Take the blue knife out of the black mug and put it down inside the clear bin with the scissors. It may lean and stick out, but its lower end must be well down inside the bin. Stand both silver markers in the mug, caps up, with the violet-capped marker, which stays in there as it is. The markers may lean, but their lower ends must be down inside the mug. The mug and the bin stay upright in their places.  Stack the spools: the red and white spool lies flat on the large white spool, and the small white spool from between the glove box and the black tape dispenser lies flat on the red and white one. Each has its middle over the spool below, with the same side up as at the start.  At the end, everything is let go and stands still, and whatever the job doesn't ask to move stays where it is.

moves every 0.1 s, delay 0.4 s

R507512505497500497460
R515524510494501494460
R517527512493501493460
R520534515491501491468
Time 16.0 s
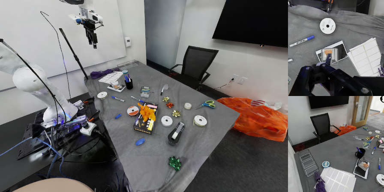C542 R400541448475597501437483575089e338471359

R523536517490502490478
R525538518489502488488
R520528515491502491500
R521528516491502491500
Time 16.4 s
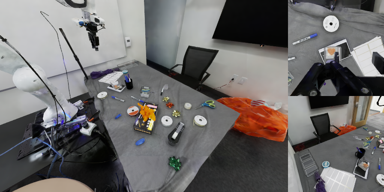C542 R403546450478598497436488576060e339471362

R524528518491503490500
R527532521490503488500
R521525519492502491500
R522527520492502491500
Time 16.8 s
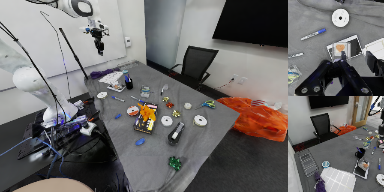C542 R408557453487598488435501576042e345471368

R524528521492502490500
R528532522491503488500
R522525520493502491500
R522528521492502491500
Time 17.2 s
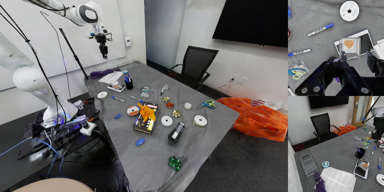C542 R414567457495598479436513576042e351472375

R524529522491502490500
R527532524490503488500
R522526522493503490500
R522528522493503491500
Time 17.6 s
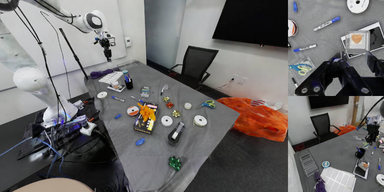C542 R420577461504595470439526575042e358475384

R525529522492502490500
R528532523491502488500
R522526520492502491500
R522528519491503490500
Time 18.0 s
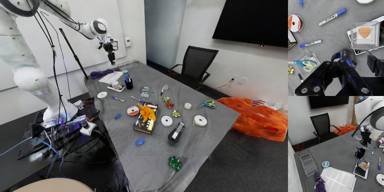C542 R425585465512592463442537573042e364479391

R523526518490503490500
R525524518490503490500
R523523517491503490500
R518515514494503492500
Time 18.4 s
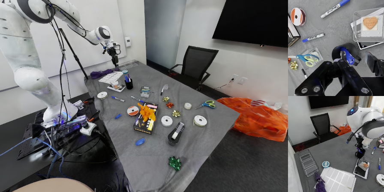C542 R431596470520588456446547570042e371486401

R515511511494503493500
R514507510495502494500
R513505509495502494500
R512505508496502494500
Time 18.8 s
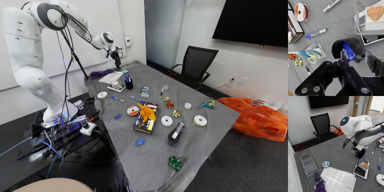C542 R436603473526583450450556566042e374493409

R511505507496502494500
R510504506496502495500
R510503506496502495500
R509503506496502495500
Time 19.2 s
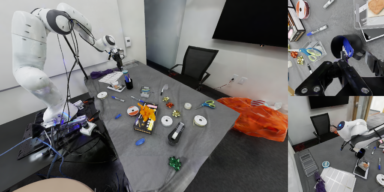C542 R439608475528580447453560564042e376499414

R508501506496502495500
R507499504497502496500
R506497504498502496500
R505496502498502496500
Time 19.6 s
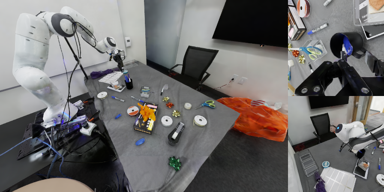C542 R441610476530578445454562563042e377501416

R505495502498501497500
R504495501498501497500
R504495501498501497500
R503496501499501497500
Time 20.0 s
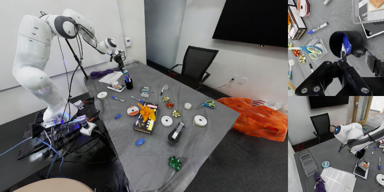C542 R441611477530577444455564563042e378504418

R502498501
R501499501
hold
hold
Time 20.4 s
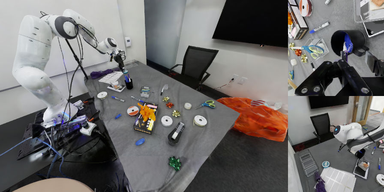C542 R442610477532575443457565562042e377504419

hold
hold
hold
R503508493
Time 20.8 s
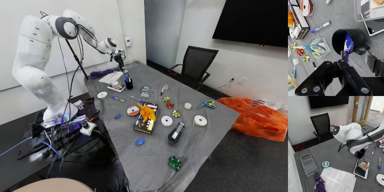C542 R443610478532575442458566562042e377505419

R506517486500501501500
R509524481
R510528479
R510528481
R508525482502500501500
R506522484
R505521485
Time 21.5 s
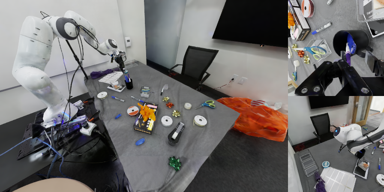C542 R445614474531574440459567561042e378506419

R503515490
R501510494
R500506497503499500500
R499504499503499500500
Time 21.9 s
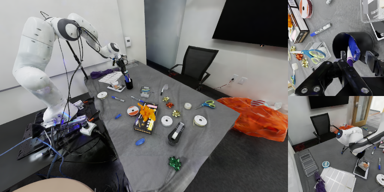C542 R447620469531574440459567561042e380507419

R499504499
R499502497
R499500497502500500460
R499497497501500500460
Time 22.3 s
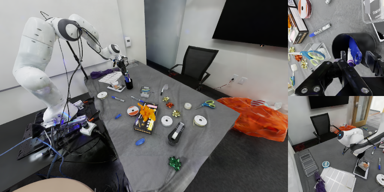C542 R448622468531574440459567562042e381507419

R498496498501500500462
R498496500500500500472
R498498500500500500482
R499499501500500500487
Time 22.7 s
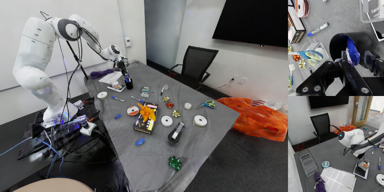C542 R448624467531575441459566563028e381507418

R500500500500500500487
R500500500500500501487
hold
hold
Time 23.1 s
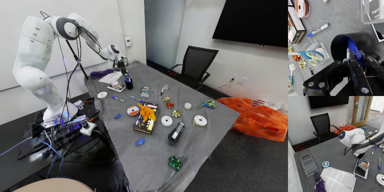C542 R448623467531575442459566563013e381506418

hold
hold
R497491505
R494483509
R489471515
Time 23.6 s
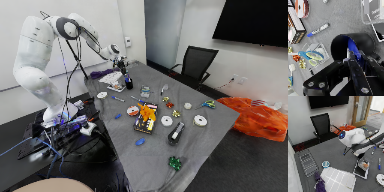C542 R448623467531575442459566563013e381505417

R486461519
R483453523
R480449526
R482442522498501502490
R486436517498501503490
R500448499503507503490
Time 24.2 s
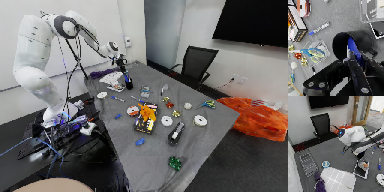C542 R445614472533576443459565564013e379503417

R511462483508513503490
R522482469511517503490
R527496460513520503490
R519504470511516502490
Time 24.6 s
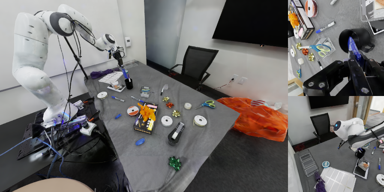C542 R442597477533576443461566565013e376499415

R516508471512516501490
R514508472513518500490
R507505480511514500490
R512504476512516500490
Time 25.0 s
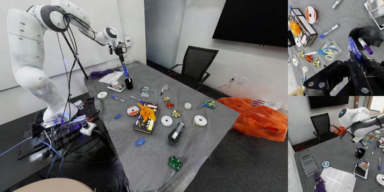C542 R451592468523582447472557577013e377494408

R515503473514517500490
R511503479511514500490
R514503474513516500490
R516504473514518500490
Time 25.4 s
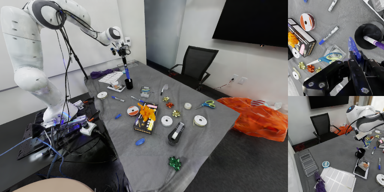C542 R456594461516587453483549586013e379491402

R511503480511514500490
R515503476512516500490
R517503475514518499490
R512502482512514500490
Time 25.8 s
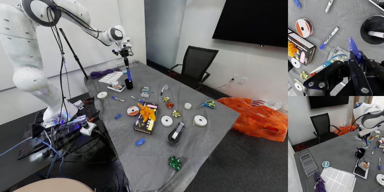C542 R461595454511591460495540591013e379488397

R516502477513516500490
R518502475514517500490
R514502482511514500490
R517502477512516499490
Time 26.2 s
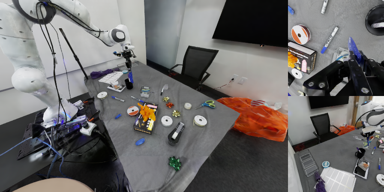C542 R468596445506596471511528595013e380485391

R520502476514517499490
R515502483511514499490
R518501477512516500490
R519501477513516500490
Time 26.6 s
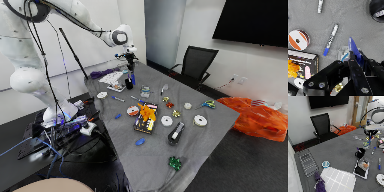C542 R472597438504598480524519595013e380484387

R516501483512513500490
R517501482511513499490
R516500484511511499490
R515500486510510499490
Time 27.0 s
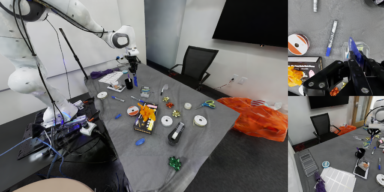C542 R479599429502600491540507591013e381483383

R514499487509508500490
R509499492507505500490
R508499495506504500490
R507499497506503500490
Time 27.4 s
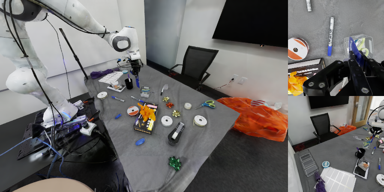C542 R484599423503600500552498585013e382483380

R508499496506503499490
R509499495506503499490
R509499494505503499490
R509499494505503500490
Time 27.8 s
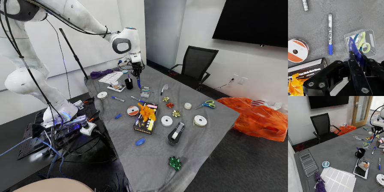C542 R486600420503600504557495582013e383483379

R507499496505502500490
R506499499504501500490
R505499501503500499490
R504499503
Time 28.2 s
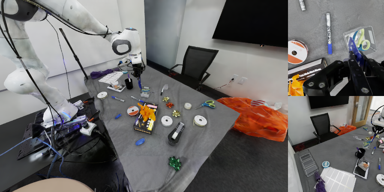C542 R488600417504600508561492578013e383483378

R503499503
R503499503
R503499502
R502499501
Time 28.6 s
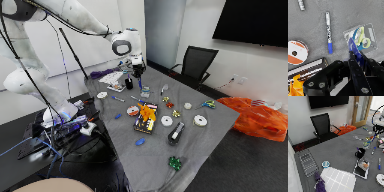C542 R488600416504599509563490577013e383483377

R501499501
R501500502
R501500502
hold
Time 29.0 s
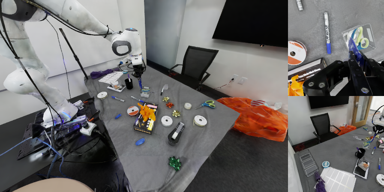C542 R489600417504599511562489577013e383483377

hold
hold
hold
hold
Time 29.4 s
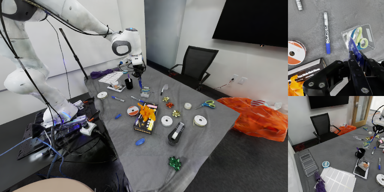C542 R489600417504599511562488578013e384483377

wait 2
R502510502500498501490
R504520503500496501490
R505529504500495501490
R506534505500496500490
R506535505
R505533506
R504529507
R504525507
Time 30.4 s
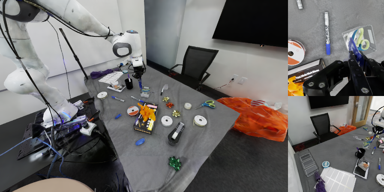C542 R489604417504599511560489579013e385484378

R503521507
R503514506
R503512505
R503511505
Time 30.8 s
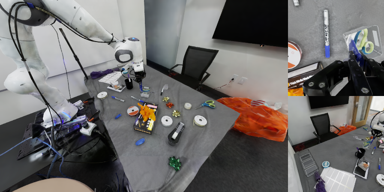C542 R490613418504599511559489580013e389487380

R503512505
R503513505
R503514506
R503512505
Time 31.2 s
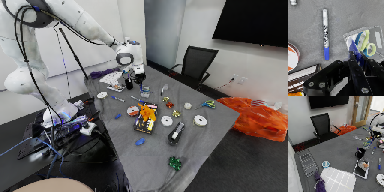C542 R490617418504599511559489580013e391489381

R502509505
R502506505
R502504504
R502503504
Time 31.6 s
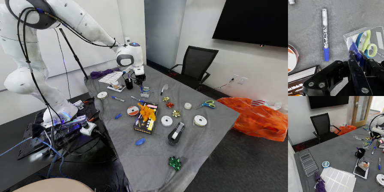C542 R490619418504599511559489580013e393490382

R502503504
R501503503
R501503502
hold
hold
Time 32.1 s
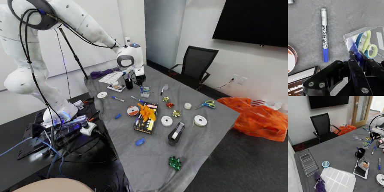C542 R490620419504599511559489580013e393491382

hold
hold
hold
hold
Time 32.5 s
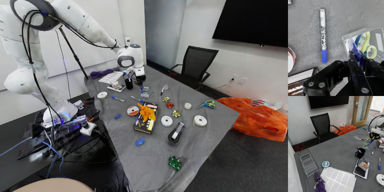C542 R491621420504599511558489581013e394492382

hold
hold
R499499500500500500527
R499499500500500500527
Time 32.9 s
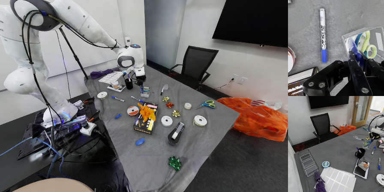C542 R491621420504599511558489580013e394492382

R499499500500500500526
R499499500500500500516
R499499500500500501507
hold
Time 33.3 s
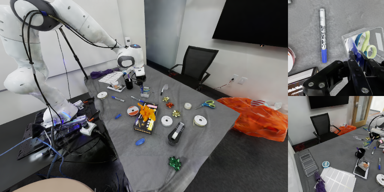C542 R491621420504599512558488580019e394492382

hold
hold
R498500499
R498500499
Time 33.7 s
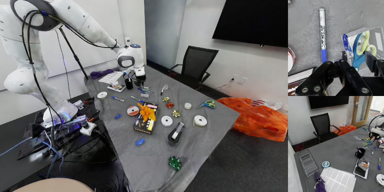C542 R491621420504599512558488580040e394492382

R498500499
hold
R498484498
R497468496
R483466496499499498500
R468471495497498497500
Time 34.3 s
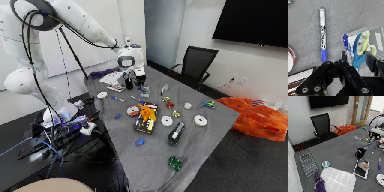C542 R491621420503599512558489580040e394491382

R460482494495498496500
R450496494494497496500
R449506494493498494500
R448512494493499493500
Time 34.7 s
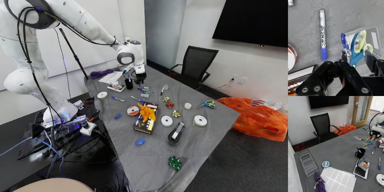C542 R490614420504599513558488581040e390488381

R447514494492500492500
R447514495493500492500
R448512496494500492500
R448511496494500492500
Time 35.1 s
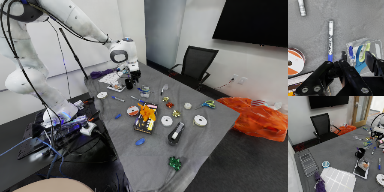C542 R477614420505600508554490584040e383483380

R448510496495500492500
R448510497495500492500
R448510499496500492500
R447510500496499492500
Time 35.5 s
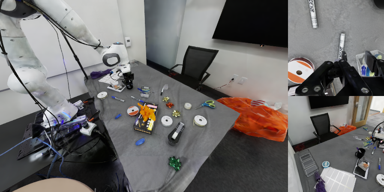C542 R465619420509600502551494586040e377480380

R448510501497499493500
R447510502498499493500
R447510502498499493500
R447510503499499493500
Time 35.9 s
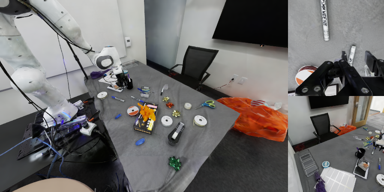C542 R451623419514599495549497587040e372478380

R447511504499499494500
R450511505500499495500
R455510505500499496500
R461508504501500496500
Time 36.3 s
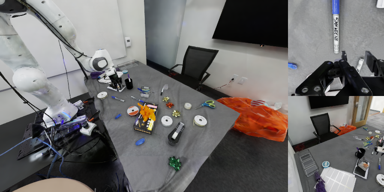C542 R437628419520597489547500588040e368477380

R472505503501500497500
R479507502
R484509501
R487511501
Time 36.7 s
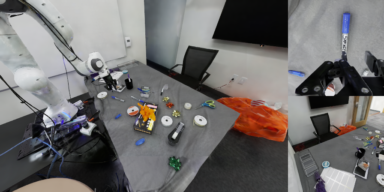C542 R425632420524596486545502589040e366476381

R487513501
R487515503502500499500
R487515504
R488515506
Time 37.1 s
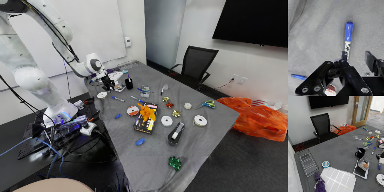C542 R421633420526595485545501589040e366476382

R489515507
R491512508
R492509508
R493507508
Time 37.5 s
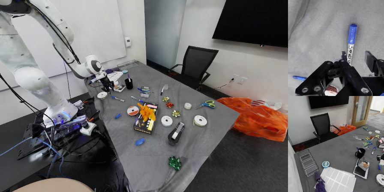C542 R419636419527595484545502589040e367477383

R493506507
R493505507
R492505507
R493505505
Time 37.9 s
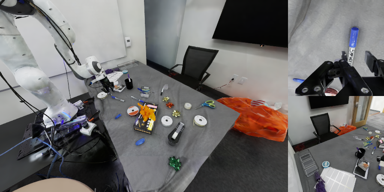C542 R418638419528595484546502589040e368478385

R495504503
R497502501
hold
hold
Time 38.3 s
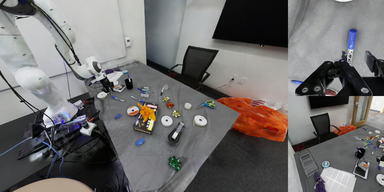C542 R417638420528595486545500589040e368478386

hold
hold
hold
R501508500
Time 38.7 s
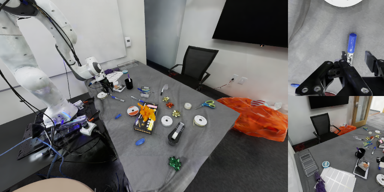C542 R416639421527595487545500589040e369479387

R502517499499500500500
R502525499
R503530499
R503529501
R502526501
R502522502
R501519502
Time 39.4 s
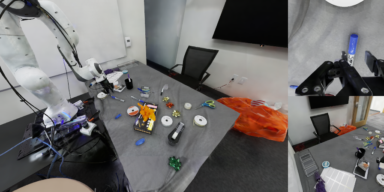C542 R417642420528595487545499589040e371480390

R501513503
R501509503
R501505502
R501502502
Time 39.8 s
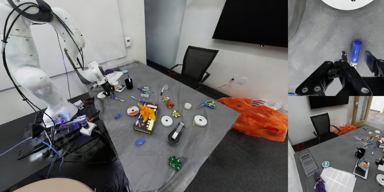C542 R417650419527595486545500589040e375485396

hold
hold
R500501501500500500460
R499501501500500500460
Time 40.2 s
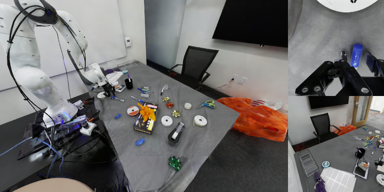C542 R417651420527595486545501589040e376487399

R499501500500500500464
R500501500500500500475
R500500500500500500484
R500500500500500500484
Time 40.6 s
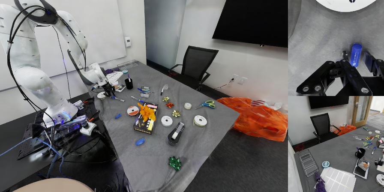C542 R417651420527595486545500589026e376487399

R500500500500500500484
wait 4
R500484500
R501467501500500501490
R504452505503498508490
R505440505505496514490
R507437502507494519490e467463433
R508437499508492523490e464467439
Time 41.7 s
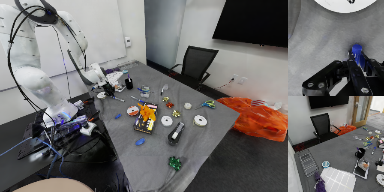C542 R418651421527595486546500589017e375486397

R508437499509490526490e463472448
R506437501511489529490e465477457
R504436506513488532490e470482465
R503434512515487534490e478487472
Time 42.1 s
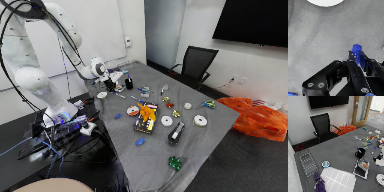C542 R422640426517598492546500589017e372481388

R504433518517487535490e489492480
R504435523518487533490
R506441524517488530490
R504449522515490528490
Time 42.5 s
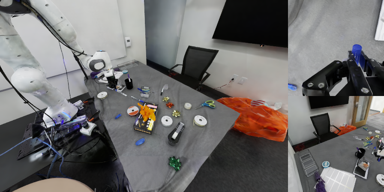C542 R425630425501600496543504590017e368477381

R504455522514491528490
R506458522514491528490
R509459523515491528490
R511459524516492528490
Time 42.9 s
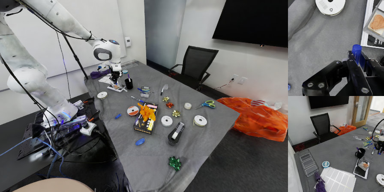C542 R429612430472596508534503594017e367476376

R514461526516492528490
R516464528516492528490
R520469531516492528490
R523474534516492528490
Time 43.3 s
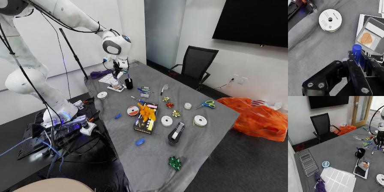C542 R432600433449585514528501596017e375479378

R518481528514494521490
R519485528514494519490
R517485526514495517490
R516482525513495516490
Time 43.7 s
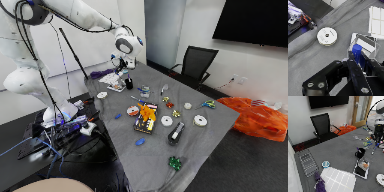C542 R437591439428567518523498597017e390489382

R515482523513496515490
R511482517511497511490
R509482515510498510490
R508481514509498510490
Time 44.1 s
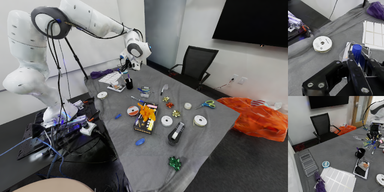C542 R441591444419556519520496598017e402500385

R507479515509498510490
R507480515509499510490
R508480515508499510490
R507480513508500510490
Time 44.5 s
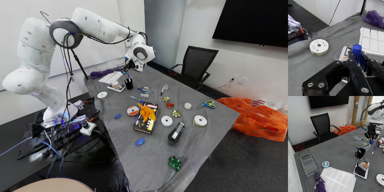C542 R445592448414548519517492598017e409511386

R506480511507500508490
R504480509507500506490
R502479507506500505490
R500478506506500505490
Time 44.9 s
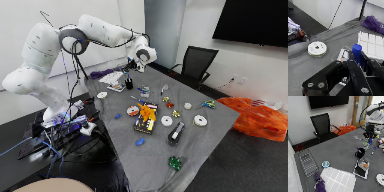C542 R446592450412543519516491598017e412517387

R499478506506500505490
R499478506506501505490
R500482504505501504490
R500489502503501502490
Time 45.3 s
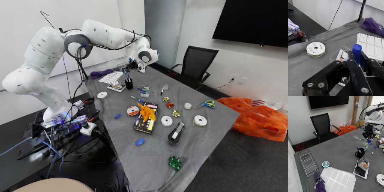C542 R448592451411541519516490598017e414521388

R500495501
hold
R498501501
R498501501
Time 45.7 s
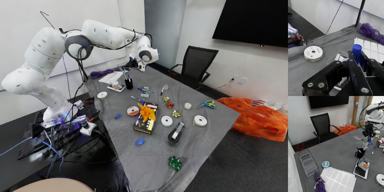C542 R448587452410537521517486598017e415522387

hold
hold
hold
R499513500
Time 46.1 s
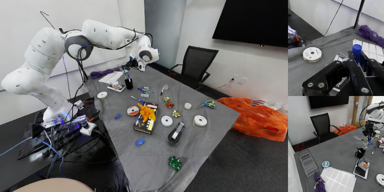C542 R448587452409536521517486597017e415522387

R499525500
R499537500
R500545500
R500538499
R501534498501498497490
R502530497501498496490
R503527496501497496490
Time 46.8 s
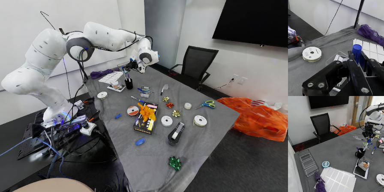C542 R447593453409535522519487597017e416525387

R503524496501497495490
R504523496501497495490
R505521496501497495490
R505520496501497495490
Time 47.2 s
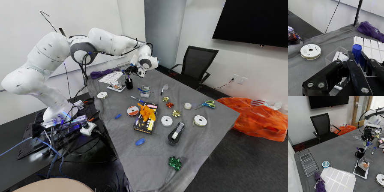C542 R447600453408533523520488597017e417529388

R505520496501497495490
R505520496501497495490
R505520495502497494490
R504517495502497494490
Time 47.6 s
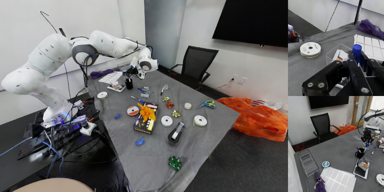C542 R446604453408533523520488597017e418531388

R504513495501497495490
R504510495501497495490
R504510495501497495490
R504509495501497495490
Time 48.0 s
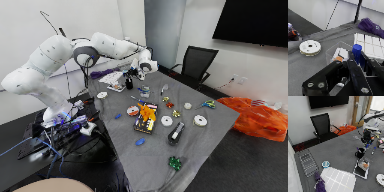C542 R447607453408533523520488597017e418533388

R504509495501497495490
R503508496501497496490
R502505498501498497490
R501503499
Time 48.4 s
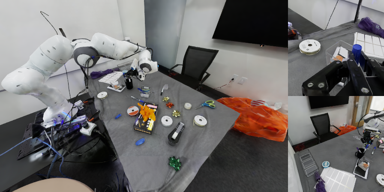C542 R447607453409533523520488597017e418533388

hold
hold
hold
hold
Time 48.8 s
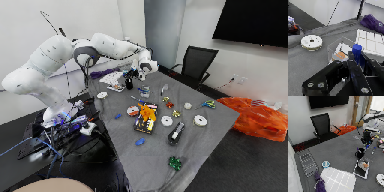C542 R447609452409536521517486598017e418533389

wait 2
R500499500500500500520
R500499500500500500520
R500499500500500500520
R500499500500500500510
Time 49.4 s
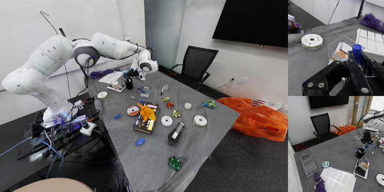C542 R448610452409537521517486598017e418533389

hold
hold
hold
hold
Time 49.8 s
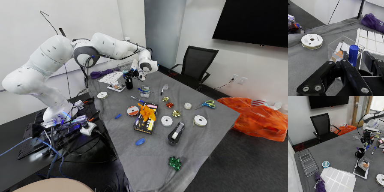C542 R448610452409537521517486598036e418533389

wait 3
R513493496
R526487493
R525488493
R514475487502495499494
R499463483505490497494
R490458480509484495500
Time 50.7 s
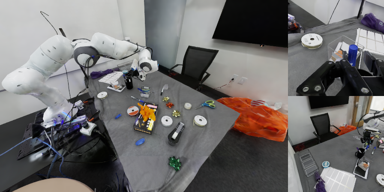C542 R449609452410538521517485598037e418533389

R485457477511480492500
R489472475513479491500
R493489473513478491500
R498504472513477492500
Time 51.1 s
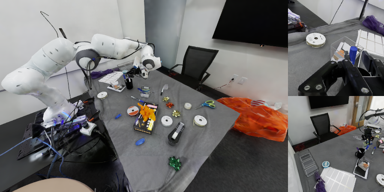C542 R453602448410539518511481598031e419536388

R502514472513477493500
R505518473514478493500
R507519475514478492500
R509519476515478491500
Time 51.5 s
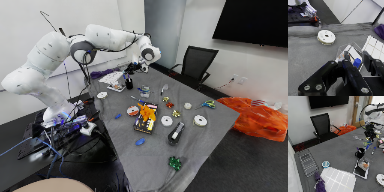C542 R454595441413550503485468594031e417528388

R509517476515478491500
R508515476514478491500
R507514475514478491500
R506514474514478491500
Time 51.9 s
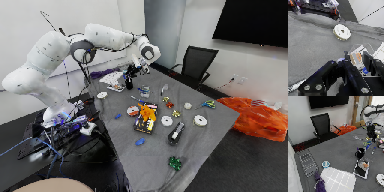C542 R457601432418557491462459583031e416526389

R505514474515477491500
R504514473515477491500
R503514472515478491500
R502514471515478491500
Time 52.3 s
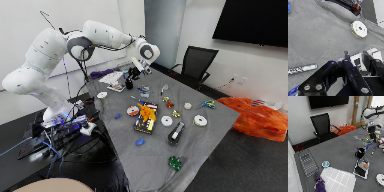C542 R462606427427566484444454569031e415523388

R501514471515478491500
R500514470515478491500
R500515471514477491500
R499515471514477491500
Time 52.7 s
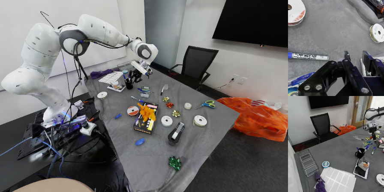C542 R468613419440577478424453545031e411514385

R499515472514477491500
R499515472514478491500
R500515472515478491500
R500514472515478491500
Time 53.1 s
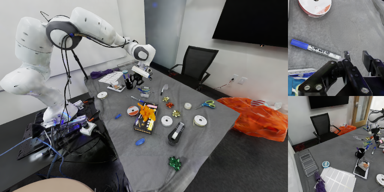C542 R472617413452585478413457523031e408507381

R500514473515478490500
R500514473514477490500
R499515474514477490500
R499514476514477490500
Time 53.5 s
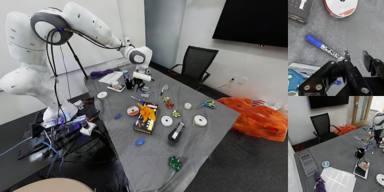C542 R476623406465592481407464498031e405501376

R499514478514478490500
R500511482514478490500
R501509486514478490500
R501506493514478491500
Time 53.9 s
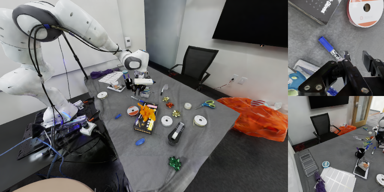C542 R481629397481598490407478469031e402496369

R501503498514478491500
R501501505515478491500
R502500509516479491500
R502501511516479491500
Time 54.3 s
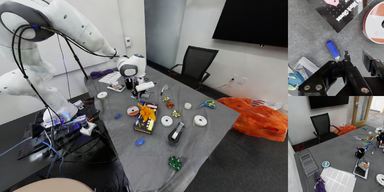C542 R485633393491600499414492450031e401495363

R504503512516480491500
R502509511513485493500
R500514510510491496500
R498517509507495498500
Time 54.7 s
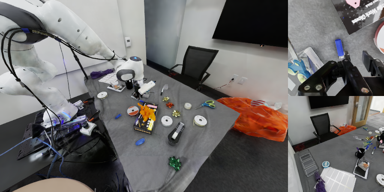C542 R488633393500599511428507431031e401495357

R497516510505497499500
R498514509505498499500
R499513508504498499500
R500512507504499500500
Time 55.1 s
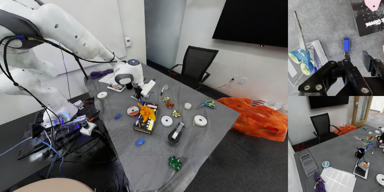C542 R490634395505598521440519422031e402496351

R500511506504499500500
R500509505503499500500
R500506504
R500505503
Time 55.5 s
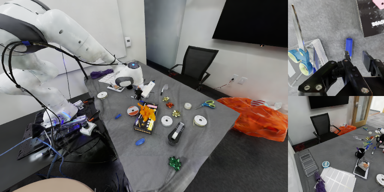C542 R490637396506597523443522421031e404499350

R500504503
R500503503
R499503503
R499502502
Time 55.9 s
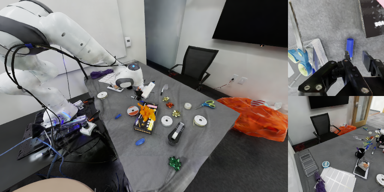C542 R490639397505597524444523420031e405500349

hold
hold
hold
hold
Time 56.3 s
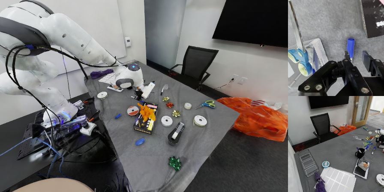C542 R490639398505597525444524420031e405501349

hold
hold
hold
hold
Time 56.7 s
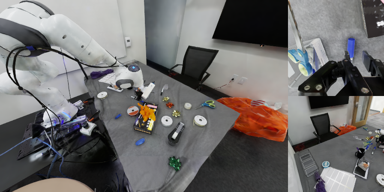C542 R490640398505596526444524421031e405501349

R500511503
R501522507
R501529509
R503533509
R504528506
R506522503
R506516501
R506514500
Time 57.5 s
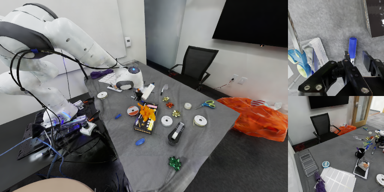C542 R489645400505596527444525421031e407504349

R505510499
R504508499
R503506498
R503505498
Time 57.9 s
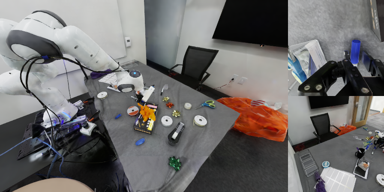C542 R490650402505596528443526422031e410508350

R502504498
R501502499
R500501500499502500470
R500501500500502500470
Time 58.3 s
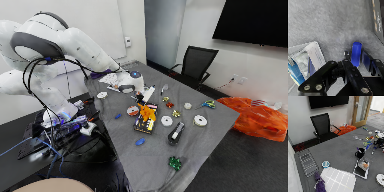C542 R491651401505596527445525421031e411509350

R499501499500501500473
R499500499500500500484
R499500499500500500484
R499500499500500500484
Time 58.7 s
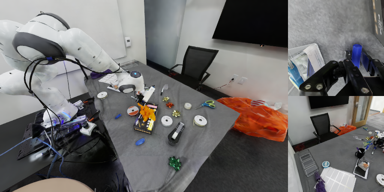C542 R491651401506596526444524421022e412509351

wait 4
R497483496
R494467493
R490450490495502494490
R485436488490503490490
R479432488485503485490
R474433488481504483490
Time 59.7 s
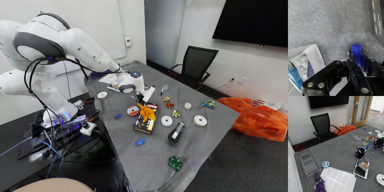C542 R491651401506596526444524421017e411508351

R473435489480505482490
R473436491481506482490
R475437498482506481490
R477439505483507481490
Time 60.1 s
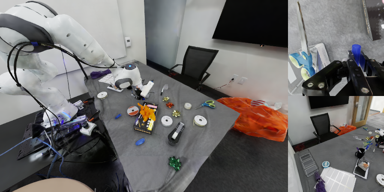C542 R492636398519597515445524420017e402497357

R480443519484507481490
R483446530484507481490
R488453536486507483490
R492458538487507484490
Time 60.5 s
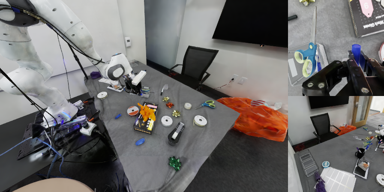C542 R488623397536593496446517418017e389485371

R497463537488506485490
R501472523491505489490
R502474524491505490490
R503473526490505489490
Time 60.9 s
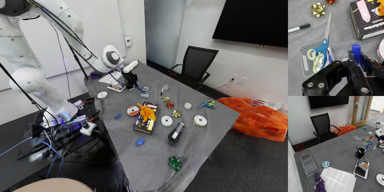C542 R482609409552583480445514417017e376480379

R502470533489505488490
R502476528491504490490
R501478531491504490490
R502478531490504489490
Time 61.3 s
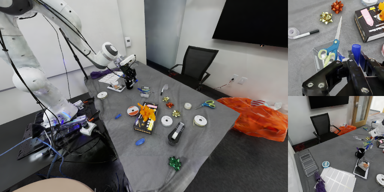C542 R481603417559576472444513418017e373479382

R503476536489505488490
R503481530491504490490
R501481532490504490490
R500481533489505489490
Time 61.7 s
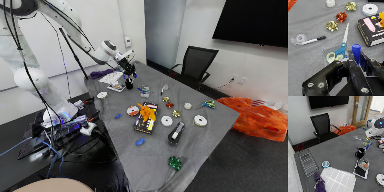C542 R481596426565567464443511418017e371479387

R498478536488505488490
R490479541487505486490
R483482541486506485490
R480485536487506486490
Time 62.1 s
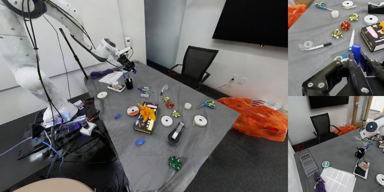C542 R480590437571555456443510419017e371482394

R473491530487506487490
R468495525488506487490
R464497521488506487490
R459500518488506487490
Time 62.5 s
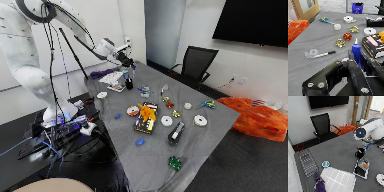C542 R477585447576542450442508419017e370486402

R458501514489505489490
R461502511490505490490
R467501507492505492490
R478499502494506495490
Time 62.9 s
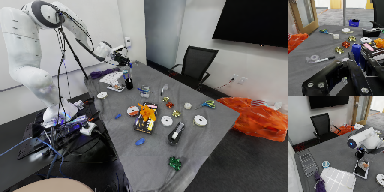C542 R467584456578526443440506420017e368492412

R481498500495506496490
R483498499496506497490
R482498499497506497490
R481499499497506497490
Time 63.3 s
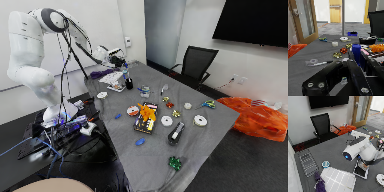C542 R455586461580512441441505420017e364498420

R481499498497506498490
R481500497497506498490
R482500497497506499490
R482500496497507499490
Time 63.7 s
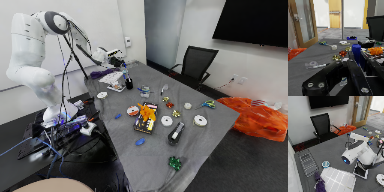C542 R453586462580507441440505420017e363500422

R484499496498507499490
R486499495499507500490
R489499494499506501490
R490498493499506501490
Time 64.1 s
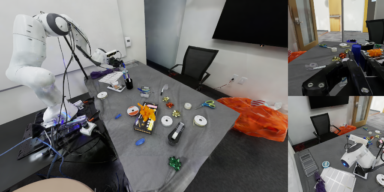C542 R450586463580503440440505420017e362502424

R490498493499506501490
R490498493499506501490
R492499495499505501490
R495500497500503501490
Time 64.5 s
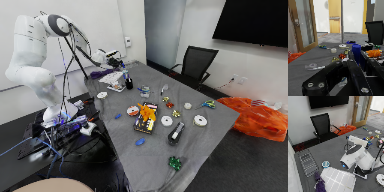C542 R449587464580502440440505420017e361503425

R498500499
hold
hold
hold
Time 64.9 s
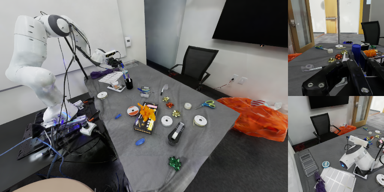C542 R446586462578502437437505423017e361503425

hold
hold
hold
hold
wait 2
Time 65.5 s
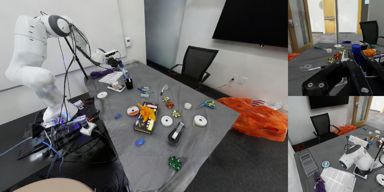C542 R446586462577502436436505423017e361504425

R501512500
R501524500
R501536500499500501490
R502542501
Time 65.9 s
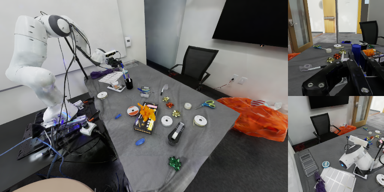C542 R446586462577502436436505423017e362504425

R502536502
R502532502
R502528502504500499490
R502525502504500499490
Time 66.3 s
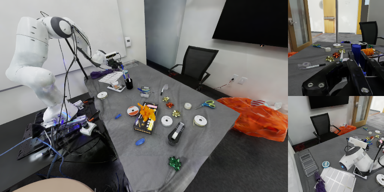C542 R446591461577502436436502423017e362506427

R502522502504500499490
R501520501504500499490
R501518501505500498490
R501517501505500498490
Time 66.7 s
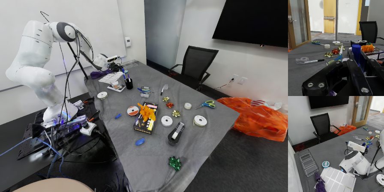C542 R446599461577501436436499423017e363512430

R501516501504500499490
R501516501504500499490
R501515501504500499490
R501512501504499499490
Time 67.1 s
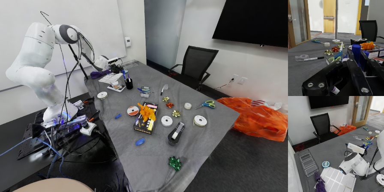C542 R446604461576501436436500424017e364515432

R501510501504499499490
R501507501505499499490
R501506501505500498490
R501505501504500498490
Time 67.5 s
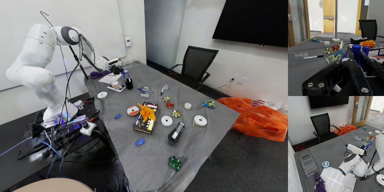C542 R446607462576501435435499424017e364517433

R501505500504500498490
R501505500503499499490
R501504499
hold
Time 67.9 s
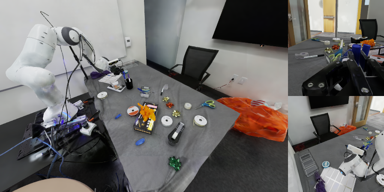C542 R446607462576501435435500424017e364518433

hold
hold
hold
hold
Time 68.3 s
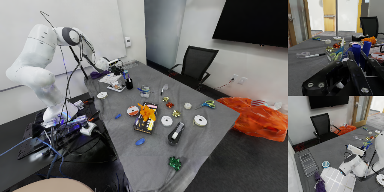C542 R446609462577502436436503423017e365518433

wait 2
R499498500
R499498500
R499498501
R499498501
R499498501500500500520
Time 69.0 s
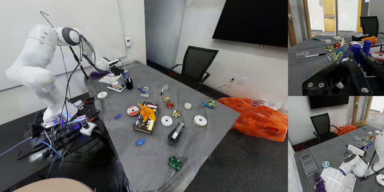C542 R447609462577502436436503423017e365518433

R499498501500500500520
R500498500500500500520
R500498500500500500510
R500498500
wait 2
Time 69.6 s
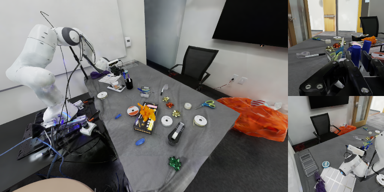C542 R446609462577502436436503423031e364518433

hold
hold
hold
hold
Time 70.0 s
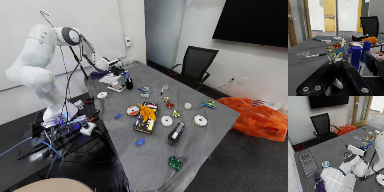C542 R446609462577502436436503423037e364518433

R488499509
R476498519
R477498518
R482481503504501504540
R490466484507502509540
R501453462510502514540
R508448447513501519539
R511460440514500521529
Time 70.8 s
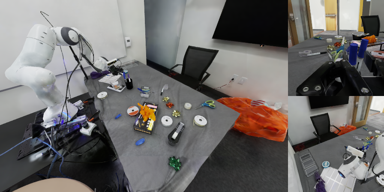C542 R442609465578504437437504422039e362516433

R510475438514499521519
R506488445512498518510
R504503450511497517500
R503513454511497517500
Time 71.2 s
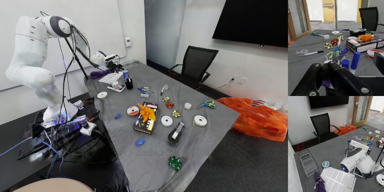C542 R442598458575517437435505424074e362502423

R504517458510498516500
R507518457510498516500
R509517457510498516500
R510516459510498516500
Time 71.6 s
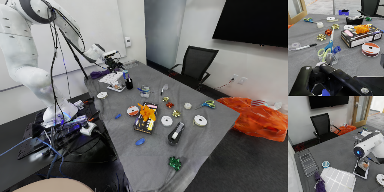C542 R446594442571538441434504425089e363485404

R510515459511498515500
R511515459511498515500
R511515461510497514500
R512516461510497515500
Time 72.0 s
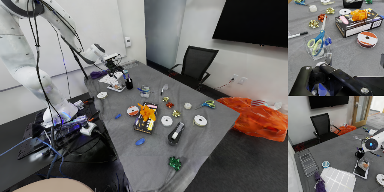C542 R447601430564555446434503425089e363479393

R513517461510496514500
R514517462510496514500
R515519462510497514500
R515520462510497514500
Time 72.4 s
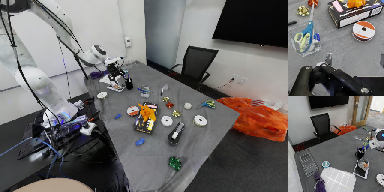C542 R450608417554571454433503426089e363476383

R515521463509497514500
R516524463509497514500
R517527464509496514500
R518531464509496514500
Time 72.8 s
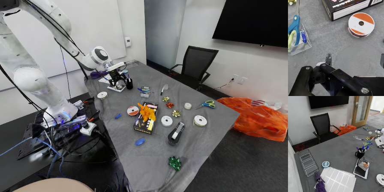C542 R453614405543583464433502425089e364475377

R518535464509496514500
R518536466508496514500
R517534470507496512500
R516531477506496510500
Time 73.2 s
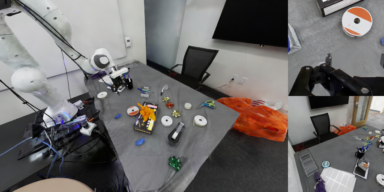C542 R456621393530592476433502425089e369476373

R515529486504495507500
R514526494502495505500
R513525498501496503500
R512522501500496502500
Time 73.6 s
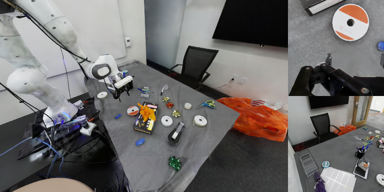C542 R457628384519597484433501426089e375478372

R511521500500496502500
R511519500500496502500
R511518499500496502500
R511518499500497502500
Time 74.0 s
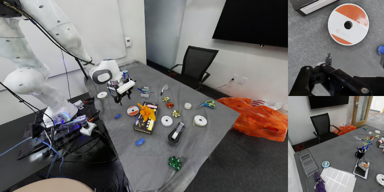C542 R459634380515598488433501425089e381481372

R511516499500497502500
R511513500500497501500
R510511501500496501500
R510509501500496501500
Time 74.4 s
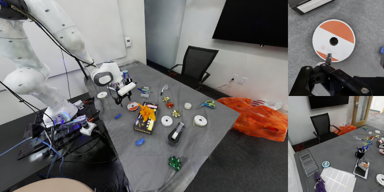C542 R459637380514598489434501425089e384482373

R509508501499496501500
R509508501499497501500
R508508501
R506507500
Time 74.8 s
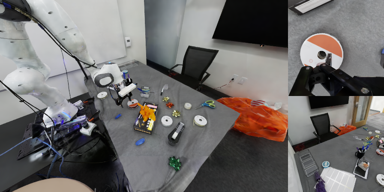C542 R459638380514598489434501425089e386483373

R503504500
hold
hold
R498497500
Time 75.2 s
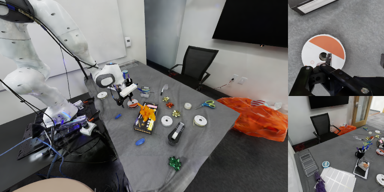C542 R461640380514598489435500424089e388485373

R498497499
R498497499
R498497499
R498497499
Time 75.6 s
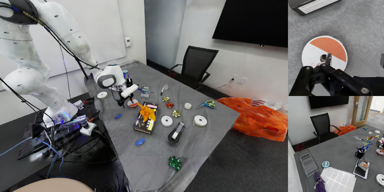C542 R462641380513598489436500423089e389486373

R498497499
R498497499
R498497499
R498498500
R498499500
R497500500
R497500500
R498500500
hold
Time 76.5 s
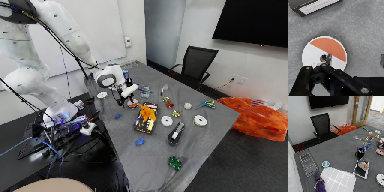C542 R462640380513598488436500423089e389485373

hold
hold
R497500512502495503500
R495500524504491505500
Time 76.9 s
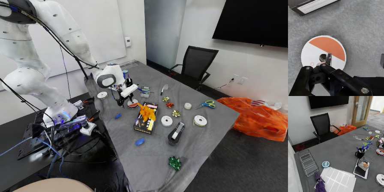C542 R462640380513598488436499423089e389485373

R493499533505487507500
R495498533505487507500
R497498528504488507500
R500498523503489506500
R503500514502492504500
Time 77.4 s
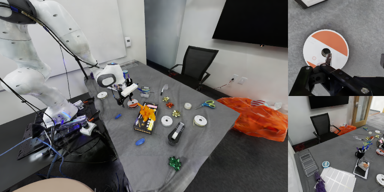C542 R460640384511599491439499421089e388485372

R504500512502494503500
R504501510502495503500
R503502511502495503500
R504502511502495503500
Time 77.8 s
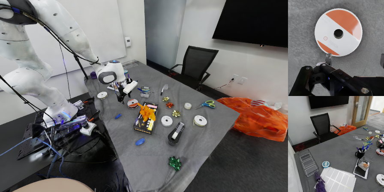C542 R457639393505600496449499414089e388485371

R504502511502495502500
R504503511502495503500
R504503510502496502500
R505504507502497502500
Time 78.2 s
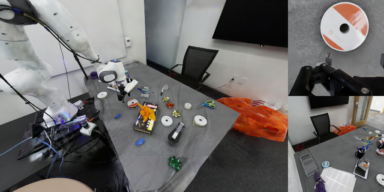C542 R456639396502600498453499412089e388484370

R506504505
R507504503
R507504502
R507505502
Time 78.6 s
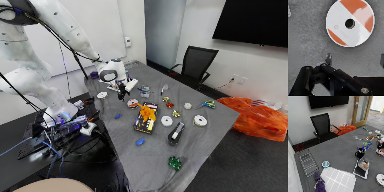C542 R456638399501600499457500410089e388484370

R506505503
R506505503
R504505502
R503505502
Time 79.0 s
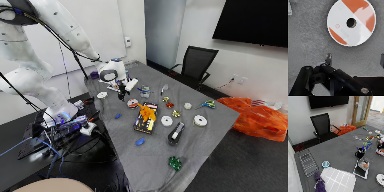C542 R456638399501600500458500409089e388485370

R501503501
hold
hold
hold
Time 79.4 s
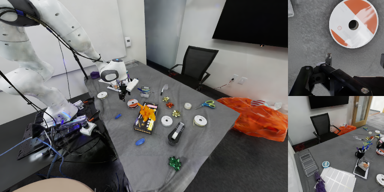C542 R457639399500600500458500409089e389485370

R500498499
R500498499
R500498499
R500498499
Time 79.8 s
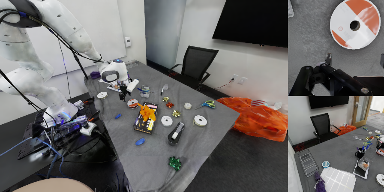C542 R457640399499600501458500409089e391486370

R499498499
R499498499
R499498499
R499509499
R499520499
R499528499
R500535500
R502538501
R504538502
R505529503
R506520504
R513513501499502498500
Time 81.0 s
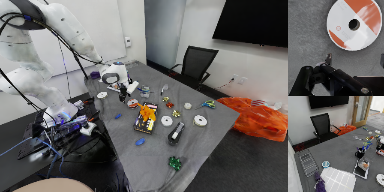C542 R456645399498600501458500409089e393488370

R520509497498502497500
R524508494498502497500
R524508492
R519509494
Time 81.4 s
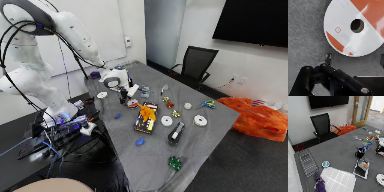C542 R456652399498600501459500409089e398493371

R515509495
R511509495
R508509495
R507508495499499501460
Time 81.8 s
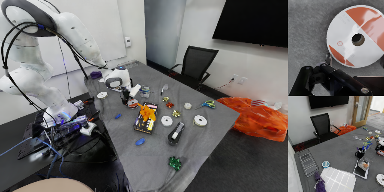C542 R462651397500600501458501409089e400494371

R506508496499499501460
R506508496499499501460
R506507497
R505501498
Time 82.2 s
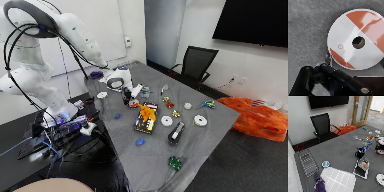C542 R465651396501600501457501410088e401495370

R504495499
R503485499
R501475499
R500468498
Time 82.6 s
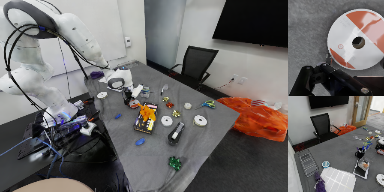C542 R466651395500600501456501410088e401495369

R498464498
R496473498
R493483498
R491493498
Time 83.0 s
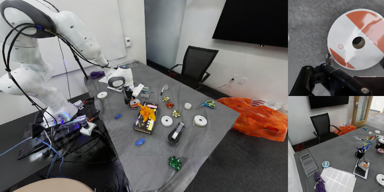C542 R467648395500600501457501410088e400494368

R491499499
R492501499
R493501499
R495500499
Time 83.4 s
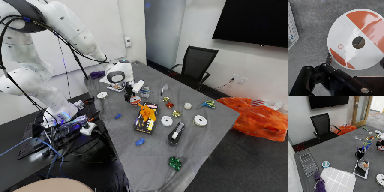C542 R469639395501600500457500409088e395489367

R497499499
R499498500
hold
hold
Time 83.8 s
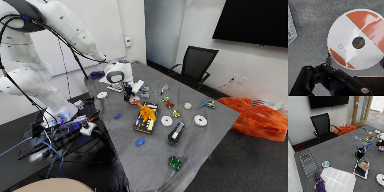C542 R467640395499600500458500409088e395489367

hold
hold
hold
hold
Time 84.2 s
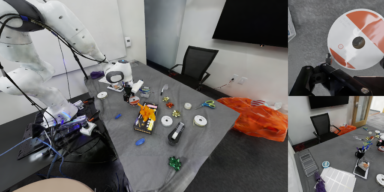C542 R467640395500600500458500409088e394489367

R488499506500506500490
R476497513500511500490
R465495519500517499490
R458492524499521498490
R462491523499519498490
R462490522499520498490
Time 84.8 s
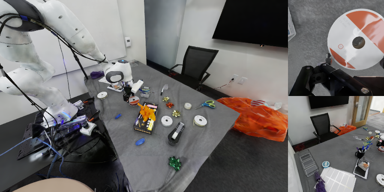C542 R465640395499600500456500410088e393488368

R462490520500521497490
R467491517500520497490
R465491518500521497490
R463491519500522497490
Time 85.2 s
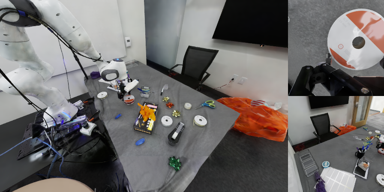C542 R452639402497600500441498419088e388484371

R468491518500520497490
R465491520500520497490
R464490521500521497490
R468491520500520497490
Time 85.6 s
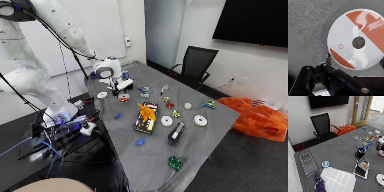C542 R443637407497600500429498430088e382481373

R465491521500520497490
R464491523501522497490
R467492521501520497490
R465493523501520497490
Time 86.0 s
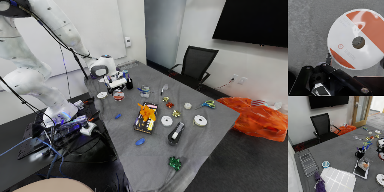C542 R432636412497600499418497443088e376479375

R463493524501521497490
R467494523501520497490
R465494524501520497490
R464495525501521497490
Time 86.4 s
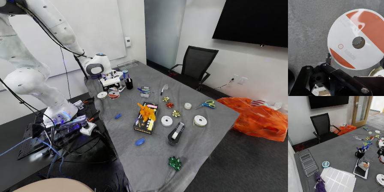C542 R421634418498600499409497459088e370476377

R468495523501520497490
R465496524501520498490
R463496525502521498490
R467496524502519498490
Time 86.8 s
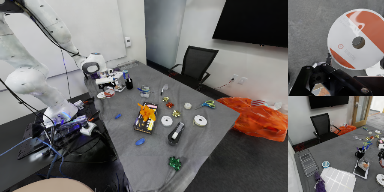C542 R410634423498600498403497476088e364475378

R464497525502520497490
R464497525502521497490
R468498523502519497490
R477507518502514498490
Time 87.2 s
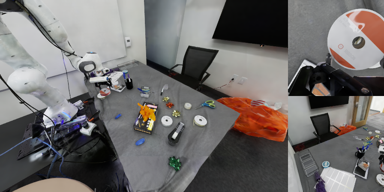C542 R399633429498600498400497493088e360474379

R487515514502510498490
R494520510501506498490
R497523509501505499490
R498524509501503500490
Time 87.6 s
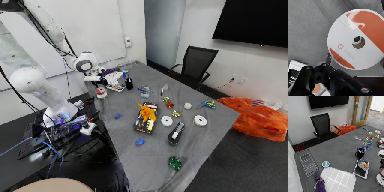C542 R389633434498600498401498511088e357474381

R499522511502503501490
R500516512
R500514513
R501514513
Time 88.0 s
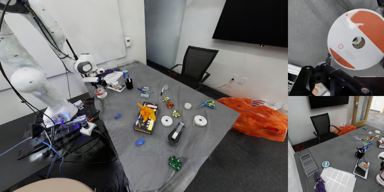C542 R386638434500600498401501516088e361475383

R501514513
R500515512
R500514512
R500511511
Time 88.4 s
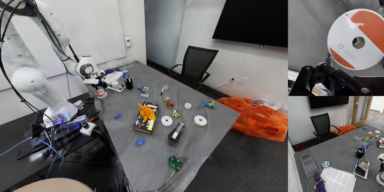C542 R386641434499600499401500516088e365477387

R501509511
R501507511
R502506511
R501505511
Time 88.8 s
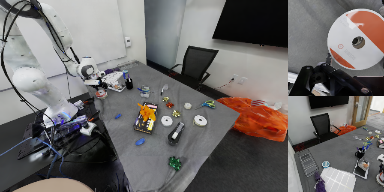C542 R386643434499600499401499517088e367479389

R501505509
R500504506
R500503503
hold
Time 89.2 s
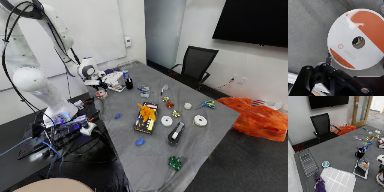C542 R386644435499600499401500517088e367479390

hold
hold
R500498499
R500498499
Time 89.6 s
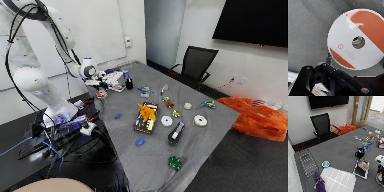C542 R386645437499600500402499518088e369481392

R500498499
R500498499
R500498499
R500498499
R500498499
R500498499500500500514
R500498499
R500498499
R500498499
R499499498
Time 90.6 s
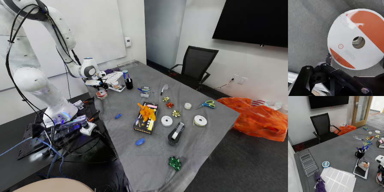C542 R386645437499600500402499518088e369481392

R499500498
R499500497
R500500498
hold
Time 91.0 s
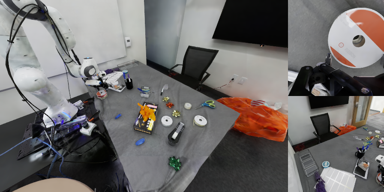C542 R386645438500600500402500518089e369481392

hold
R502497507
R503494515499499499500
R507476515
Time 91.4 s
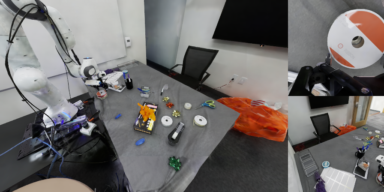C542 R386645437499600500402499518089e369480391

R511460512
R523457500499497499500
R534461487499495499500
R540469478499494499500
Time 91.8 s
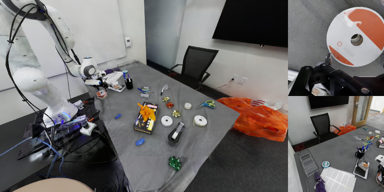C542 R386644439499600500402499518089e368480390

R530480480499495499500
R528484480499496500500
R528484480499495500500
R533482479500495500500
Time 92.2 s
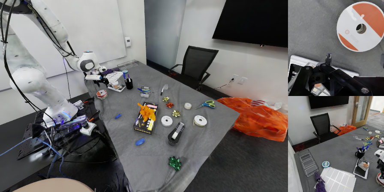C542 R394632439500600499401500517089e360475382

R529485483500496500500
R531485483500496500500
R533485482499495500500
R538484481499494501500
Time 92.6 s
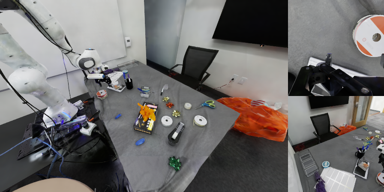C542 R402628432501600499401501513089e356473377

R533487486500495501500
R536489486500494501500
R537492485499493500500
R542492482499492500500
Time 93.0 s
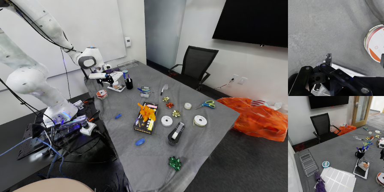C542 R411623425502600498401502510089e354472374

R536494485499493500500
R538497483498491500500
R541500482498490500500
R546502480497489500500
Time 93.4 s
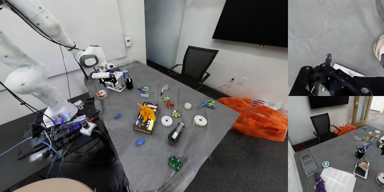C542 R420620420502600498400502505089e354472372

R539504485498491501500
R541506484497491501500
R543507483497490501500
R548507480497489501500
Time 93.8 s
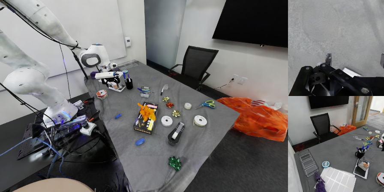C542 R429618415504600497400504500089e356472371

R541507484498491501500
R543507483497491501500
R544508482497490501500
R549507479497489501500
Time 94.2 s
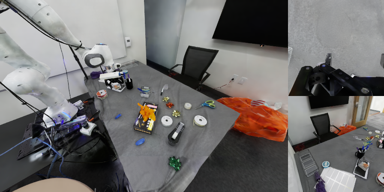C542 R439617409505600496400505492089e360473371

R541508483497491501500
R543509481497491501500
R545509480497490501500
R549508478497489500500
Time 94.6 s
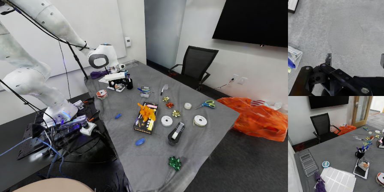C542 R450617402506600495402505483089e366474371

R542509481497491500500
R543509480497491501500
R545510480496490501500
R550509477496489501500
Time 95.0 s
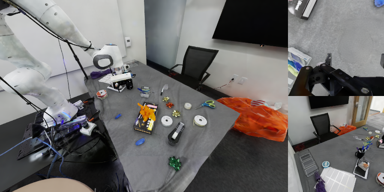C542 R459616397507600494403505477089e371476370

R543510481497491500500
R544511479497491500500
R545511478497490501500
R550510476496489501500
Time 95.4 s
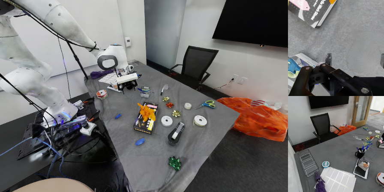C542 R469616391508599493405506470089e376478370

R543510480496491501500
R544511479496491500500
R546512478496490500500
R550511475496489500500
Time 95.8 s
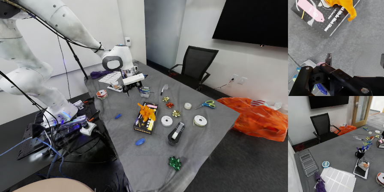C542 R479616385509599493407506463089e382480369

R542511479497491501500
R544513478497490501500
R546514478497490501500
R550514476496489500500
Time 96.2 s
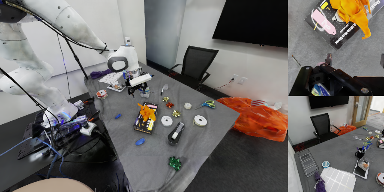C542 R491615379511599492411506455089e388484367

R542514481497491501500
R543517479496489501500
R545520478496488500500
R549522475496486500500
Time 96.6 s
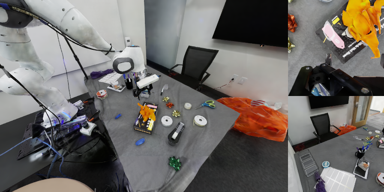C542 R500615373512599491414506449089e393487366

R541522480497489500500
R541525479496487500500
R542528478496486500500
R546530476496484500500
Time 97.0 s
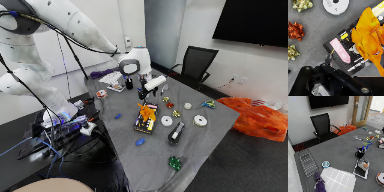C542 R510615367514598490419506441089e398492364

R539528480496487500500
R539531479496486500500
R540533478496484500500
R543536477496482500500
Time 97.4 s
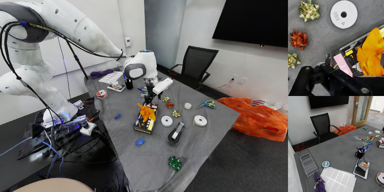C542 R519618360517598490426505433089e404498361

R537533480496486500500
R537536479496486500500
R537537480496485500500
R537536482496485499500
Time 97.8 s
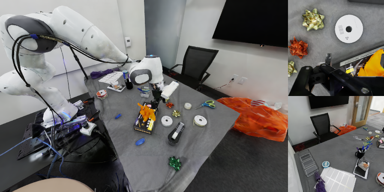C542 R528623354519598489436504424089e410506358

R534536483496486499500
R526531488497490500500
R520531492498492500500
R516530496498494500500
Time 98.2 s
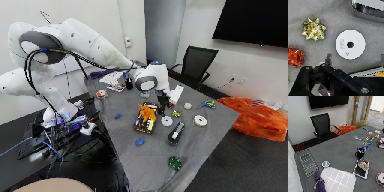C542 R536628347521597489446503416089e415515354

R513530498498495501500
R511530499498496501500
R509529499498496501500
R508528498498496501500e508529494
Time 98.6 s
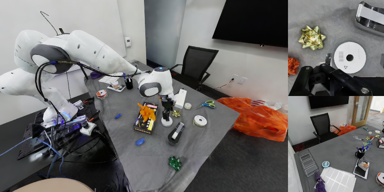C542 R542633343523597490453502412089e418523352

R507527498498496500500e507528493
R507526498498497500500
R506525497
R506522499
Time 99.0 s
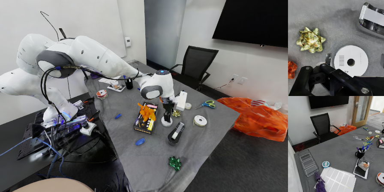C542 R544637343523597490455502411089e420527351

R506519501
R505518502
R504517502
R504517501
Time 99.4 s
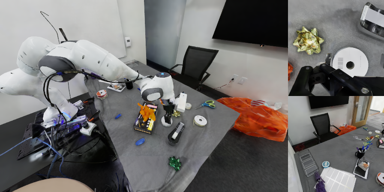C542 R544640342524597490457501410089e420529349

R503516501
R503512501
R503506501
R502500501
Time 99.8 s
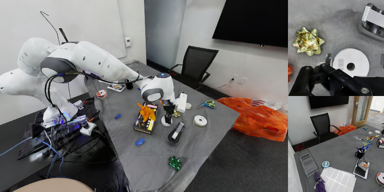C542 R545641342524597490457501410089e421531349

R501497501
R499496501
R498498500
R497499499
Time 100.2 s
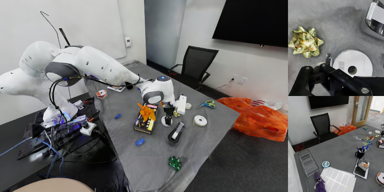C542 R546645342524597489458500409089e422535349

R497499499
R497499499
R497499499
R497499499
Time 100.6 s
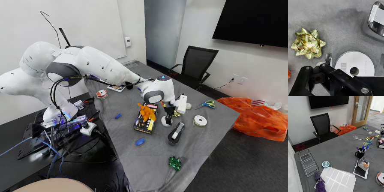C542 R546645342524596489458500409089e422535350

R497499499
R497499499
R498498500
R498498500
R498505500
R499512499500499501500
R499518499
R501522500
R503525500
R505527501
R507521500
R510515500
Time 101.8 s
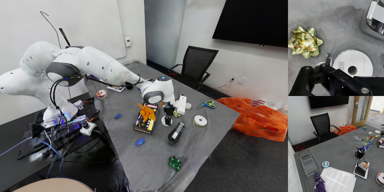C542 R545647342522597488457499410089e422536350

R507511501
R503509503501500497500
R499508505501500497500e499501493
R495507507501500497500e498496493
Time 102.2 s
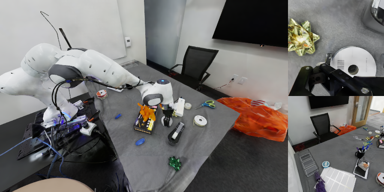C542 R543651342521597488458498409089e422537350

R492506509502499497500
R489503510503499497500
R492500508503499498500
R495498506503499498500
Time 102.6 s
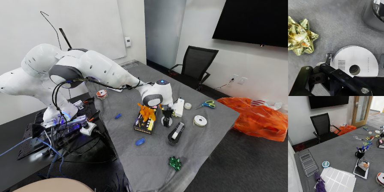C542 R542653342521597487457497410089e422537350

R498497504502500498500
R500498503502500497500
R501499503503500497500
R502500503503499497500
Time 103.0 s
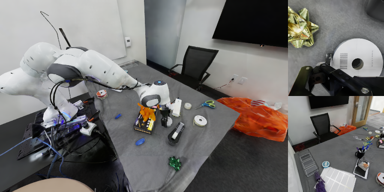C542 R539654344521597487458497409089e422536350

R501500502502499498460
R501500501501499499460
R501500501501499500460
R501500501501500500460
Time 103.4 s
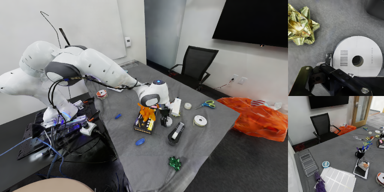C542 R539654345522597487457498410089e422534349

R501500501500500500460
R501500501500499500460
hold
hold
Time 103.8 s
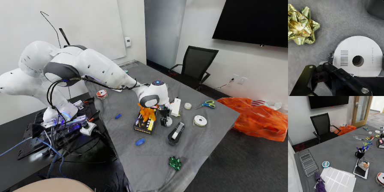C542 R539654345523597489458500409082e422534348

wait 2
R500497500
R499493500
R498489501
R497486501
R495483502
R493482502
R491478502
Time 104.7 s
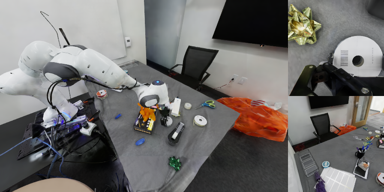C542 R539653345523597489458500409082e421533348

R489476502
R488473502
R486472502
R487479501
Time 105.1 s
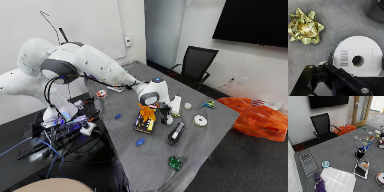C542 R539648346524596489458500409082e420529349

R489487500
R490495499
R492500499
R493501499
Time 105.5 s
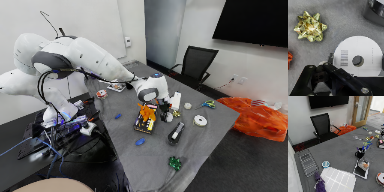C542 R539642347525596489459500409082e419525348

R495500499
R496499500
R497498500
R498498500
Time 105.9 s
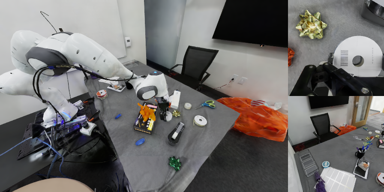C542 R537639347525596489459500409082e418522348

hold
hold
hold
hold
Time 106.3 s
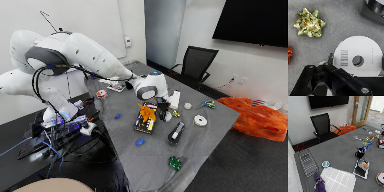C542 R536639346523597489459499409082e417521348

hold
hold
hold
R501482501
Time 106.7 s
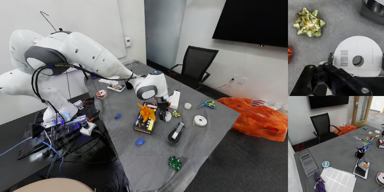C542 R536639346523597489459499409082e417521348

R501464501500501500490
R494443504500503500490
R486429506500504500490
R473439512500505500490
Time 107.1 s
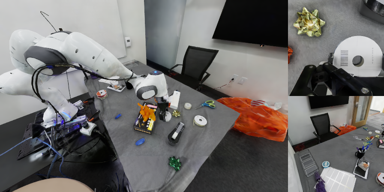C542 R536639346523597489458500409082e417520348

R461454516499506501490
R453470519499507501490
R461484514499506501490
R461492515499506500490
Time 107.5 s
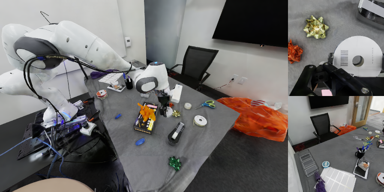C542 R536625348524597489456501410082e413513349

R461495516499507499490
R458497519499507499490
R467497515499505498490
R467495515499505497490
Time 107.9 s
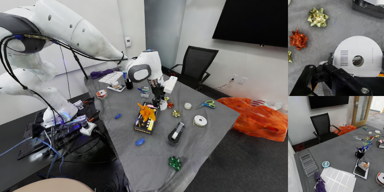C542 R524614354521597488450500413082e405500352

R466495515498506496490
R462495517498507496490
R470495514498505496490
R469494515498505496490
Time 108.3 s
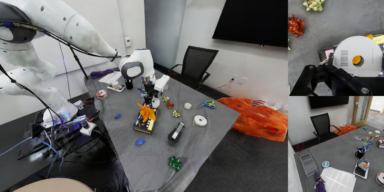C542 R513615360518598487445499417082e399493355

R468494515498505496490
R465495517498506496490
R473494514498505496490
R472494515498505496490
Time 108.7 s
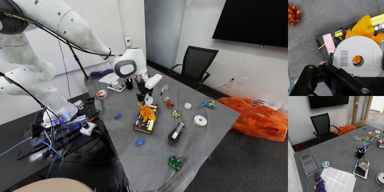C542 R503615365517598486440499420082e394488358

R470493516498505496490
R466494519499506495490
R474494516499504495490
R473493517499504495490
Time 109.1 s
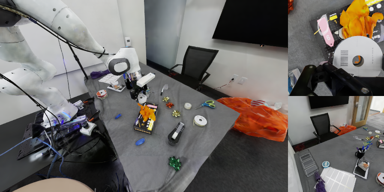C542 R490615371515598484434498425082e387483361

R472493517499505495490
R468493520499505495490
R475493517499504496490
R473493519500504496490
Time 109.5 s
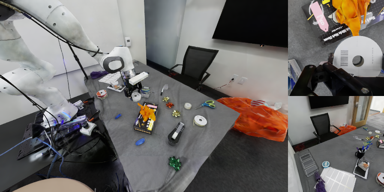C542 R480615376514597482430497429082e381480364

R472493521500505496490
R467493523500506496490
R475493520500504496490
R473493521500505496490
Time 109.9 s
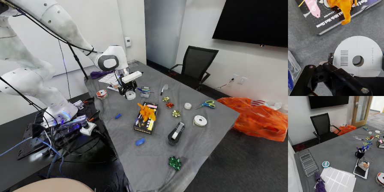C542 R469615381513597481426497433082e375477366

R471493522500506496490
R467494524500507496490
R474494521500506497490
R472494522500507497490
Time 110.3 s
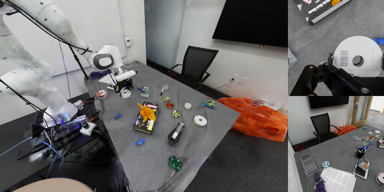C542 R459615387512597480422497438082e369475368

R470495522500509497490
R466497525500511497490
R473496522500508497490
R472497523501509497490
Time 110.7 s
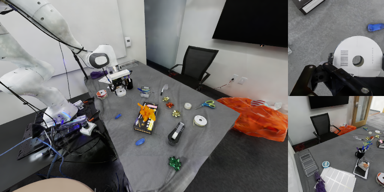C542 R449616392512597478418497443082e364474369

R471498523501511498490
R467500525501513498490
R475499522500511498490
R474500524500511497490
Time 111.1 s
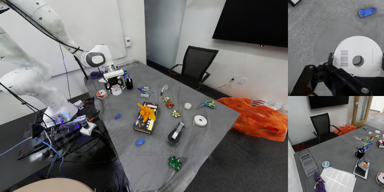C542 R438617398510597477413498451082e358473371

R472501525500513497490
R467503528501514497490
R474501524501511498490
R474500525501511498490
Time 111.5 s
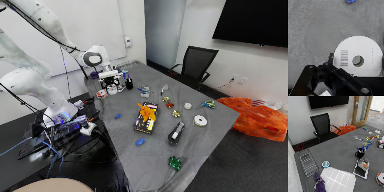C542 R428619402507597476408497461082e355472372

R473501525501513497490
R468502529501514497490
R474501525500511497490
R473501526500511498490
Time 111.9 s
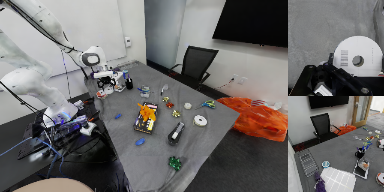C542 R417622408504597475403497475082e353472374

R471502528501512498490
R467504531501514498490
R473503527501511498490
R471505529501512499490
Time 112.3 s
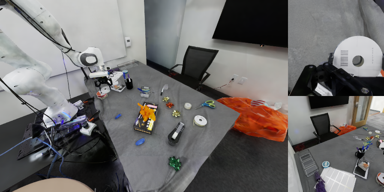C542 R407624413502596473401498488082e351472375

R469507530502513499490
R464508533502514500490
R471507530502511500490
R477514527502508500490
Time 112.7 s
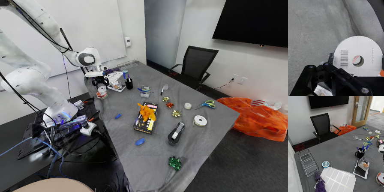C542 R398625418500596473400500499082e350472377

R485520524502507500490
R489523523502505500490
R494525522503503500490
R498523522503501501490
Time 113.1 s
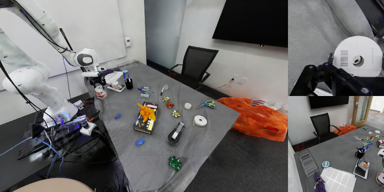C542 R388627423497596473401500512082e351473378

R502520522504500501490
R505515521504500500490
R506513521504500500490
R506512520503499499490
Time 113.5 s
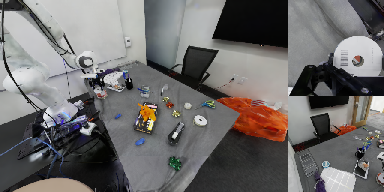C542 R383634423496596472401501517082e358474381

R506512520503499499490e519509513
R506513520503499499490e519510514
R506512520503499499490
R506510519503499499490
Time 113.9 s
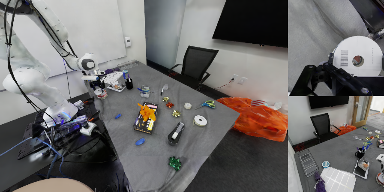C542 R383637424494596472402500518082e363476383

R506507519503499499490
R507505518504499499490
R507504518504498499490
R507504518503498499490
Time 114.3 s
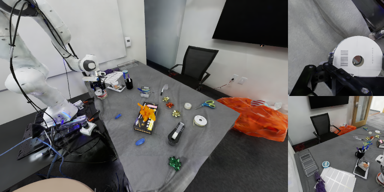C542 R383639424494596472402499518082e366477384

R507503517503498499490
R505503515
R503503510
R501502505
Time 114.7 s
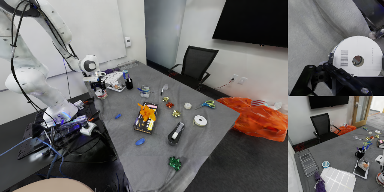C542 R383640425494596472402499518082e367478385

R500501502
hold
hold
hold
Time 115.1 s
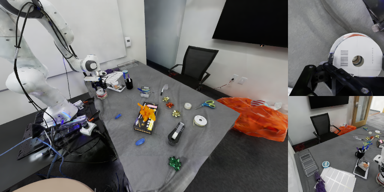C542 R385641428495597475401499517082e369479386

R500499499
R501499499
R501499498
R501499498
R500499499
R500499499
R500499499500500499514
R500499499500500499507
R500499499500500499507
hold
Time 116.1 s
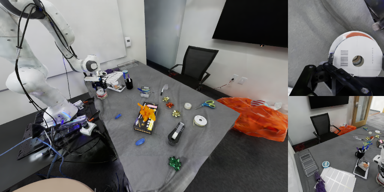C542 R385641429495597475401499517082e370479387

R500499499
R500499498
R500499498
hold
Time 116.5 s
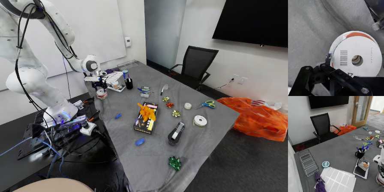C542 R385641429495597475401500517089e370479387

hold
hold
R500495500
R500491500
R500487500
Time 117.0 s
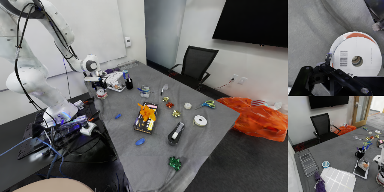C542 R385641429496597475401500517089e369479386

R499483499
R498474498
R498465496
R499449495498498502500
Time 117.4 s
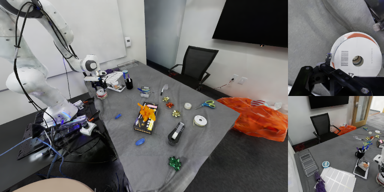C542 R385640429497597475402501517089e368478386

R500435494498498502500
R500433494
R500435495500497501500
R497455496500497501500
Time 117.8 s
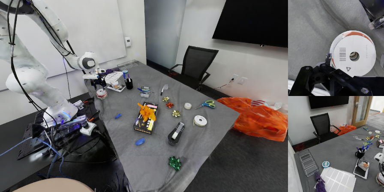C542 R385632430496597476402501519089e357475381

R494473497500497502500
R493489497500498504500
R492498497499498505500
R492501498499498506500
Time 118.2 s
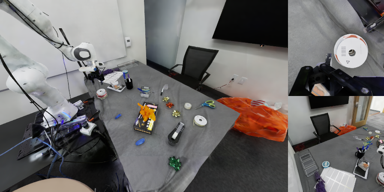C542 R386615429498597475402503519089e340472374

R492501499499498506500
R494500501500498505500
R497500502500499503500
R499500503
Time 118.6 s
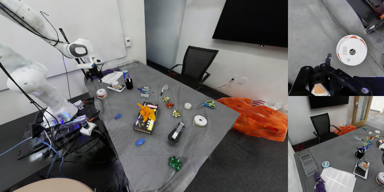C542 R386612428499597475402504518089e334472370

R500499503
R501500503
R501500502
hold
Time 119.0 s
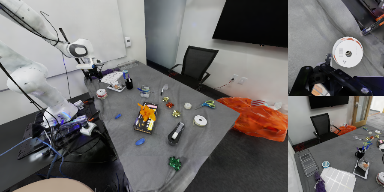C542 R384612428496597475401501517089e334472370

hold
hold
hold
hold
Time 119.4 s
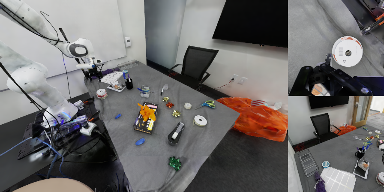C542 R385612428496597475401500517089e334472370

hold
hold
hold
hold
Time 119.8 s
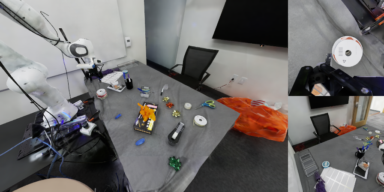C542 R385612428496597475401500517089e334472371

hold
hold
hold
hold
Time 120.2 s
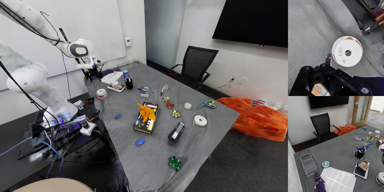C542 R385612428496597475401500517089e334472371

hold
hold
hold
hold
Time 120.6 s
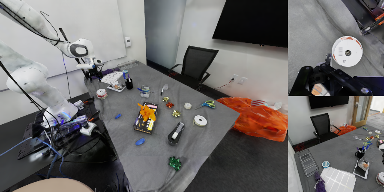C542 R385612428496597475401500517089e334472371

done
